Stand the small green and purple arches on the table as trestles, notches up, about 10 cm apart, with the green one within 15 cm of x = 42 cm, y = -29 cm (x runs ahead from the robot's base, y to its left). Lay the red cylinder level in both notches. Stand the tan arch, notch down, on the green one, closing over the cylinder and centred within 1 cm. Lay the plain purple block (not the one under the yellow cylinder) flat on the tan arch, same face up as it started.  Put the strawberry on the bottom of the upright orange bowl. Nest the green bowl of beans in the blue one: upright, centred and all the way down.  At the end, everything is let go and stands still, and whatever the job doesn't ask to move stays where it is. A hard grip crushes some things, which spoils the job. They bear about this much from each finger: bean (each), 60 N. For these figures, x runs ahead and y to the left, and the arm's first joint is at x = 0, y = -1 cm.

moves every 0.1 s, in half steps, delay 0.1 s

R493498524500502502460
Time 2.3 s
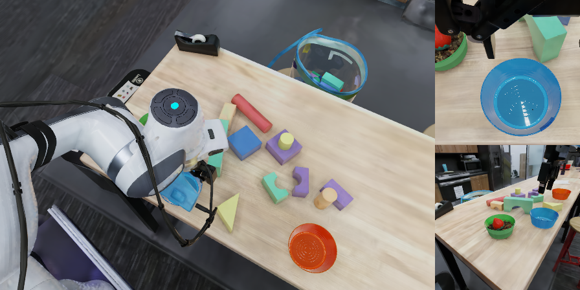C562 R482681330497599512414491550088e411572238

R485496547500502506460
R470494594501506514460
R458494634501510522460
R455500652498512526464
R455506656496514528474
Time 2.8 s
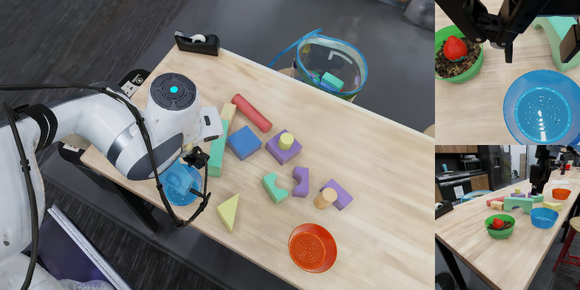C562 R477680341492599514416485551049e414571243

R464522630497512524484
R472534606497510518495
R482540567497506512500
R489536543500506508500
R496524528500504504500
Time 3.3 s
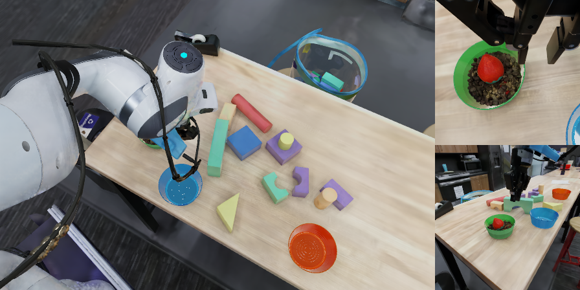C562 R470685359481597513420477555028e424570259

R499512520
R499502518
R499498516
R499496516
R499496516
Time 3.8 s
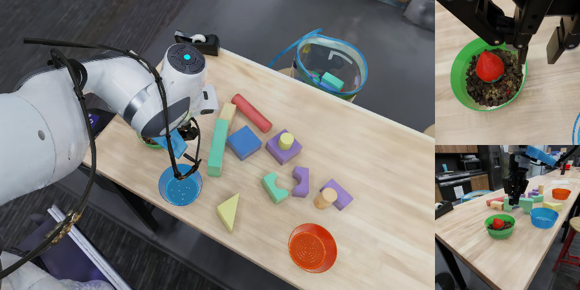C562 R470688361480597512420477556028e425570263

R499496516
R497496516
R497498512
R498500508
R500500504
hold
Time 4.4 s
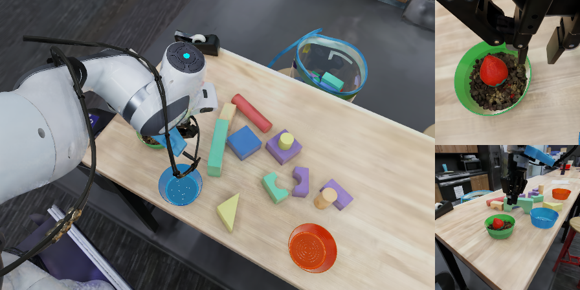C562 R470688362480597513421476556028e426570263

hold
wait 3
R496522502
R492546504
R488568505
R484582505
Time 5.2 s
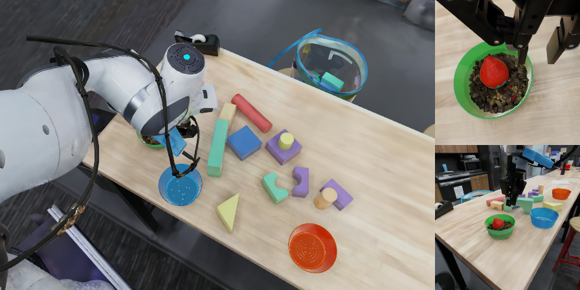C562 R469690363480597514422476557028e426570265

R486572501
R488556499
R494534498
R496520496
R496508494
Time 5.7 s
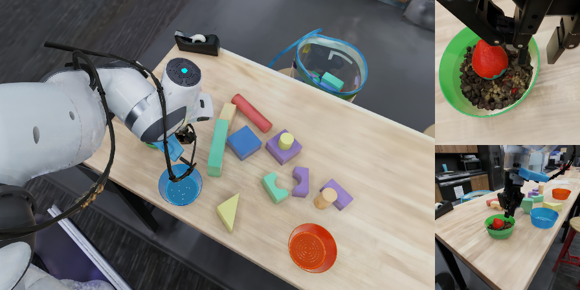C562 R467701365480597513422476559028e429572272

R496504492
R496502492
R496502492
R496502492
R496502492
R496502492
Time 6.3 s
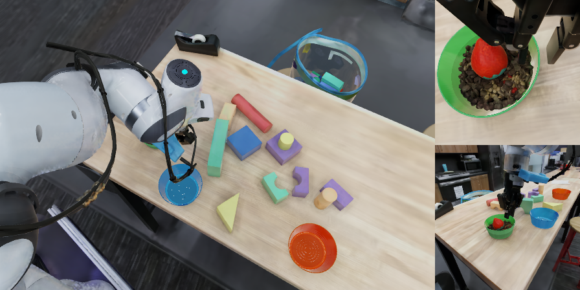C562 R467702365480597513422476558028e430572272

R498500492
R498498494
R498496496
R500494498
R500494498
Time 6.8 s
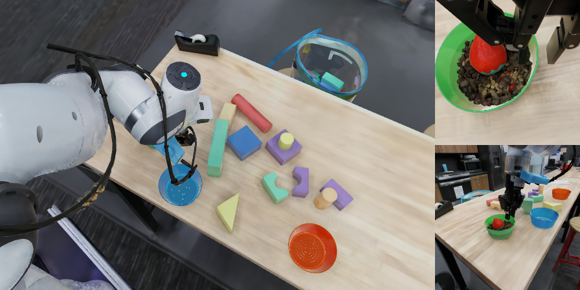C562 R467703364480597513421476556028e429572272

R500494498
hold
hold
hold
hold
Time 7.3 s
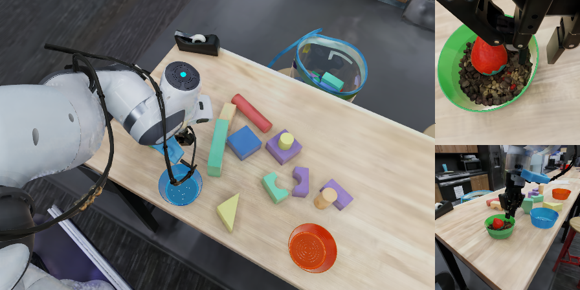C562 R467702364480597514421476556028e429572271

hold
R500502500500502500472
R500502500500502500472
R502500500500502500475
R502500500500502500486
hold
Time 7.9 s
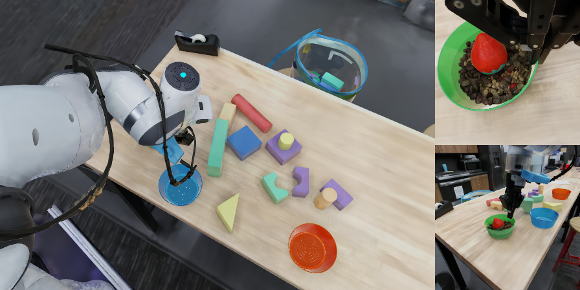C562 R467702364480597514421476556003e429572271

hold
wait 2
R502476500
R502454500
R514422475
R523396445
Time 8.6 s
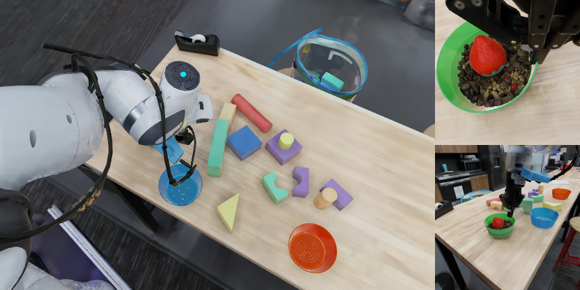C562 R467700364480597515422475557002e428571269

R542392406
R553396377
R557418355
R555434345498494498498
R556456341498494496498
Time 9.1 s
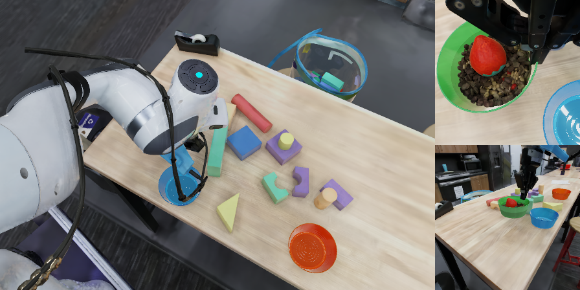C562 R476683349479597516424474559002e422570253

R556470341496494496498
R546500363496494496498
R537524384496492498498
R521536425496492498498
R513540457496492498498
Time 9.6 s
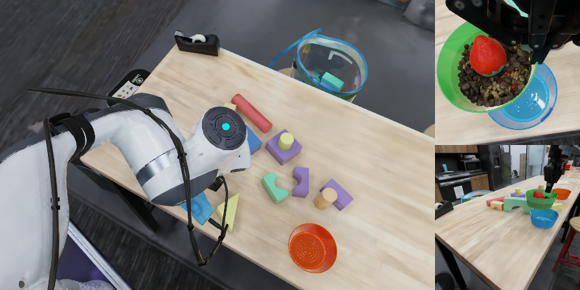C562 R485681324479596517424473559002e415571241

R509530481496492496498
R511522489496494494498
R514514493496494494498
R516508495496494494498
R516506495496494496498
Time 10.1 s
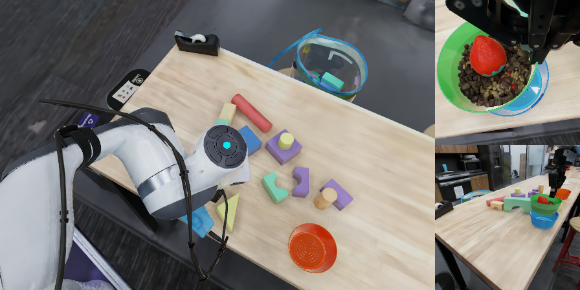C562 R485686321479596516424473559002e415571240

R516504495496494496498
R516504495496494496498
R514502495496494496498
R512500497496496498498
R510498499
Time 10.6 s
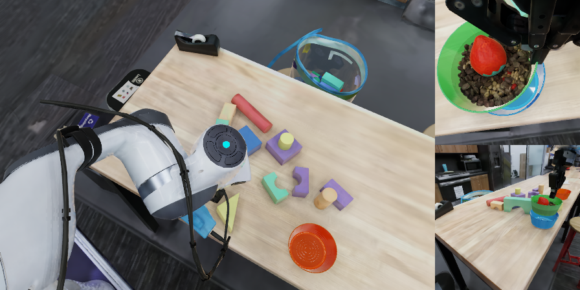C562 R486686320480597515422475557002e415571241

R508498500
R504498500
hold
hold
R496498498
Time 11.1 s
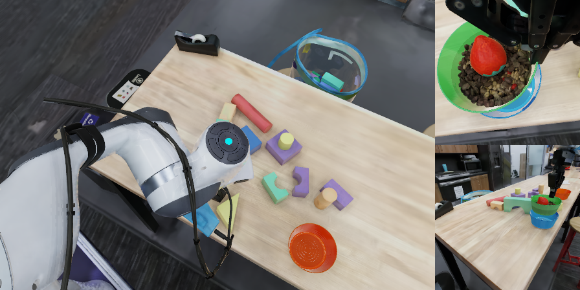C562 R487686320481597514421476557002e416571242

R496498498
R496498498
R496498498
R496498498
hold
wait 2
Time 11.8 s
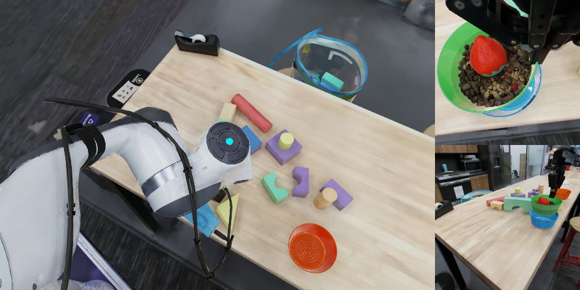C562 R487686320480597514422476557002e416570242

hold
R500516500
R500534500
R500552500
R502564500
R502564502
R502556504
R500546508
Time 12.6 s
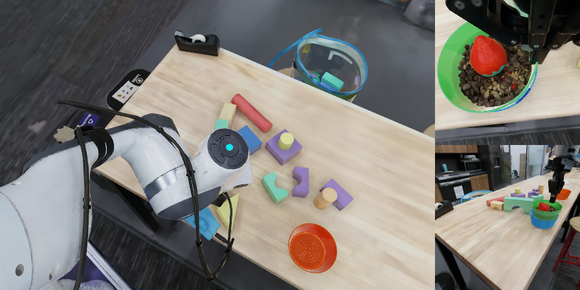C562 R487693319480597512421477557002e419570245

R497538512506502498498
R495528514506502500498
R495522514506504500498
R495516514508504500498
R495514516508504500498
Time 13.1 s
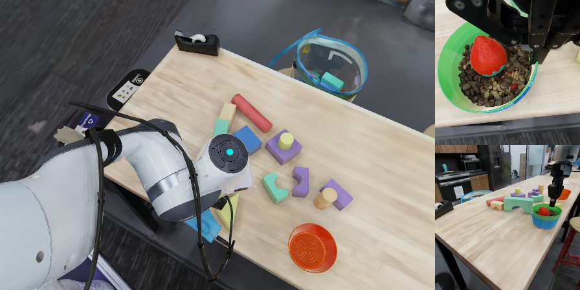C562 R487697318480597511421478557002e421570248

R493512514508504500498
R493512514506502500498
R493512512
R496508508
R498504504
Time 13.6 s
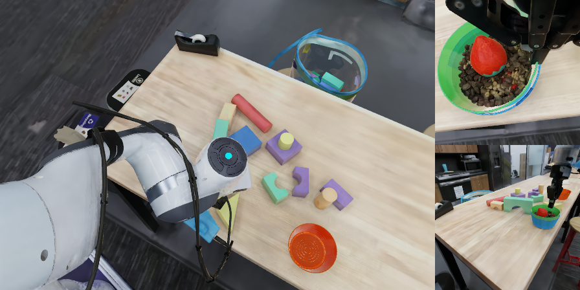C562 R487699320480597513421476557002e422570248

hold
hold
hold
R500498500500500500518
R500498500500500500518
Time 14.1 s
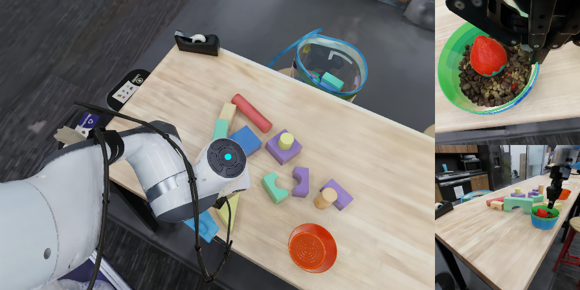C562 R487699320480597514421476557003e422570248

R500498500500500500516
R500498500500500500506
hold
hold
R500476500500500500540
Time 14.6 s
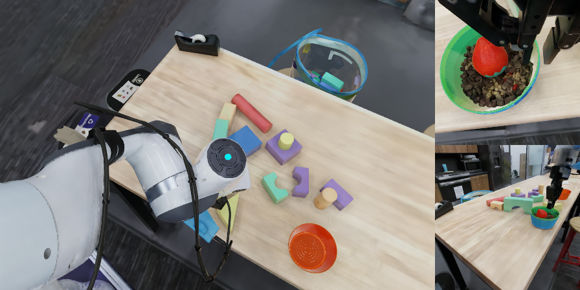C562 R487699320480597514421476557020e422570248

R500454500500500500540
R487428513494498492540
R472410524487498483531
R454414537478496473521
R443424545472496464512
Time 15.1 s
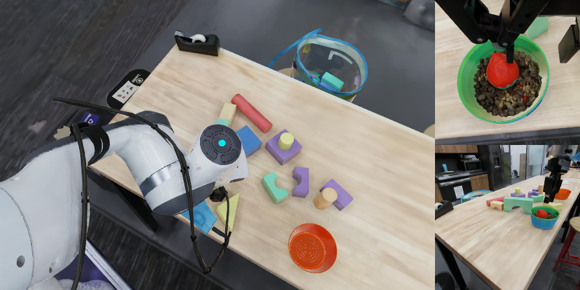C562 R485691324484598513419479555057e418570245

R450464535474496468500
R463498524477500477500
R482524503483502487500
R499536490488504491500
R509534487490504493500
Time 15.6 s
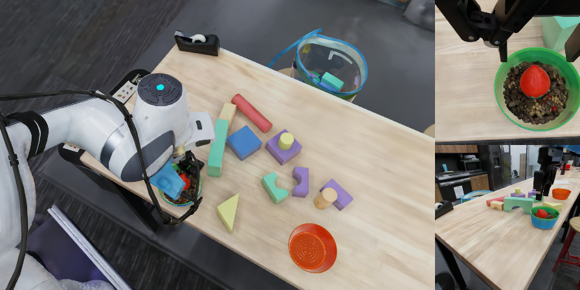C562 R476685332497600504416496554064e411571242

R511528489492504494500
R511520489492502494500
R511514491494502494500
R511510491494502494500
R511510491494502494500
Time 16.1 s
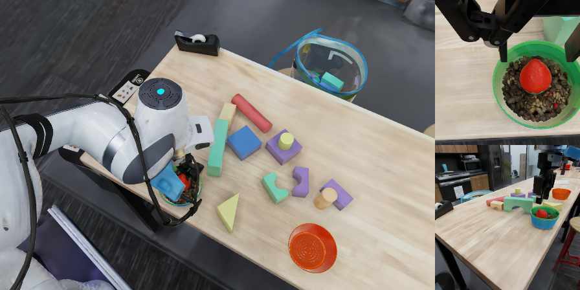C562 R476688332497600503416496554064e412571244

R511510491494502494500
R509508490494502496500
R504506494
R504504496
R502500498
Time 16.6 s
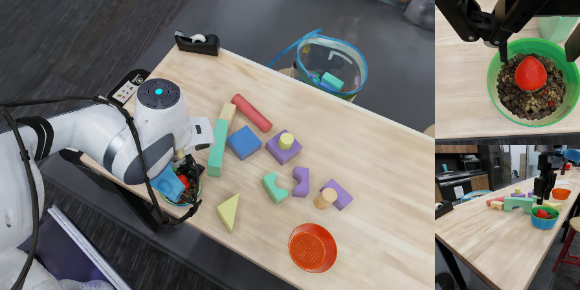C562 R477689331499600500416499554064e412570244

hold
hold
hold
hold
hold
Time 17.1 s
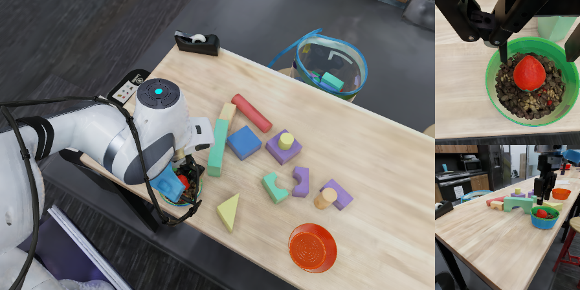C562 R477689331500600500416500554064e412570245

hold
R498520500500488500500
R494542498500476500500
R494566496500474500500
R492584496500478502500
R492576498500484502500
R494562500500490502500
R496540502500492502500
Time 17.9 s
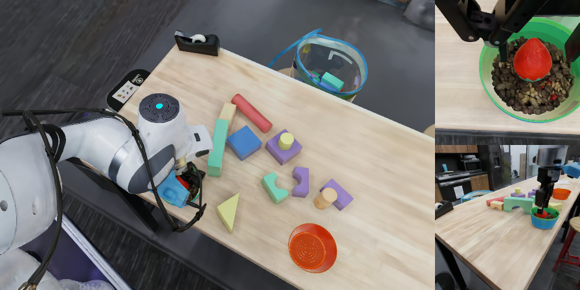C562 R476700330501600500411501546064e416570250

R498524502500494502500
R498514502502494502500
R498508502
R496504502
R496504502
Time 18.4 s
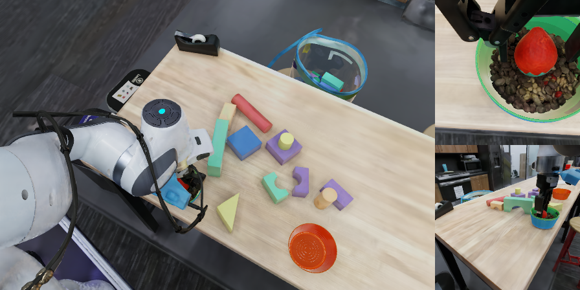C562 R477703330501600499411501545064e418569253

R496504500
R496504500
R496504500
R496502500
hold
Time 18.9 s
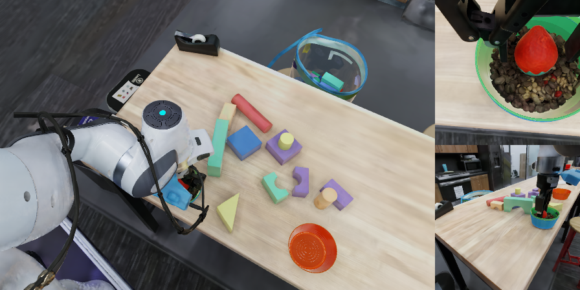C562 R476704330500600500410500543064e419569253

hold
hold
hold
R498498502500502500460
R498498502500502500460
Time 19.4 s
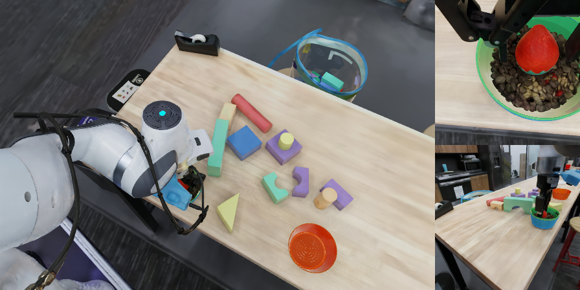C562 R476704330500600500410500543062e419569253

R498498502500502500460
R498498502500502500460
R498498502500502500460
R498498502500502500460
R498478502500502500460
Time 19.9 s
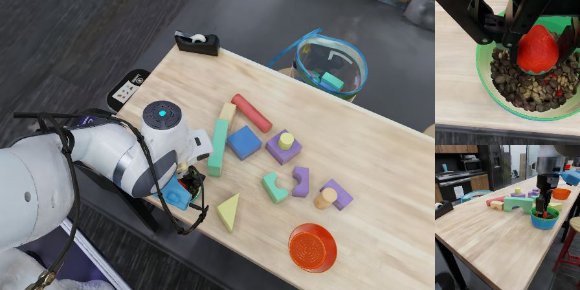C562 R476704330500600500410500543045e419570252

R498458502
R508418496500506500490
R517382489500512500490
R552364469500522500490
R583362449500528500490
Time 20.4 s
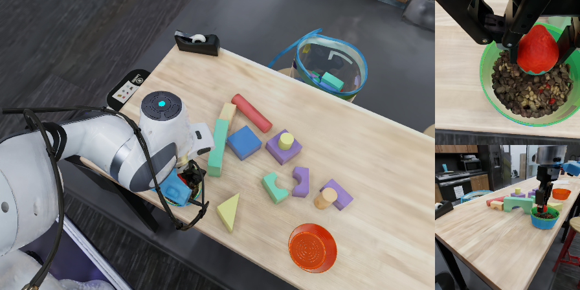C562 R478695330500600500411500546045e416570248

R617388427498534502490
R637416414496538502490
R650448409494540502490
R658470405492540502490
R662490405490540501490
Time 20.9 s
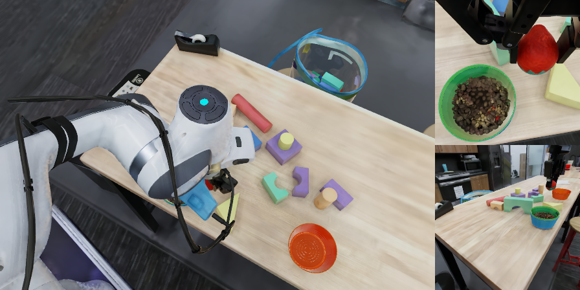C562 R498676319500600505424497565045e412571243

R666502408488540501490
R668514408488540501490
R670520410488540501490
R672528412488540501490
R673534414490540501490
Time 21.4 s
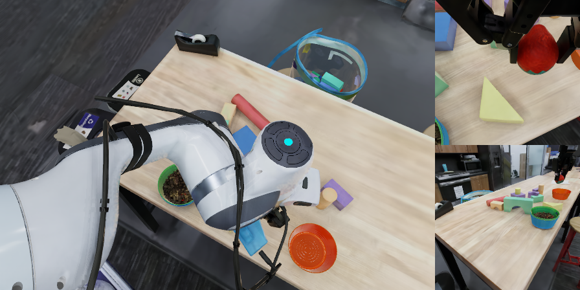C562 R525676303500600504444497582045e423570251

R665540422492536502490
R658544429494532504490
R636548442494524504490
R617548451494516502490
R580546469496508502490
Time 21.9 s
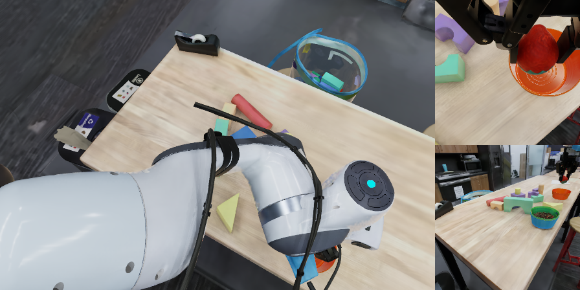C562 R551682289500600502463498593045e441573261

R551542481
R531530490
R519518491
R515508491
R513502491
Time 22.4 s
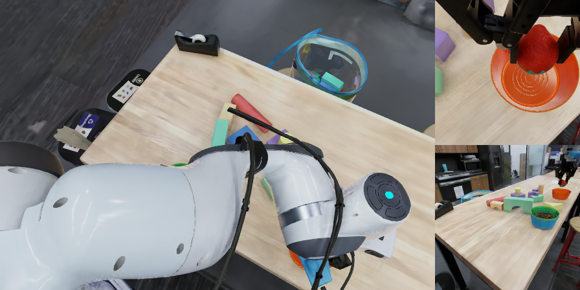C562 R557689287499600500466499594045e449576266

R513500491
R513500491
R511502491
R508504494
R504504496
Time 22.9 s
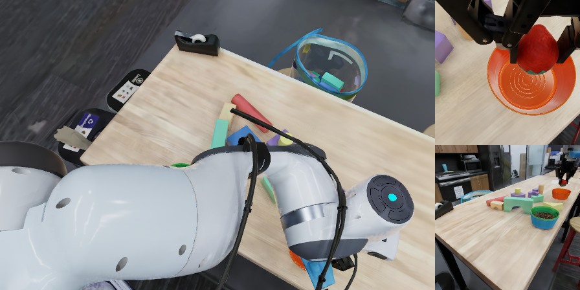C562 R559689286500600500465500594045e450576266

hold
hold
R498498502
R496496502
R496498502
R496498502
R496498502
R496498502
R496498500
R496498500
R496498500
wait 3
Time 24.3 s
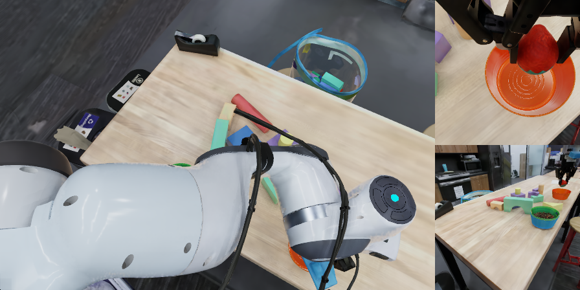C562 R559689286499600500465500594045e451577267

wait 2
R498518500
R496540500
R496564500
R500584500
R504586498
R508580498
R510564497
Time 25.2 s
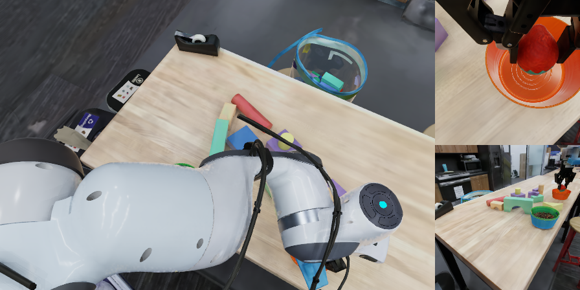C562 R557698286498600501466499594045e453578268

R510550497
R510534497
R508526498
R508518498
R506516498
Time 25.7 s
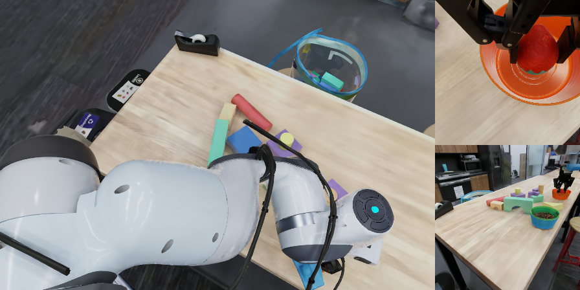C562 R558704286497600500466499594045e456580270

R506514498
R506514498
R506514498
R506514498
R504514498
R504510498
R502506498
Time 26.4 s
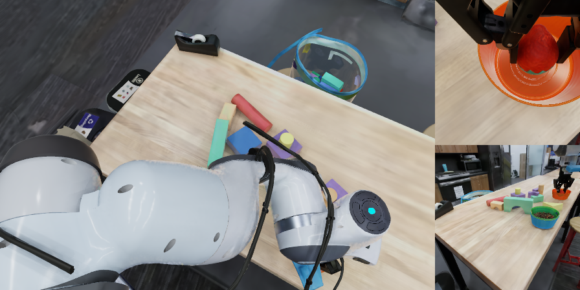C562 R558706286499600500465499594045e457580270

hold
hold
hold
R500498500500500500514
R500498500500500500513
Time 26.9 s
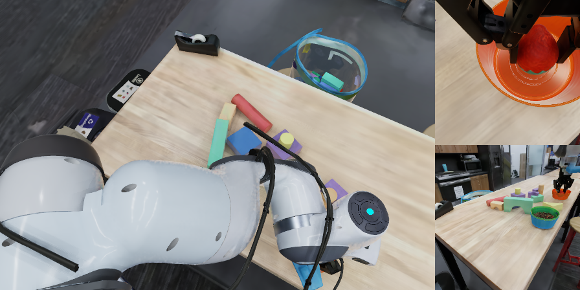C562 R558707286499600500465500594045e457581271

R500498500500500500513
R500498500500500500507
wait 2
R500472500
R500448500
R497412522495498510500
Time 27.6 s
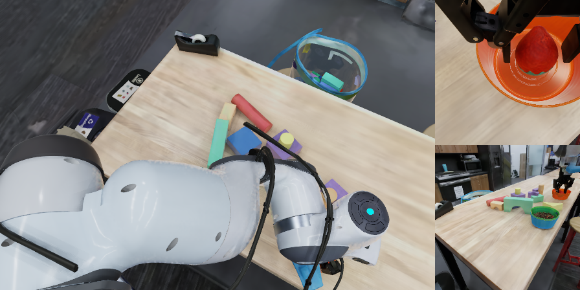C562 R559706286500600500465500594058e457580271

R490384539491496519500
R483390587482492535500
R479410625475490547500
R479450653467490554500
R488490660461490556500
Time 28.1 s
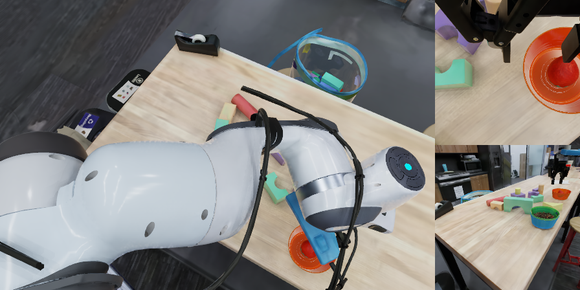C562 R554687300482598499460494591058e456581273

R507518615466494540500
R514538605468494536500
R508540603470496534500
R500538592474500529500
R495542580479500521500
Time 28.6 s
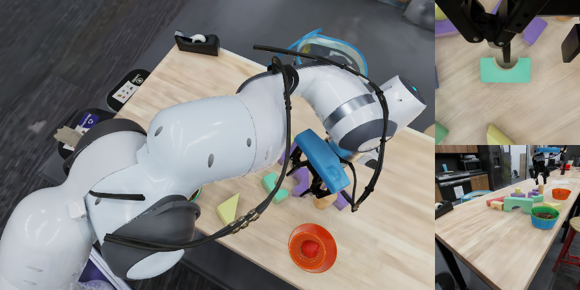C562 R549689324457588482454496588058e472599288

R495542546483502511500
R493534520488504505500
R494520504490506501500
R492506498492506500500
R494498498492506500500
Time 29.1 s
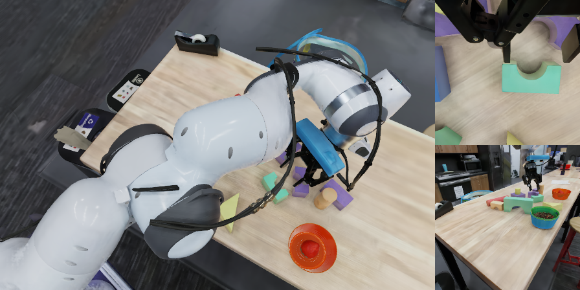C562 R548696331451584476452497587058e478612295

R494496500492506500500
R494496498492506500500
R494496498492506500500
R494496500492506500500
R494496498492506500500
R496498500494504500500
hold
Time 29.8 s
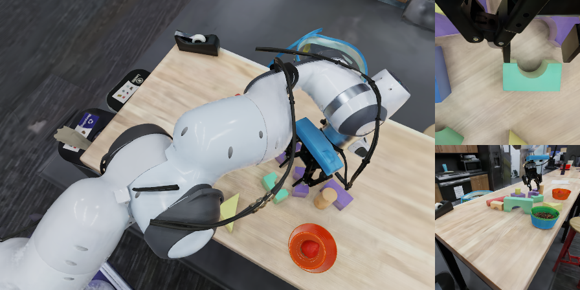C562 R547696331451584476454498589058e478612295

hold
R504500496
R504502496
R504502498
R502504498
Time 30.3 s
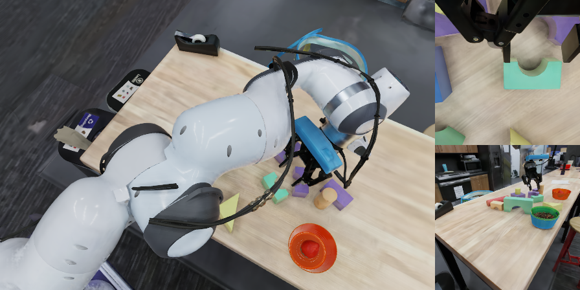C562 R547696331451583475455500589058e478612295

hold
hold
hold
hold
hold
R492514494500498498530
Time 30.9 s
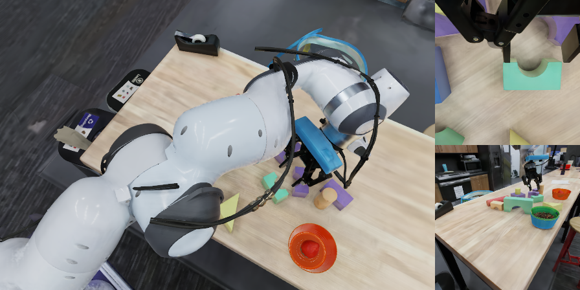C562 R547696331451583475455500589058e478612295

R485528489500498498530
R479538487500498498528
R473542484500498498518
R473534482502498498508
R475522482
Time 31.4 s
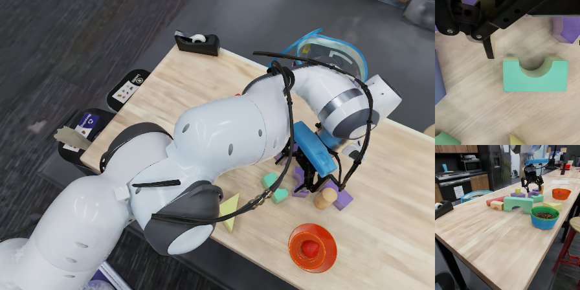C562 R546702331451583474455501589088e478612296

R479510485
R481502487
R485496489
R487496491
R488496491
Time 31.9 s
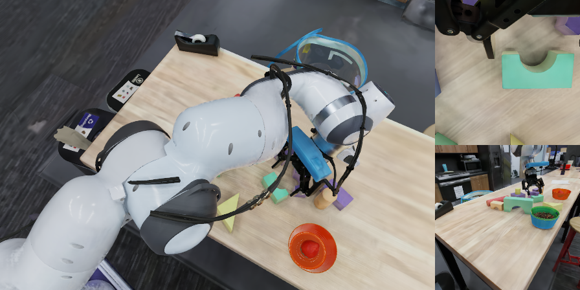C562 R544705330450583474455501589088e477610296

R488496491
R490496491
R488496491
R487500489
R488506491
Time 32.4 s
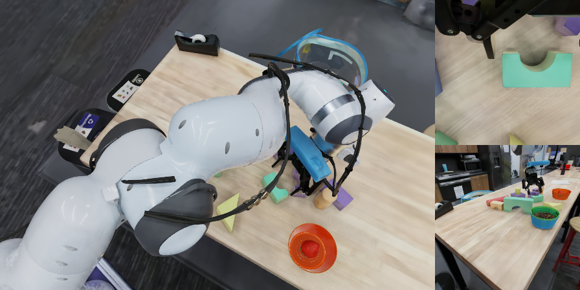C562 R544703330452584475454500589088e476608295

R492508494
R496508498
R500506500
R502502502
R504500502
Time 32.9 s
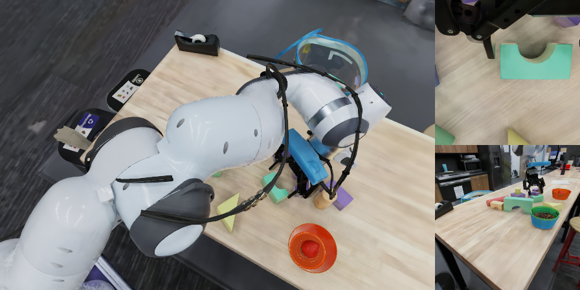C562 R542704328452584475454500589088e475606294

R504500504
R504500504
R504500502
R504500502
R504500502
R504500502
R504500502
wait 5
R496512496
R490520493
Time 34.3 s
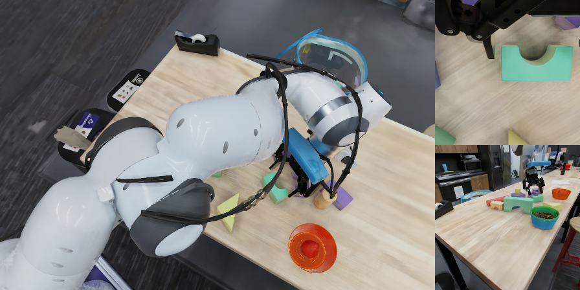C562 R542704329452584475454500589088e475607295

R488524491498502502500
R487526491
R486522493
R488516493
R490508495
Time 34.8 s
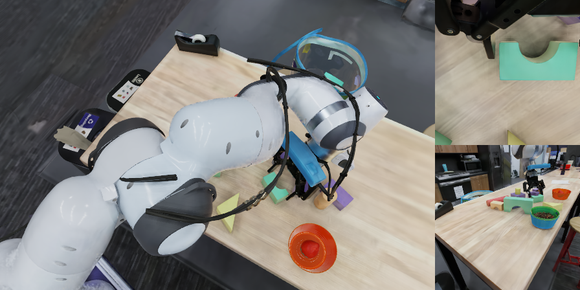C562 R541708328451583474454500589088e475608295

R492504498
R492502498
R492502498
R492502498
R492500498
R492498498
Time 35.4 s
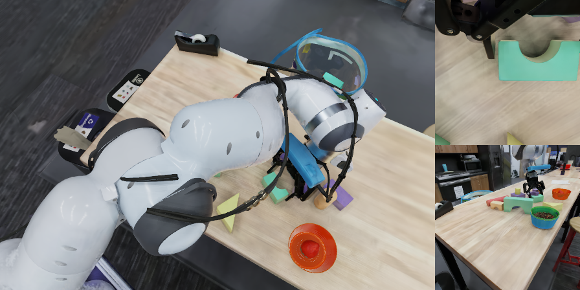C562 R541709328451583474454500589088e475608295

R492494498
R494492500
R496492500
R498496500
hold
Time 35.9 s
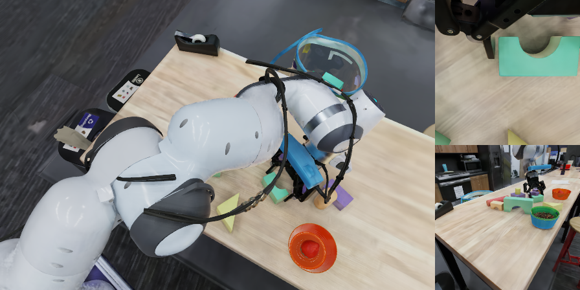C562 R540708327451583475454500589088e475606295

hold
hold
hold
hold
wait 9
R502502500500500500460
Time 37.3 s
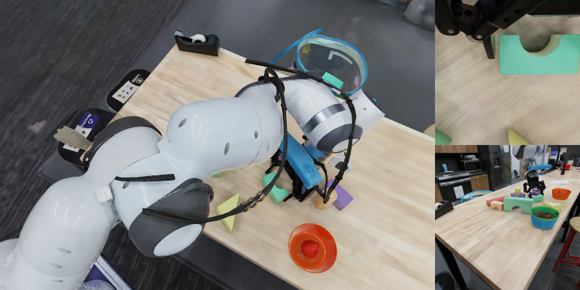C562 R540708327451583475454500589088e474606294

R502500500500500500460
R502500500500500500460
R502500500500500500460
R502480500500500500460
R502460502500500500460
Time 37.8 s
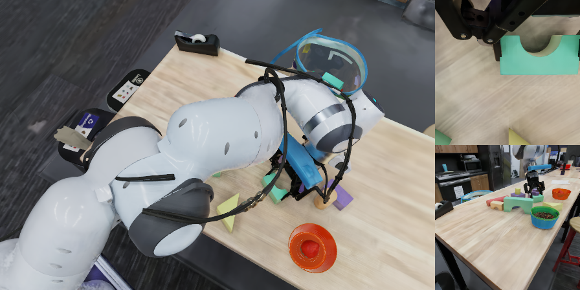C562 R540708327451584475454500589074e474605294

R502452494505516488460
R499446484509534477490
R496452474514554463490
R482456465519568453490
R466462462519576449490
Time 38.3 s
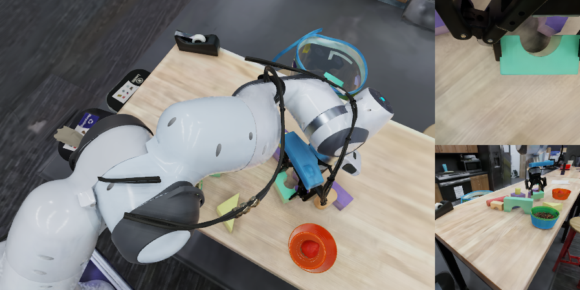C562 R547704326462591483469505595074e470599291

R454468461515578447490
R444476463511578445490
R444482465505578444490
R446486459495576444490
R452488459489576445490
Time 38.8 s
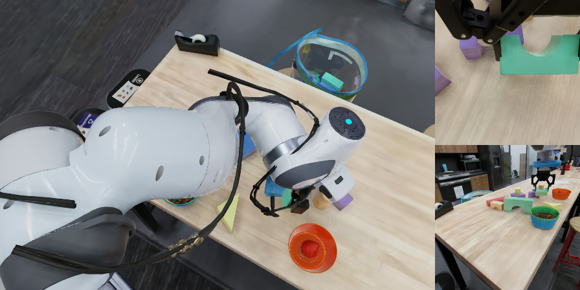C562 R549700319497600497520504598074e453581279

R458490461485572451490
R464492470490554465490
R474492468488556463490
R482492461478562463490
R489492453470570458490
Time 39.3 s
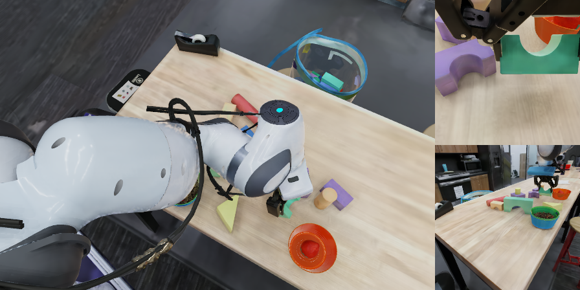C562 R546699314522596481558502582074e444576274

R487496449462574460490
R491500449458574463490
R501510456460564472490
R510520465463554478490
R514534475473536486490
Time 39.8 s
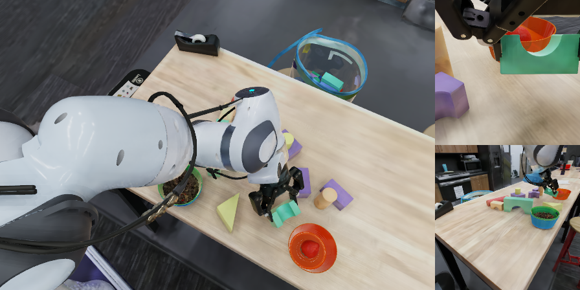C562 R542699306528582450587500549074e444578280

R515542483482520493490
R509538487488510497490
R505530488492506500490
R502516492
R500508494
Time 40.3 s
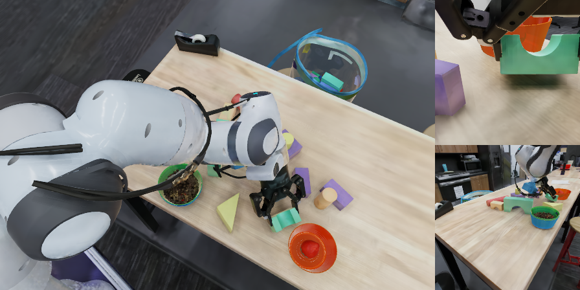C562 R544706304526576440592500540074e449584290

R500502496
R498500496
R498500496
R498500496
R496500496
R496500496
R496502498
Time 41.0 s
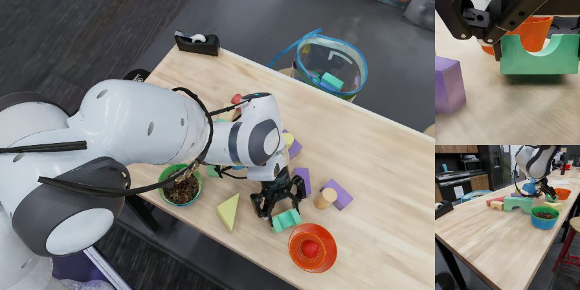C562 R545707304526575439592500539074e449584291

R496502498
R496500498
R496500500
R496500500
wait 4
R498498500502500500515
R500498500502500500515
R500498500500500500515
R500498500500500500509
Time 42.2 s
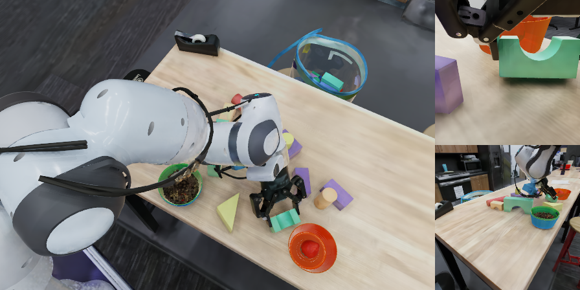C562 R544707303525575439592500538084e449584291

hold
hold
R498492506
R495484512
R493476518
R489470521
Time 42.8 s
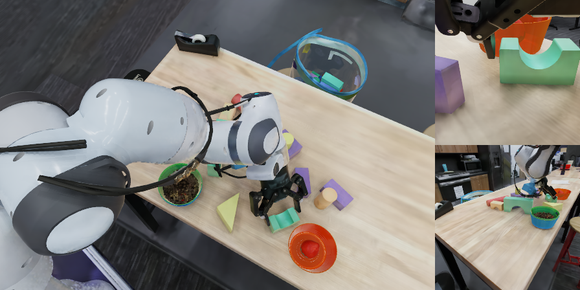C562 R544706304525575439592500538088e449584291

R488458533502492502500
R485448543504484502500
R493446556508460506500
R500446562512438509500
R510454563513420509500
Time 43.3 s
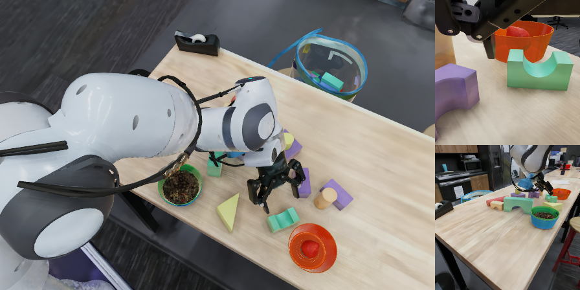C562 R543699313530577443588501548088e446582289

R511464557515410511500
R509472553515404513500
R511474551513404515500
R513478547511410515500
R515482547507416512500
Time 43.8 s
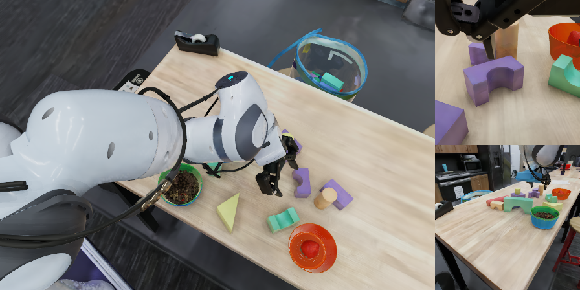C562 R548693326546584472550501586088e442577279

R518500539505432510500
R520518535504446508500
R517530521504466506500
R515538513502480504500
R512536509502488502500
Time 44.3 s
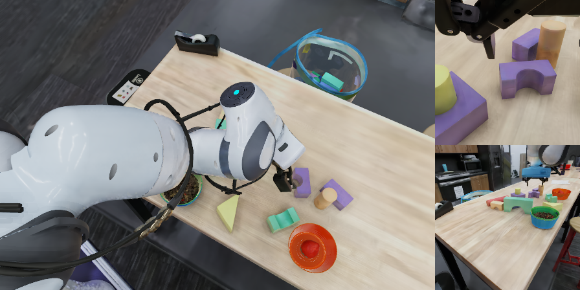C562 R552692332548587491517501599088e443576276

R508530508502492500500
R506520508
R506514506
R506508506
R506508504
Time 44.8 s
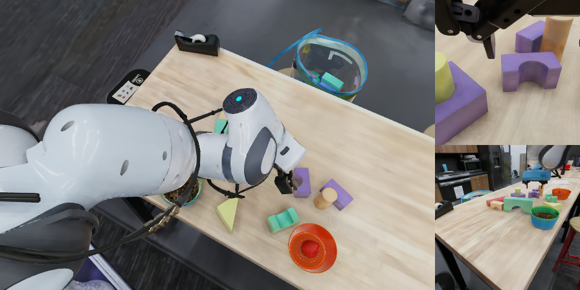C562 R553696332547588492514501599088e445577278

R506508504
R506508504
R504508504
R502506502
hold
hold
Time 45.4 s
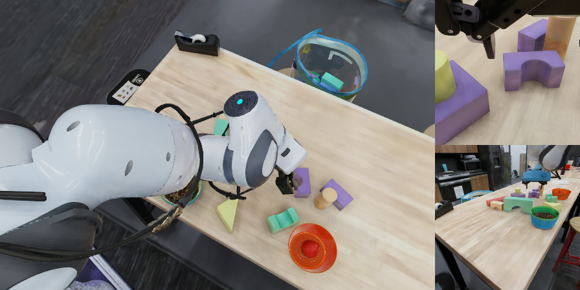C562 R553697333548588494513500599088e445577278

hold
hold
hold
hold
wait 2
R510506495500492500500
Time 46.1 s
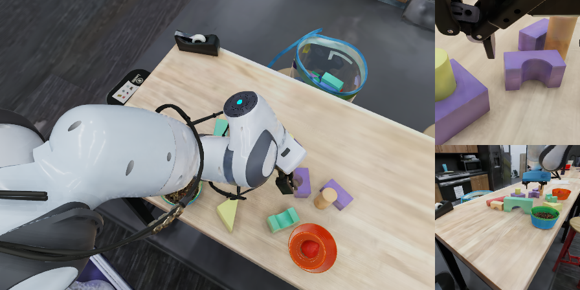C562 R553697333548588494512500599088e446578279

R519516489500482500500
R523528487500482500500
R521542487500486502500
R512544493500492502500
R508540500
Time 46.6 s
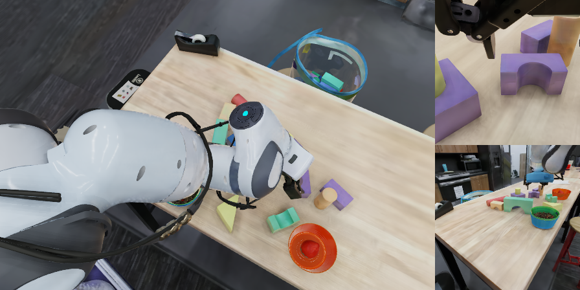C562 R557699331549587498504500600088e448579279

R506528504
R506518504
R506508504
R506504502
R506502502
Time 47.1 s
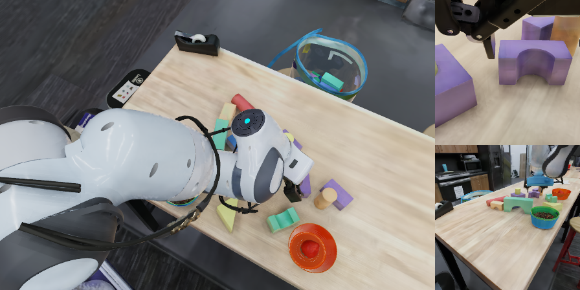C562 R558704331548588499502500600088e450581282

R504502502
R504504502
R502504502
hold
hold
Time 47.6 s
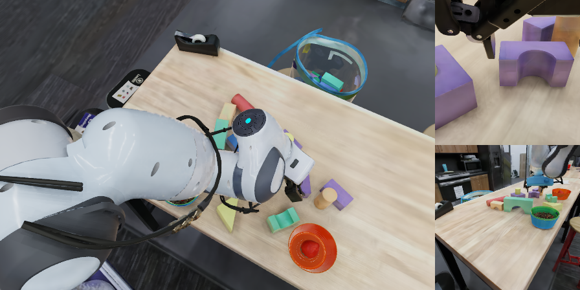C562 R558704331548587499502500600088e450581282

hold
hold
hold
hold
R504510500
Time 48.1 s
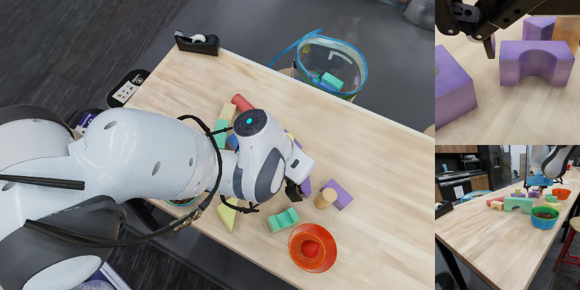C562 R558704331548588499503500600088e451581282

R510522501
R514528501
R516532501
R514524501
R512518501
R510508501
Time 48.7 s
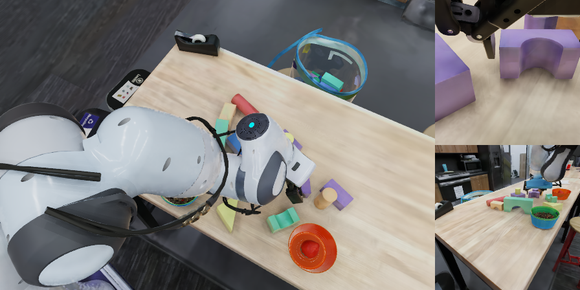C562 R560708331548588499502500600088e453583285

R506502500
R504500498
hold
hold
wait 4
R500500500500502500460
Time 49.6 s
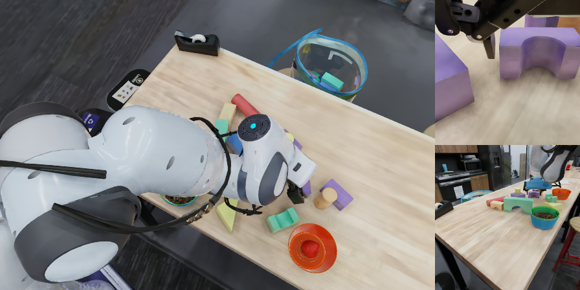C562 R561709331548588499502500600088e454584286

R500500500500502500460
R500500500500502500460
R500500500500502500460
R500478500500502502460
R500458500500504502460
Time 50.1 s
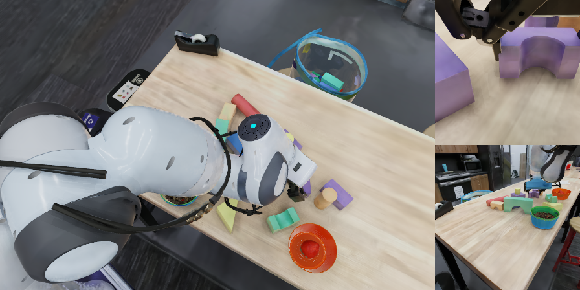C562 R561709331548588499503500600074e454584285

R482448497501518520490
R460444494502532538490
R440450496509546557490
R430456498514554567490
R430466498522558571490
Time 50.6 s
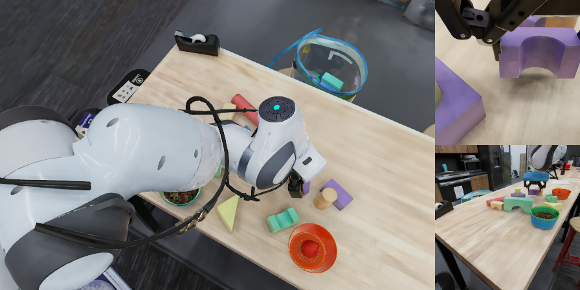C562 R557703331530595494523499597074e453582282

R434474500528560572490
R440482500536560570490
R444488503540560569490
R445492507546560563490
R445494509551562559490
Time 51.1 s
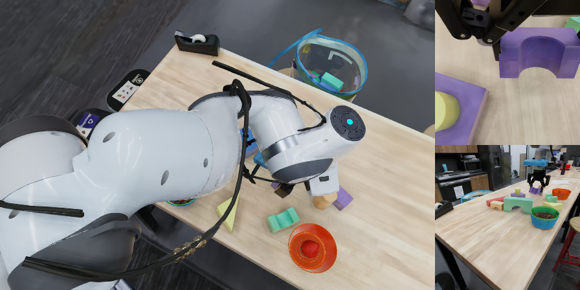C562 R546699330486598513562498578074e456582278

R441496511555560553490
R435496508557560548490
R432504504554552539490
R430510502550546531490
R440520502533528520490
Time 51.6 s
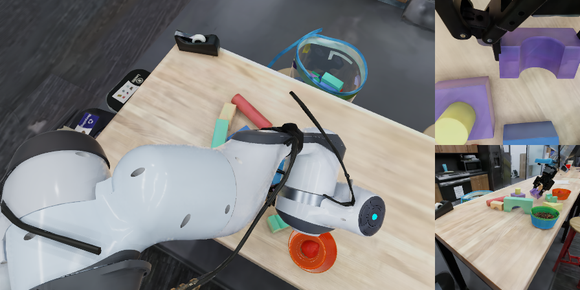C562 R539701331472579554588499547074e460583273

R452526503519514511490
R463522508510504505490
R475520511
R484516507
R488512505
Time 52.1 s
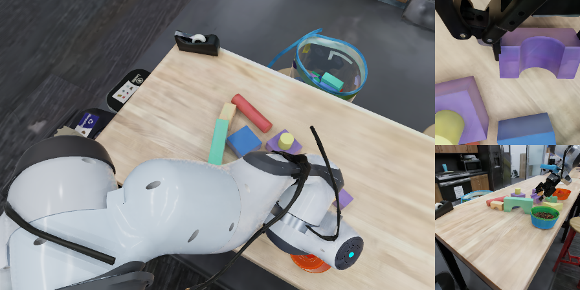C562 R534707331473571565592500538074e461583272

R490506503
R490500503
R490498503
R490496503
R490498501
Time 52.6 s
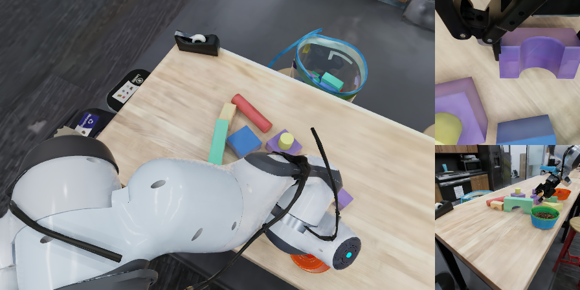C562 R534708331473571565592500538074e462584272

R490498499
R492496498
R492496498
R494496498
R496496498
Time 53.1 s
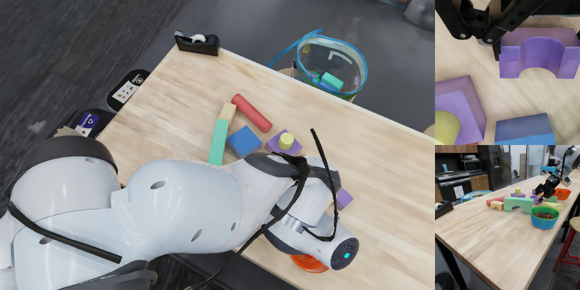C562 R533708332473570566592500538074e462583272

hold
hold
hold
hold
hold
R502500500498500502514
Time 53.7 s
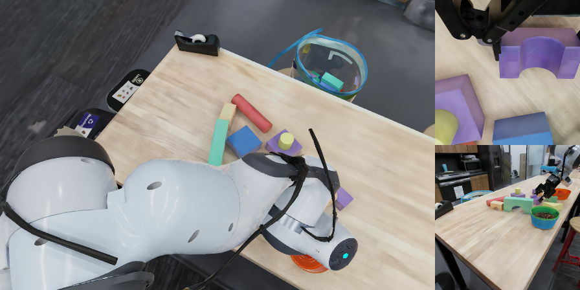C562 R532708332473570566592500538074e461583271

R502500500498500502514
R502500500498500502514
R502500500498500502508
hold
hold
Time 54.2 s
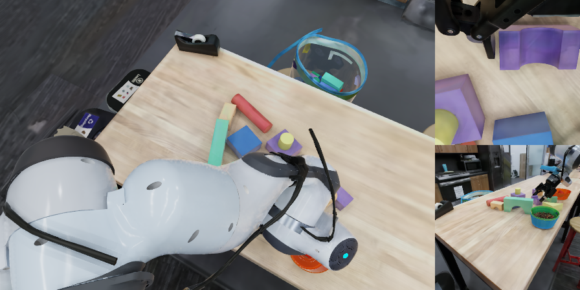C562 R532708332473570566592500538088e461583271

R504494492
R507486486
R509478477
R510468471
R512454469498498500500
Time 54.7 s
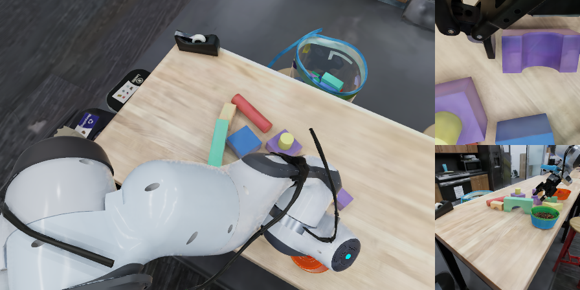C562 R534706330474571565593500538088e460582271

R512440471496496500500
R503430516488492497500
R494424562478488495500
R483428617465482488500
R477434655453478479500
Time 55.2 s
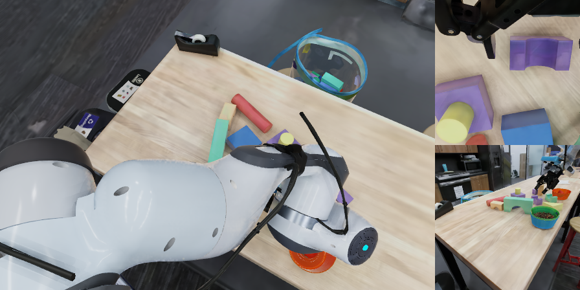C562 R536695331474576559591500541088e455580270

R478448675446476471500
R479460679442474466500
R484474675444476465500
R494486672446476465500
R502508664452480469500
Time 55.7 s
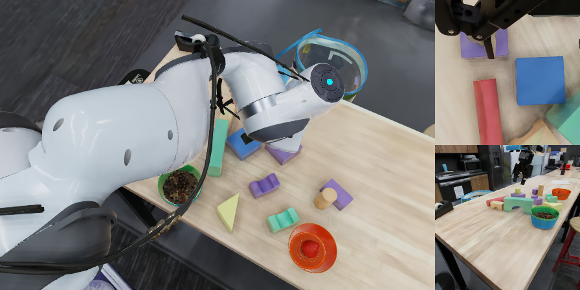C562 R529683363484595525583499556088e449580280

R505524659458482473500
R511552625465486482500
R514570595473490486500
R519572553482494493500
R519566523488498497500
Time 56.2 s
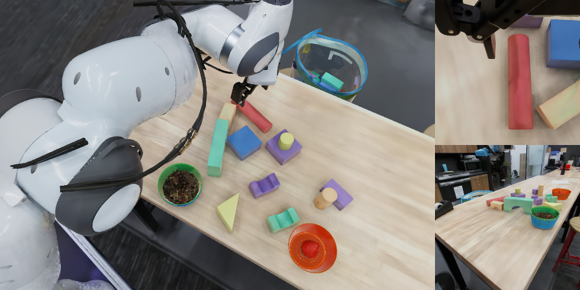C562 R526686388499600504577498564088e451588296

R516548507492498500500
R512532501494498500500
R508520502
R506514504
R506514504
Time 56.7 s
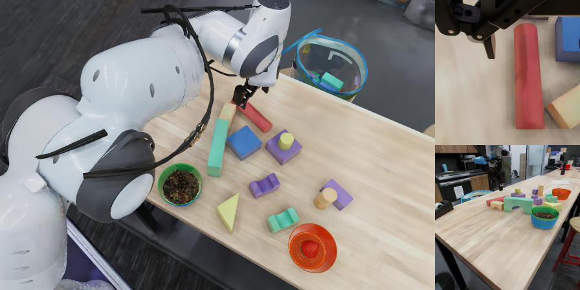C562 R527691389499600502577500564088e454593300

R504516502
R504518502
R502516502
R502512502
R500504502
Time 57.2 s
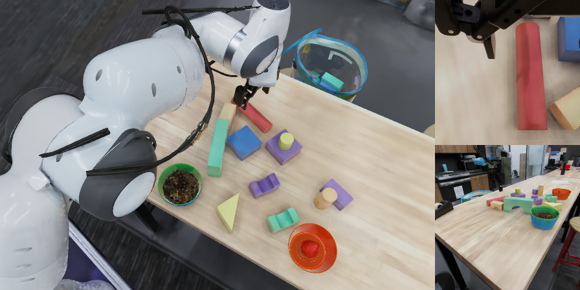C562 R528693390500600501577500564088e454594301

hold
R498496498
R498496496
R498498496
R498498496
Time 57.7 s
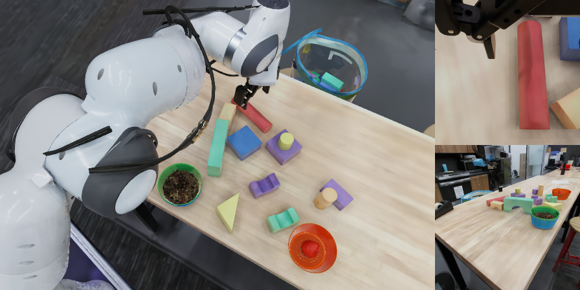C562 R528693390500600500577500564088e454595302

R498498496
hold
hold
hold
hold
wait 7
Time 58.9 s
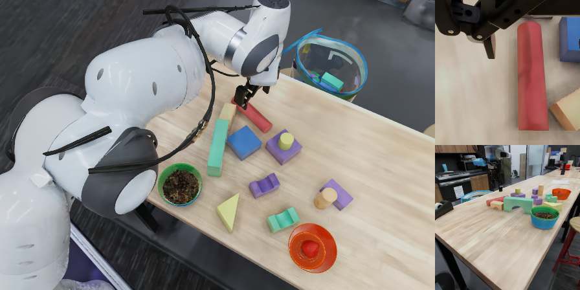C562 R528693390500600500576500565088e454594302

hold
hold
hold
hold
hold
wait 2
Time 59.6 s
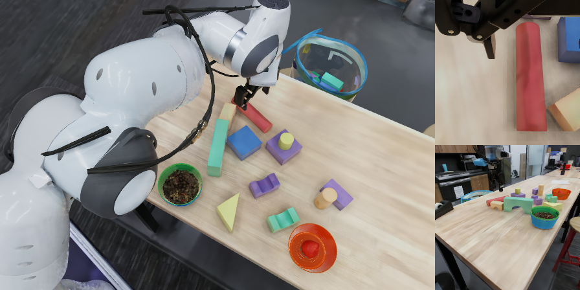C562 R528693389499600499576501565088e454594302

hold
R500526502500500500478
R500552502500502500478
R502576504502502500481
R504592508502502498492
R505582512
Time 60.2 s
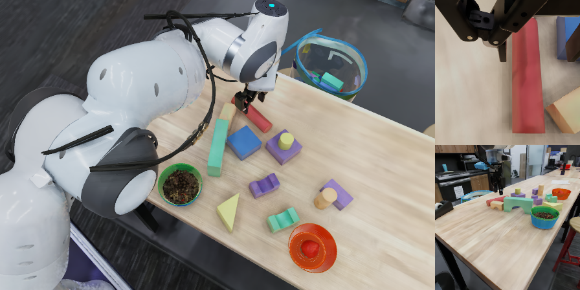C562 R527699388499600499576502564065e454595302

R507568514
R507544516
R507528516
R507516516
R505512516
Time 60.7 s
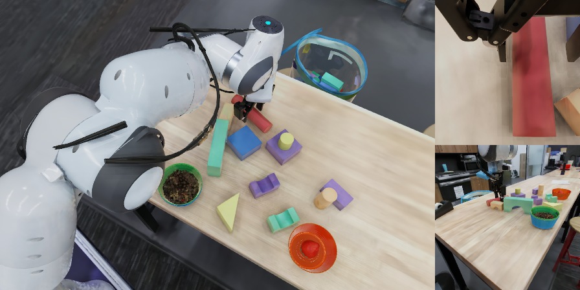C562 R527708388499600498576502564066e456598304

R505510516
R505510516
R505510516
R505510516
R503510514
R501510512
R501506510
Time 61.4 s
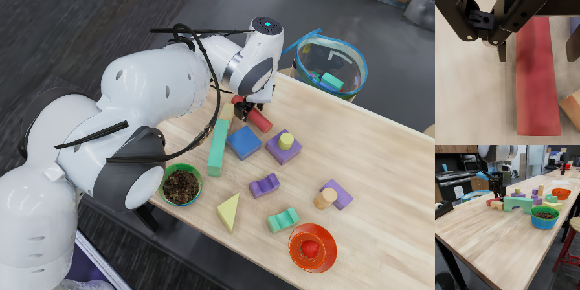C562 R528709388500600499577501564066e456598304

R501502510
R502498508
R502496506
hold
hold
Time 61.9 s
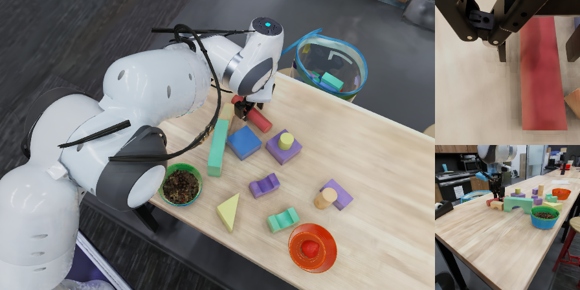C562 R528709390500600500577500564066e456599305

hold
R498500496
R498500496
R498500496
R498500496
R498500496
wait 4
R500498498500500500460
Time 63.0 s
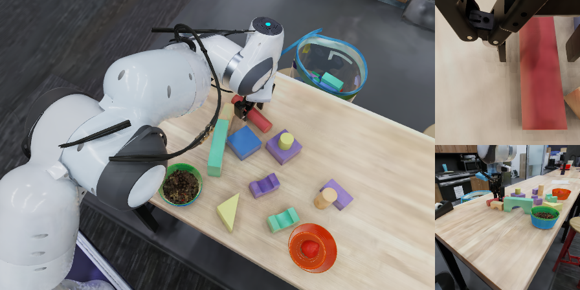C562 R528710390500600500577500564066e457599305

R500498498500500500460
R500498498500500500460
R500498500500500500460
R500498500500500500460
R500498500500500500464
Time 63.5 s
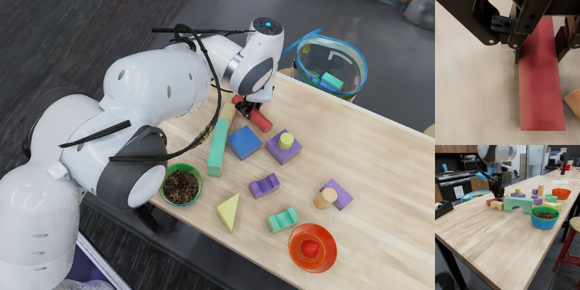C562 R528710390500600500577500564035e457599305

R504476502500500500464
R508454504500500500464
R515416509
R519384511
R520378501
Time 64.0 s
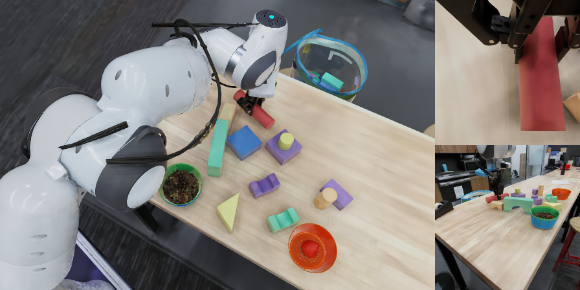C562 R530703391500600499577501564035e456598305

R519386491
R517416443500504500490
R518444399500508500490
R517472351500512502490
R511488318502514502490
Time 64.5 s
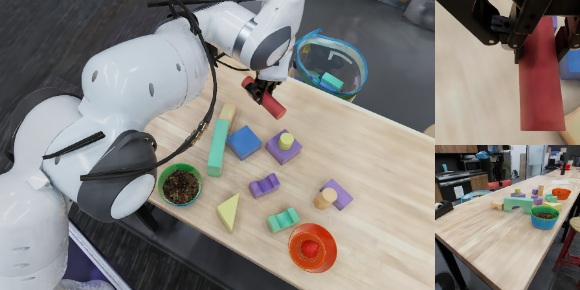C562 R535685385500600499580500560035e454593299

R504500304504516502490
R496508301504518500490
R488514305506518498490
R485520309506516498490
R485524317506514496490
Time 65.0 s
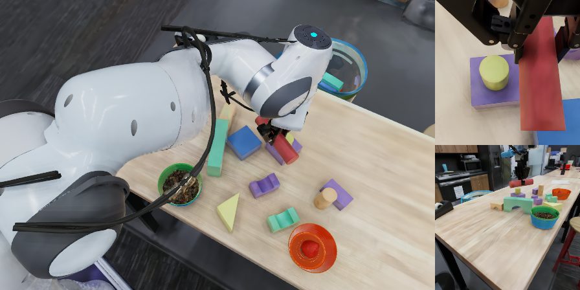C562 R540685350498600497588503547035e450582284

R486528325506510496490
R487530351504506494490
R487532377504502494490
R487534423502498494490
R488534459502496494490
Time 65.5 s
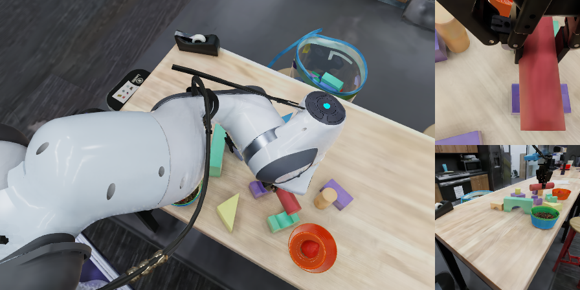C562 R540691321497600499593503538035e445576272

R491526483500494494490
R494520494500492494490
R498510498500492494490
R500506498500492494490
R502504500500492494490
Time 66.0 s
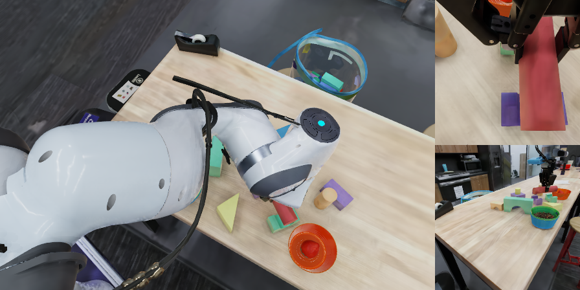C562 R538695317497600499593503537035e444575271

R502504500500492494490
R502504500500492494490
R502504500500492494490
R500504498500494494490
R500500494
R500498492
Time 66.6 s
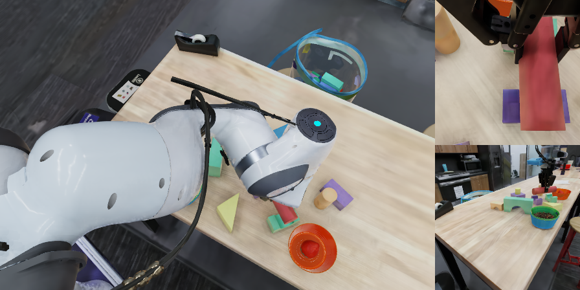C562 R539696318499600500592501539035e444575271

R500494492
R500494494
R500496498
hold
hold
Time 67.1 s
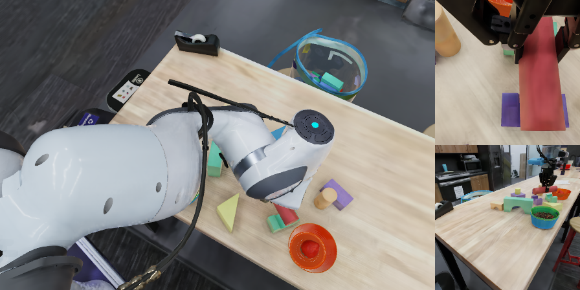C562 R539695317500600500592500540035e444575270

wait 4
R500520500
R500540498
R502552498
R504558500
R506550504
R506542506
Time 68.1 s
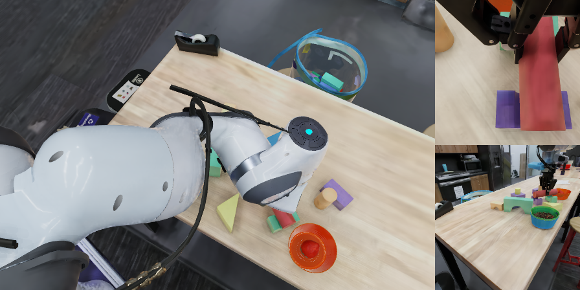C562 R538701316500600499592500540035e445575271

R506528508
R504520508
R504514508
R504510508
R504508508
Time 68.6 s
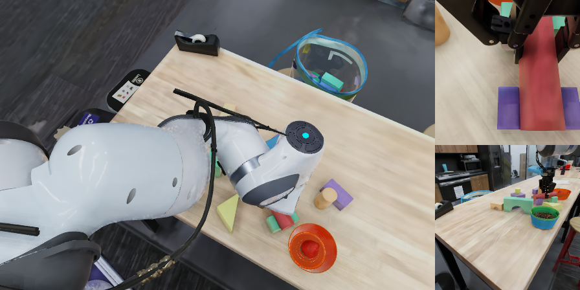C562 R538705316501600498591500541035e447577273

R504508508
R504508508
R504506506
R504504506
R504502504
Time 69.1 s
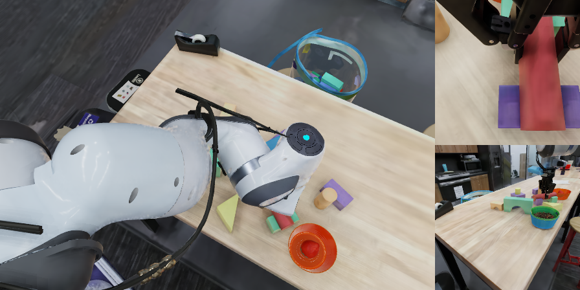C562 R538705316500600499592500540035e447577274

R504500504
R504500502
R504500502
hold
R502498500500502502527
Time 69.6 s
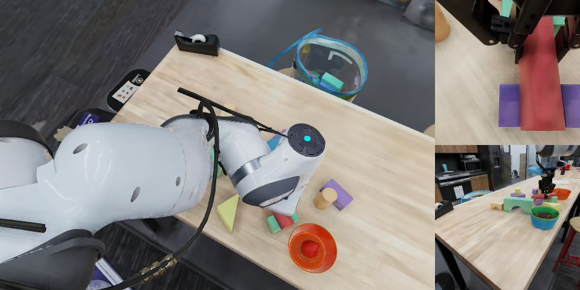C562 R538706317500600500592500540035e448577274

R500498500500502502527
R498498498500500502527
R496498498500500502519
R496498498500500502509
R496498498
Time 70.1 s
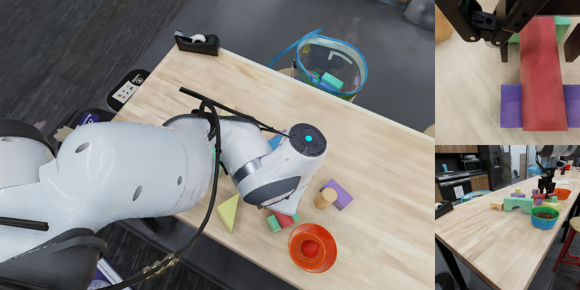C562 R539706317500600500592500540062e448577274

R496498498
hold
hold
hold
hold
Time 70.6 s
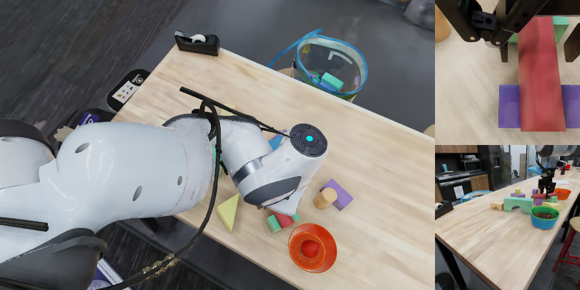C562 R539706317499600500592501540062e448577274

R498476500
R500454500
R491442519500486498500
R482436535500474498500
R466442562498448498500
R457450584498428498500
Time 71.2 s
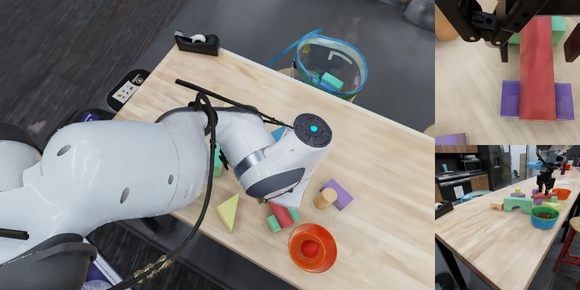C562 R538699321498600502589501547062e446576273

R454460591496414496500
R457468588496406496500
R461474580494404494500
R468476572494402494500
R472480568494402494500
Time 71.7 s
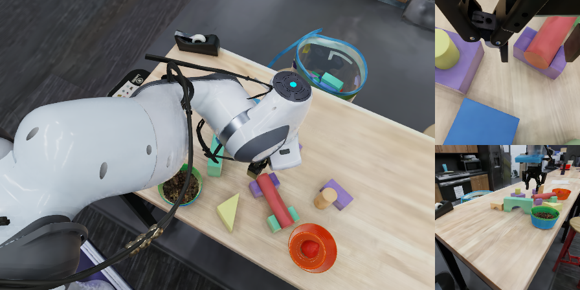C562 R529692339497600503551499586062e443575274

R474482567494402494500
R476484569494402494500
R478488569494402494500
R480490573494402494500
R479492575494400494500
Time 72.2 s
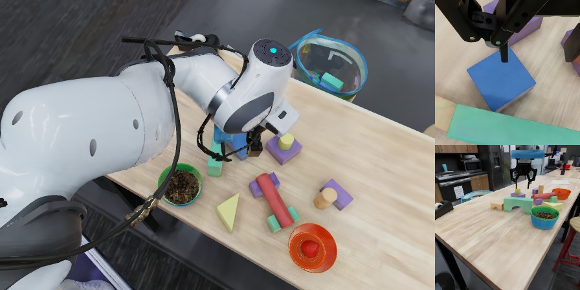C562 R521687354497600503490497599062e441576277

R481494577494400494500
R481494581494400494500
R479496587494402494500
R477496591494402492500
R476498593494410492500
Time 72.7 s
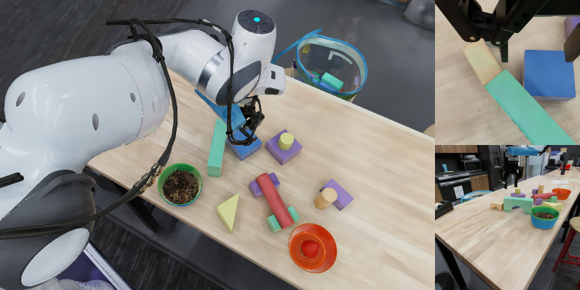C562 R514684370496600502433496574062e442578282

R478500595496418492500
R485512581496436492500
R492524568494452492500
R504536540494470492500
R511540521494484494500
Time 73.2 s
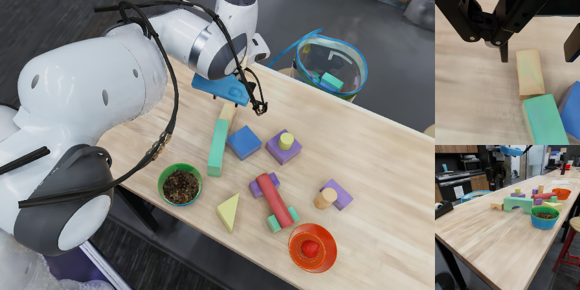C562 R507684385496600502408496538062e444581288

R515534509494492492500
R518526505496496492500
R518516505499496490500
R518508505499496490500
R518506507499498490500
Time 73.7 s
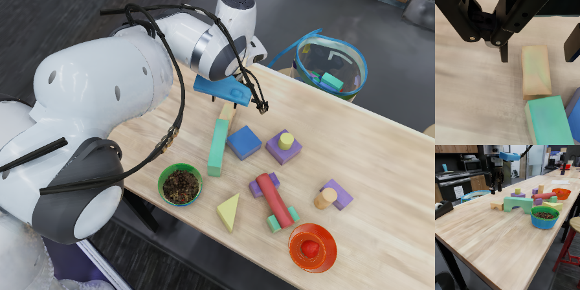C562 R506689386495600500406495534062e446583291

R518506505499498490500
R518506505499498490500
R514508505498500492500
R510506505
R506504504
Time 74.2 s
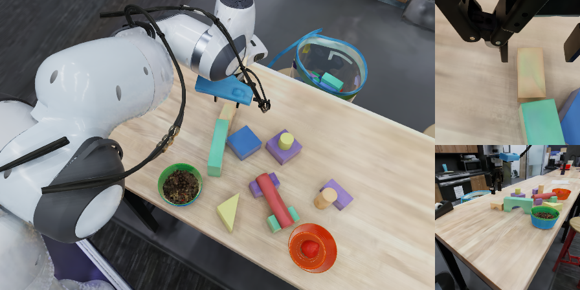C562 R508689386498600500405498532062e446584292

hold
hold
hold
hold
hold
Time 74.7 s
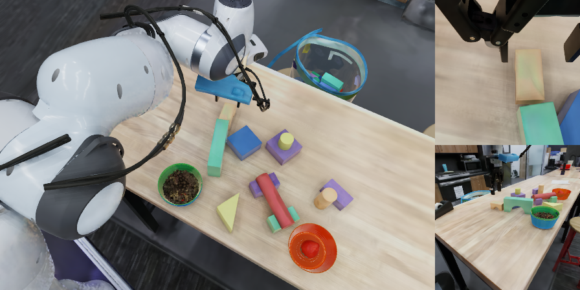C562 R509690387499600499406500533062e446584293

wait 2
R496526500
R496550500
R496576500
R496592498
R496580496
R496562494
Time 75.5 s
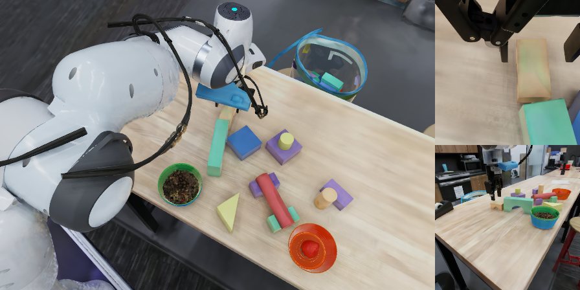C562 R509699388499600499406499533062e448586295

R498536494
R498518494
R496506494
R496502494
R496502494
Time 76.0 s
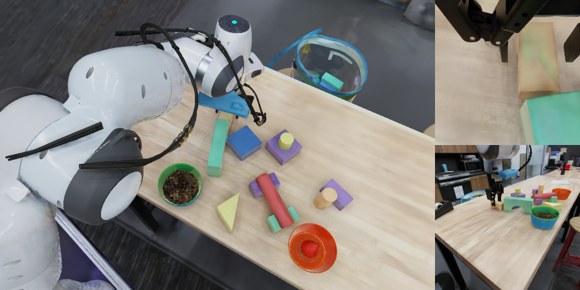C562 R509706388499600499406499533062e450589298

R496502492
R496502492
R496502492
R494500492
R494498494
R496496494
R496494496
R498494496
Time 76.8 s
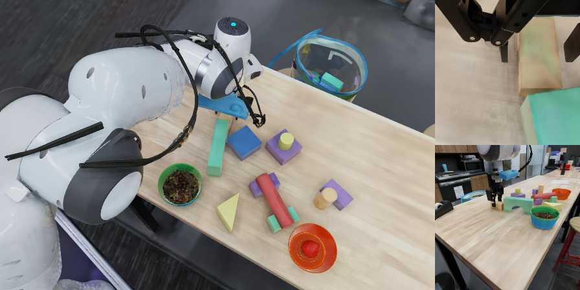C562 R509707387499600499406500533062e450589298

R498494498
R498496498
hold
hold
hold
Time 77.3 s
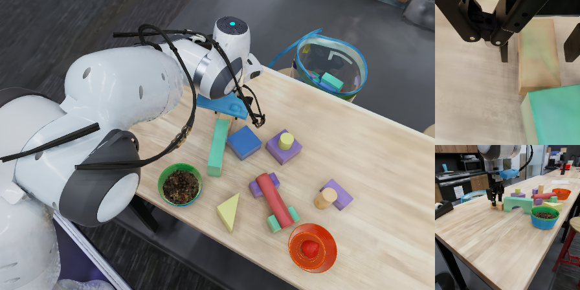C562 R508706387499600499406500533062e449588297

hold
hold
R502502502500500500460
R502500502500500500460
R502500502500500500460
R502500502500500500460
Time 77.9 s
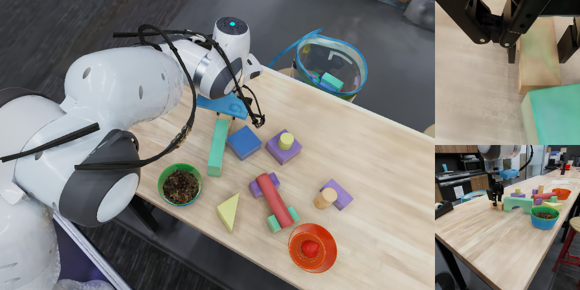C562 R508706387499600499406500533043e449588297

R502500502500500500461
R502500502500500500464
R504480506500500500464
R503460510500500500464
R507422518
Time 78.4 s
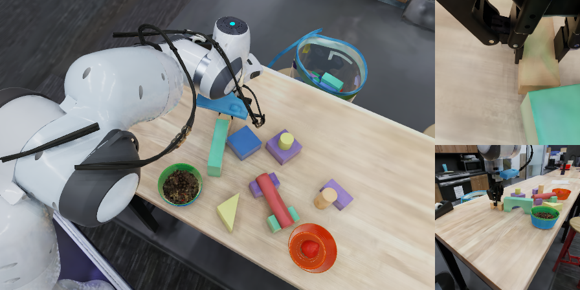C562 R508705387500600500406500533035e449588297

R507388522
R507374518498502502490
R509372513498504502490
R522394471498512502490
R534416432498518504490
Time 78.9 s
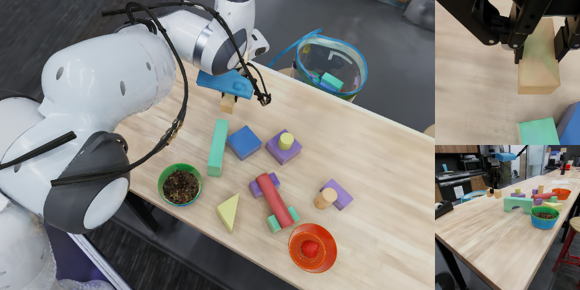C562 R511686390501600501406501535035e447585293

R549444387498528504490
R553462357498534506490
R550480337500542506490
R540490330502546506490
R534498332504548506490
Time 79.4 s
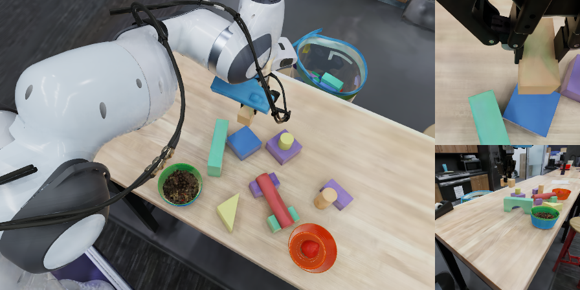C562 R524676369502600498415503553035e444579284

R532502338506550506490
R532508342508550504490
R533512346508550504490
R533516350508548504490
R535520352508548502490
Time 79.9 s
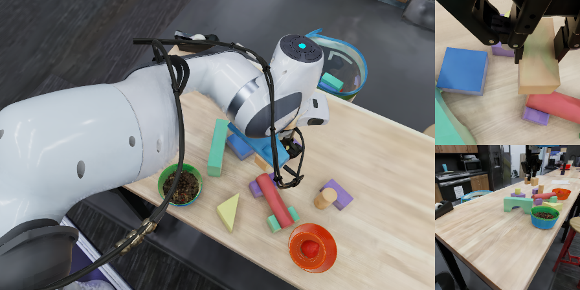C562 R535677336501600496436503577035e441574272

R534522362508542502490
R534526372508536502490
R526528397508528502490
R521530419508522502490
R508530458508512500490
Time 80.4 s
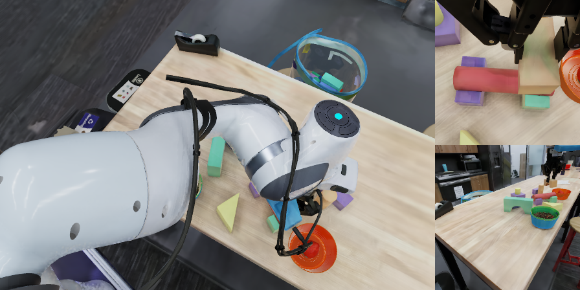C562 R544682309500600496456503590035e441573266

R501530488508506500490
R496524506508502502490
R495518512508500502490
R499512514508500502490
R501508512506500502490
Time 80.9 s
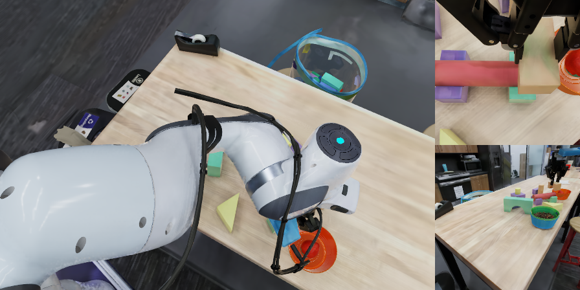C562 R544686304500600497460503592035e441573265

R501506512506500502490
R501506512506500502490
R501506512506500502490
R501506510
R504504506
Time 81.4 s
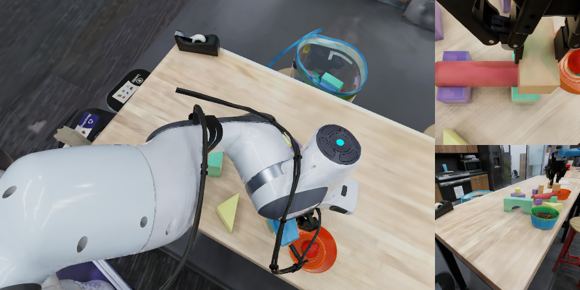C562 R544687304500600499461501592035e441573265

R504502502
R504500500
R504498500
R504498502
R502496502
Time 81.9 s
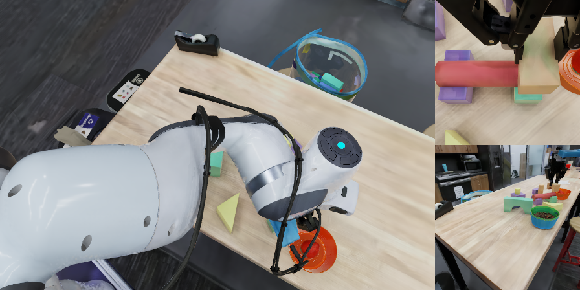C562 R544688305499600500460500592035e442573265

hold
hold
hold
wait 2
R498518498
R496536500
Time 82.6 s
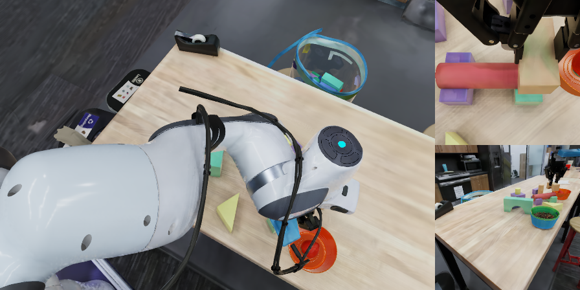C562 R544687305499600500460500592035e442574265

R496546500
R496550500500502500490
R496544500
R494536500
R494524500
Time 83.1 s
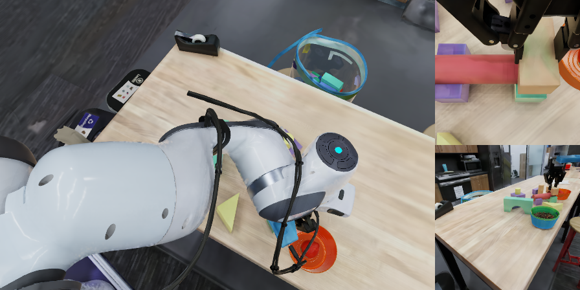C562 R544694305498600499461500592035e445575268

R494514500
R494508500
R494504500
R492502500
R492502498
R492502498
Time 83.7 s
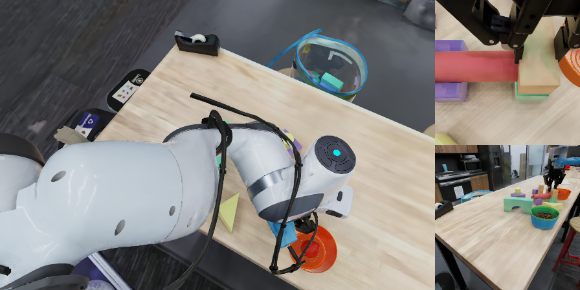C562 R545697305498600499461500592035e446575269

R492502498
R492500498
R492498498
R492498498
R494498500
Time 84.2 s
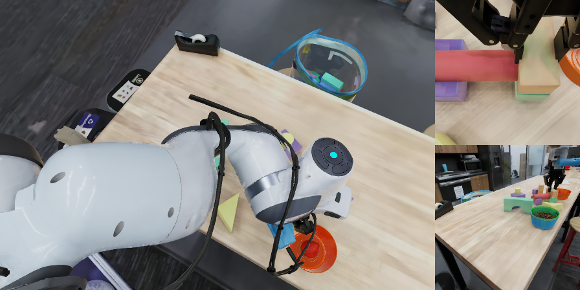C562 R544697305499600500461500592035e446575268

hold
hold
hold
hold
R502498502500500500527
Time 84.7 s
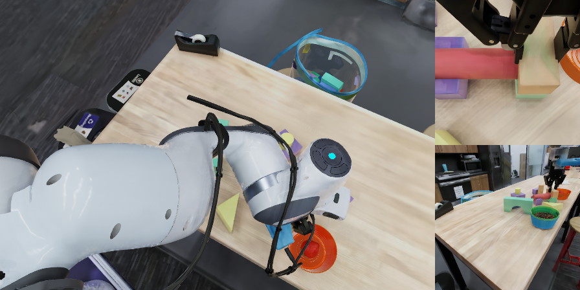C562 R543697305499600500461500592035e445575268

R502498502500500500527
R502498500500500500527
R502498500500500500519
R502498500500500500509
hold
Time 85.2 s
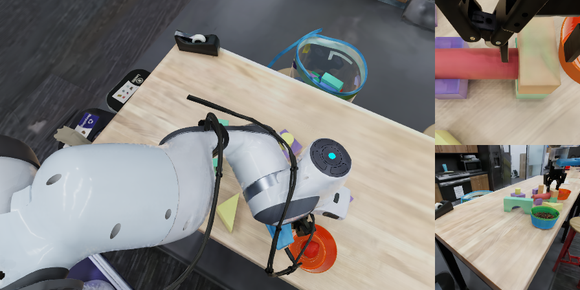C562 R543697305499600500461500592062e445575268

hold
R502478500500500500526
R502456500500500500526
R518444507500498500523
R533438514500494500513
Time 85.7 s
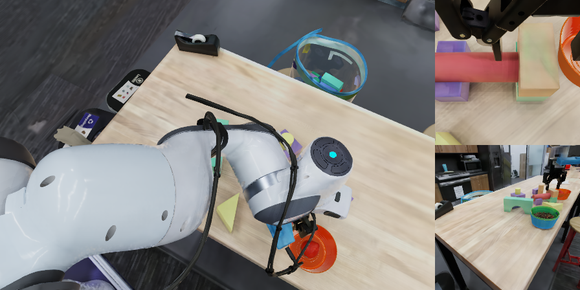C562 R544694306500600501461499592079e445575268

R574448530498486502500
R610460545496478502500
R643480559496472504500
R664500566494468504500
R664520564494470506500
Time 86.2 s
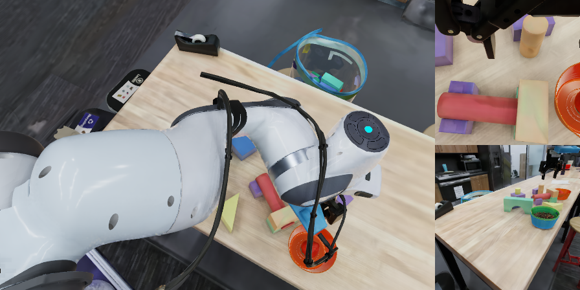C562 R557682312502600503450499587088e449577270

R657530561494472506500
R625544550494480506500
R600554540496486504500
R565554526496492504500
R539550514496496504500
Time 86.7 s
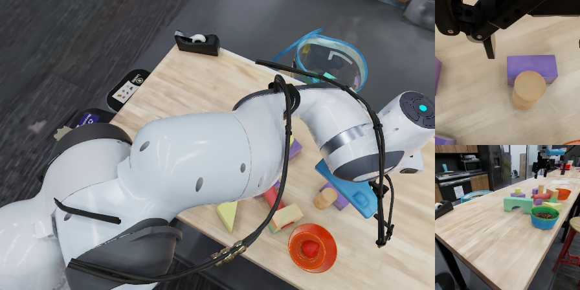C562 R579686321501600501438499579088e467590281

R522536507
R512526505
R508516502
R508512502
R506510502
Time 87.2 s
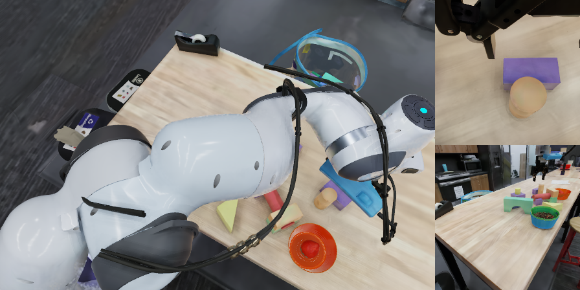C562 R582691322501600500437500578088e471595283

R506512500
R506512500
R506512500
R506512500
R504510502
R504506502
R502500502
hold
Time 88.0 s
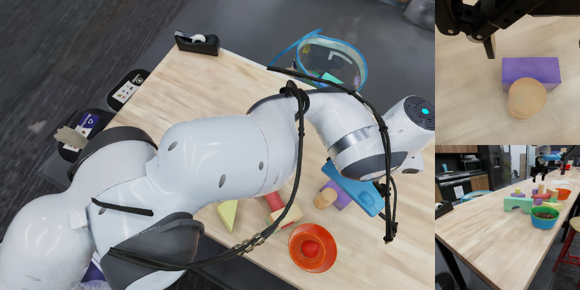C562 R583692323499600500437500578088e473597284

R498496498
R498498498
R496498498
R496498498
R496498500
R496498500
R496498500
R496498500
R496498500
R496498500
R496498498
R496498498
R496500498
R496500498
R496500498
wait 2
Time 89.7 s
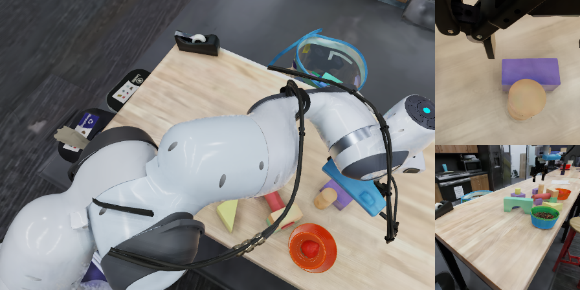C562 R583692323499600500437500578088e473597284

hold
hold
hold
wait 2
R502524502
R502546502500498500500
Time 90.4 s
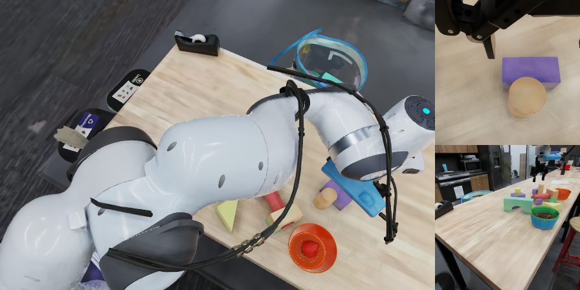C562 R582692322499600500437499578088e473597284

R504564502
R508574502
R514566503
R516556505
R516538505
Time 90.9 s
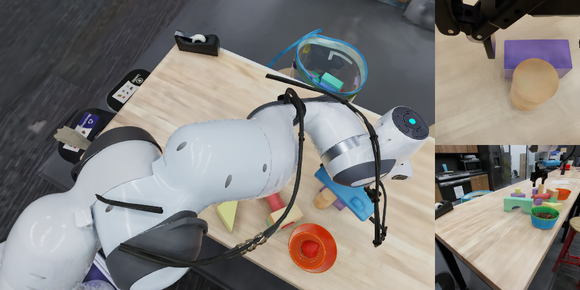C562 R581701322498600499437500578088e474598284

R516526505
R516516505
R516512505
R516512505
R516512505
R516512505
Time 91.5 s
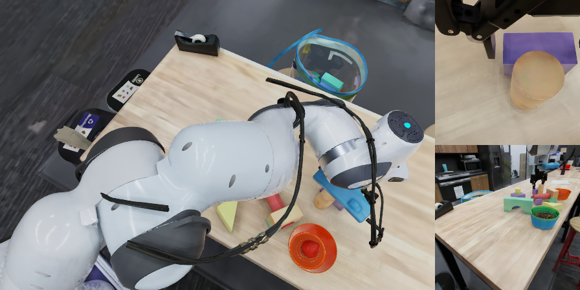C562 R581704322498600499437500578088e474599285

R514510505
R512508503
R510504503
R508500502
R506496502
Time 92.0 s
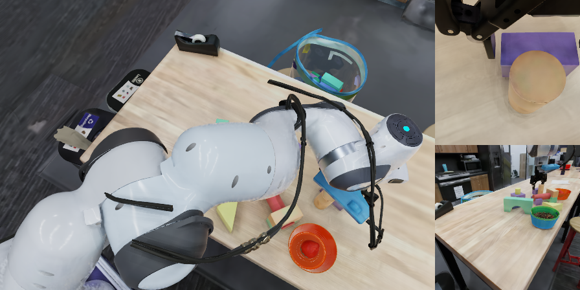C562 R582706322499600500437500578088e475600285

R504496502
hold
hold
hold
R496500500
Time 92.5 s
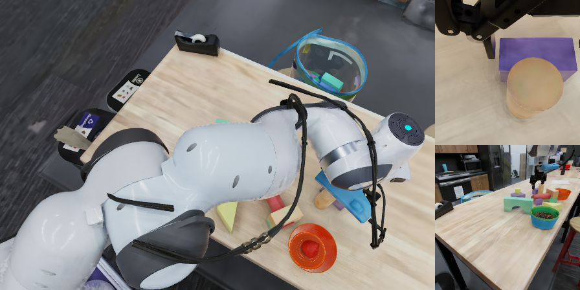C562 R583705323499600500437500577088e475601285

R496500500
R496500500
R496500498
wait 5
R500506500
R500514500500498498500
R500516500
R500518500
R502514500
R502510500
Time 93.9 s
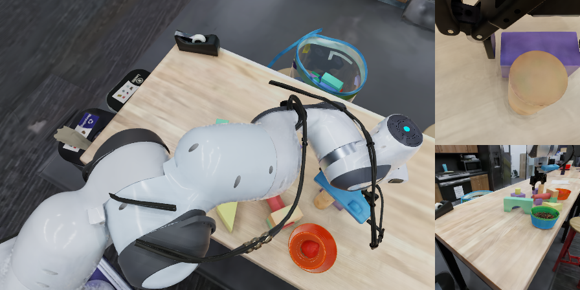C562 R582707323498600499436499577088e476601285

R504506500
R504504500
R504504500
R504504500
R502504500
R500504500
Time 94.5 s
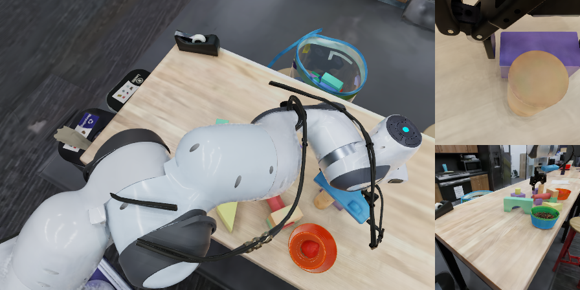C562 R583708323499600500436500577088e476601286

hold
hold
hold
hold
hold
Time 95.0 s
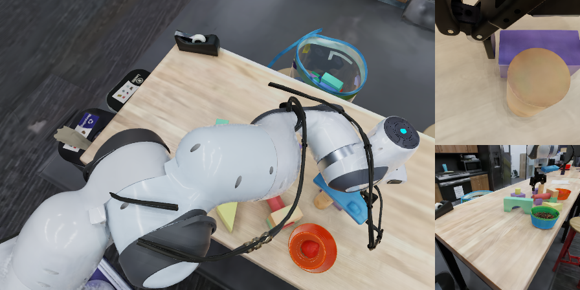C562 R583708323500600500436500577088e476601286

hold
hold
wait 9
R498500498500500502460
R498500498500500500460
R498500500500500500460
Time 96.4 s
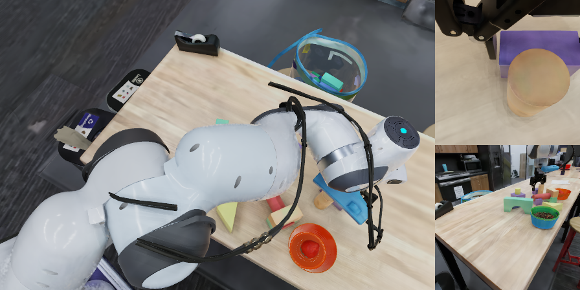C562 R583708323500600500436500577080e476601285

R498500500500500500460
R506482504500500500460
R512462509500500500460
R521422517500486500490
R529388526498472502490
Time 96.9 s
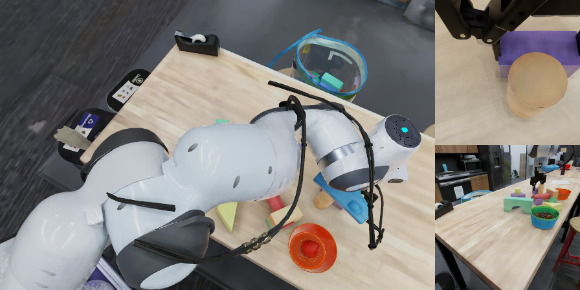C562 R583706323500600500435500576074e475600285

R521356523498450502490
R511338515498436500490
R477350487496422500490
R444366463494416500490
R406406438494410500490
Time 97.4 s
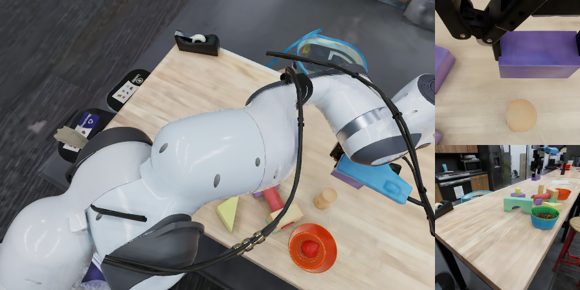C562 R583680328500600502413499549074e471595282

R376442424494408500490
R351484411494408500490
R341510404496408498490
R347538407496416496490
R355556411498426496490
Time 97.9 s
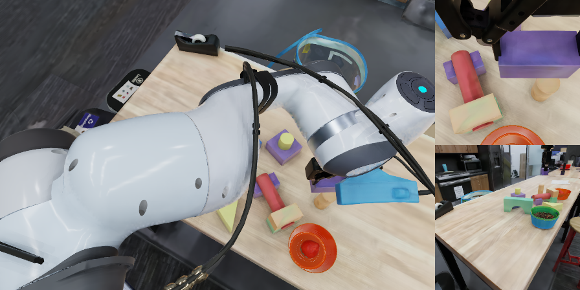C562 R562671316497600501400497492074e455580272

R390568429498444494490
R423574445498458494490
R462564464496476492490
R489554477496486492490
R507538486496494494490
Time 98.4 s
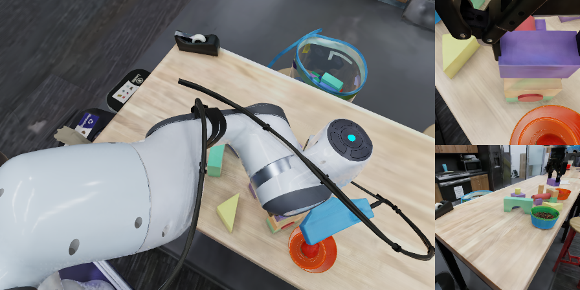C562 R542684307497600501407497462074e441573264

R515526491496496494490
R520516493496498494490
R524510493496500494490
R526506494496500494490
R526502494
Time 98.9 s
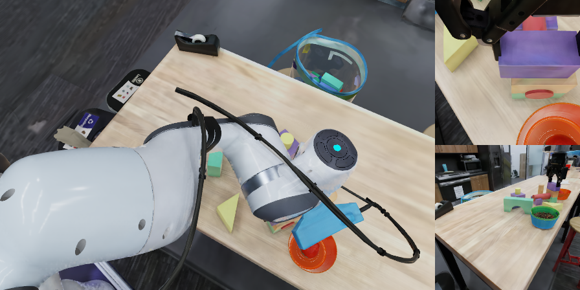C562 R540688306497600501408498461074e441573264

R526502494
R526502494
R526500494
R522502495
R518500497
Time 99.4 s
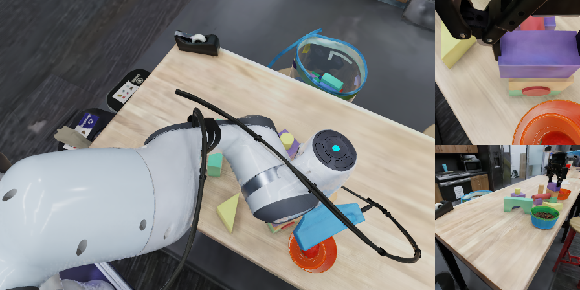C562 R542689305499600500408499460074e441573264

R514500501
R510498503
R506498504
hold
hold
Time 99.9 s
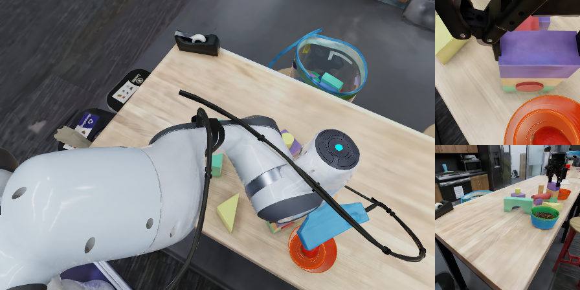C562 R544689305500600500408500460074e442573265

hold
R496500498
R496500498
R496500498
R496500498
R496500498
R496500498
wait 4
R500498498500500500514
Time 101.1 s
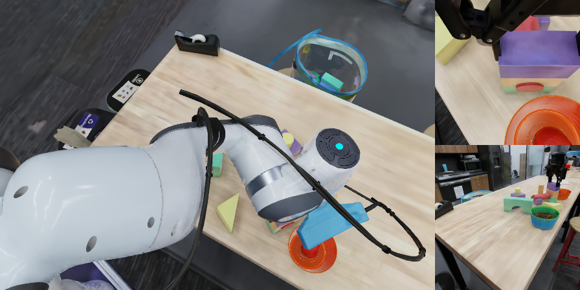C562 R544689305500600499408500461074e443574265

R500498500500500500514
R500498500500500500514
R500498500502500500508
hold
hold
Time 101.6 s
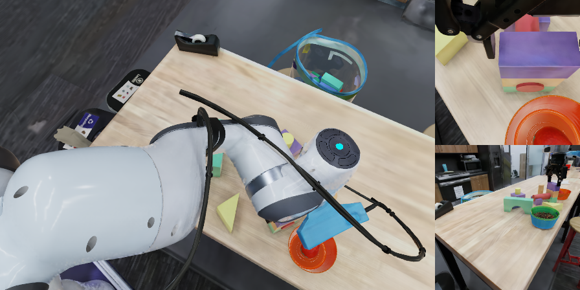C562 R544689305500600499408500461088e442573265

hold
R500488500
R498476502
R498462502
R498450502
R498426502
R498408502
R498416500
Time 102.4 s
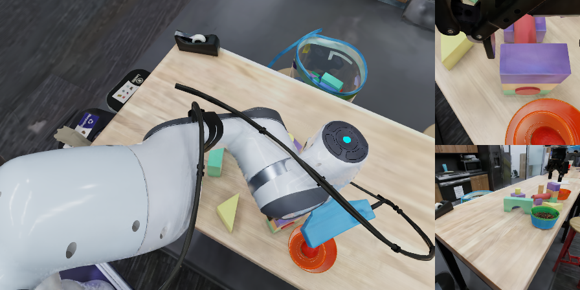C562 R544681305500600500408500461088e440573264

R498430500
R498458500
R498478500
R500492502
hold
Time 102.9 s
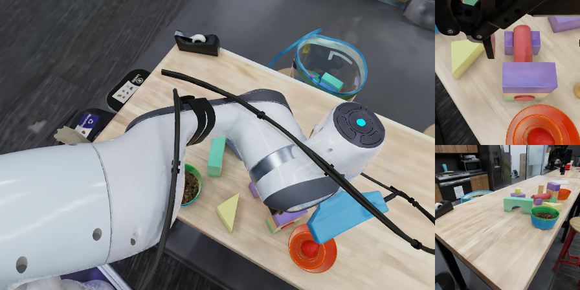C562 R544670305500600501408500461088e436571261

hold
hold
hold
hold
hold
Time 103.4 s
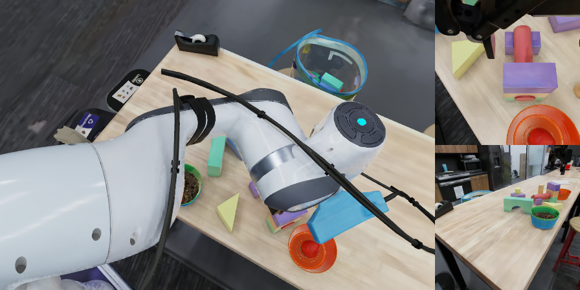C562 R544670305500600500408500461088e436571261

hold
hold
hold
hold
hold
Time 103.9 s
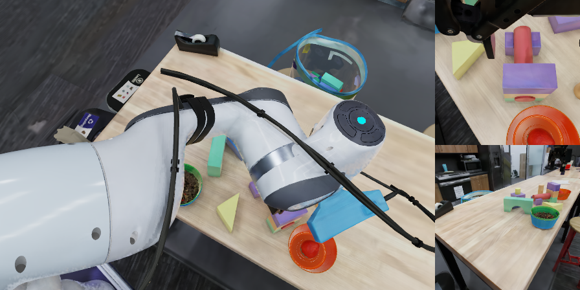C562 R543670305500600500408500461088e436571261

hold
hold
hold
hold
hold
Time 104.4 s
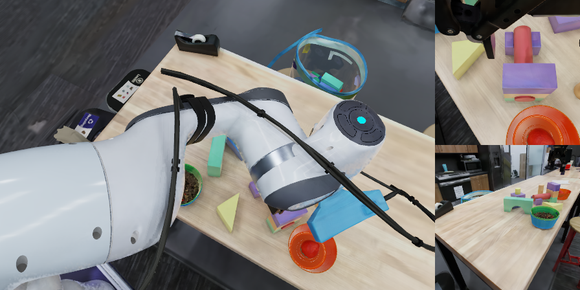C562 R544670305500600500408500461088e436572261

done
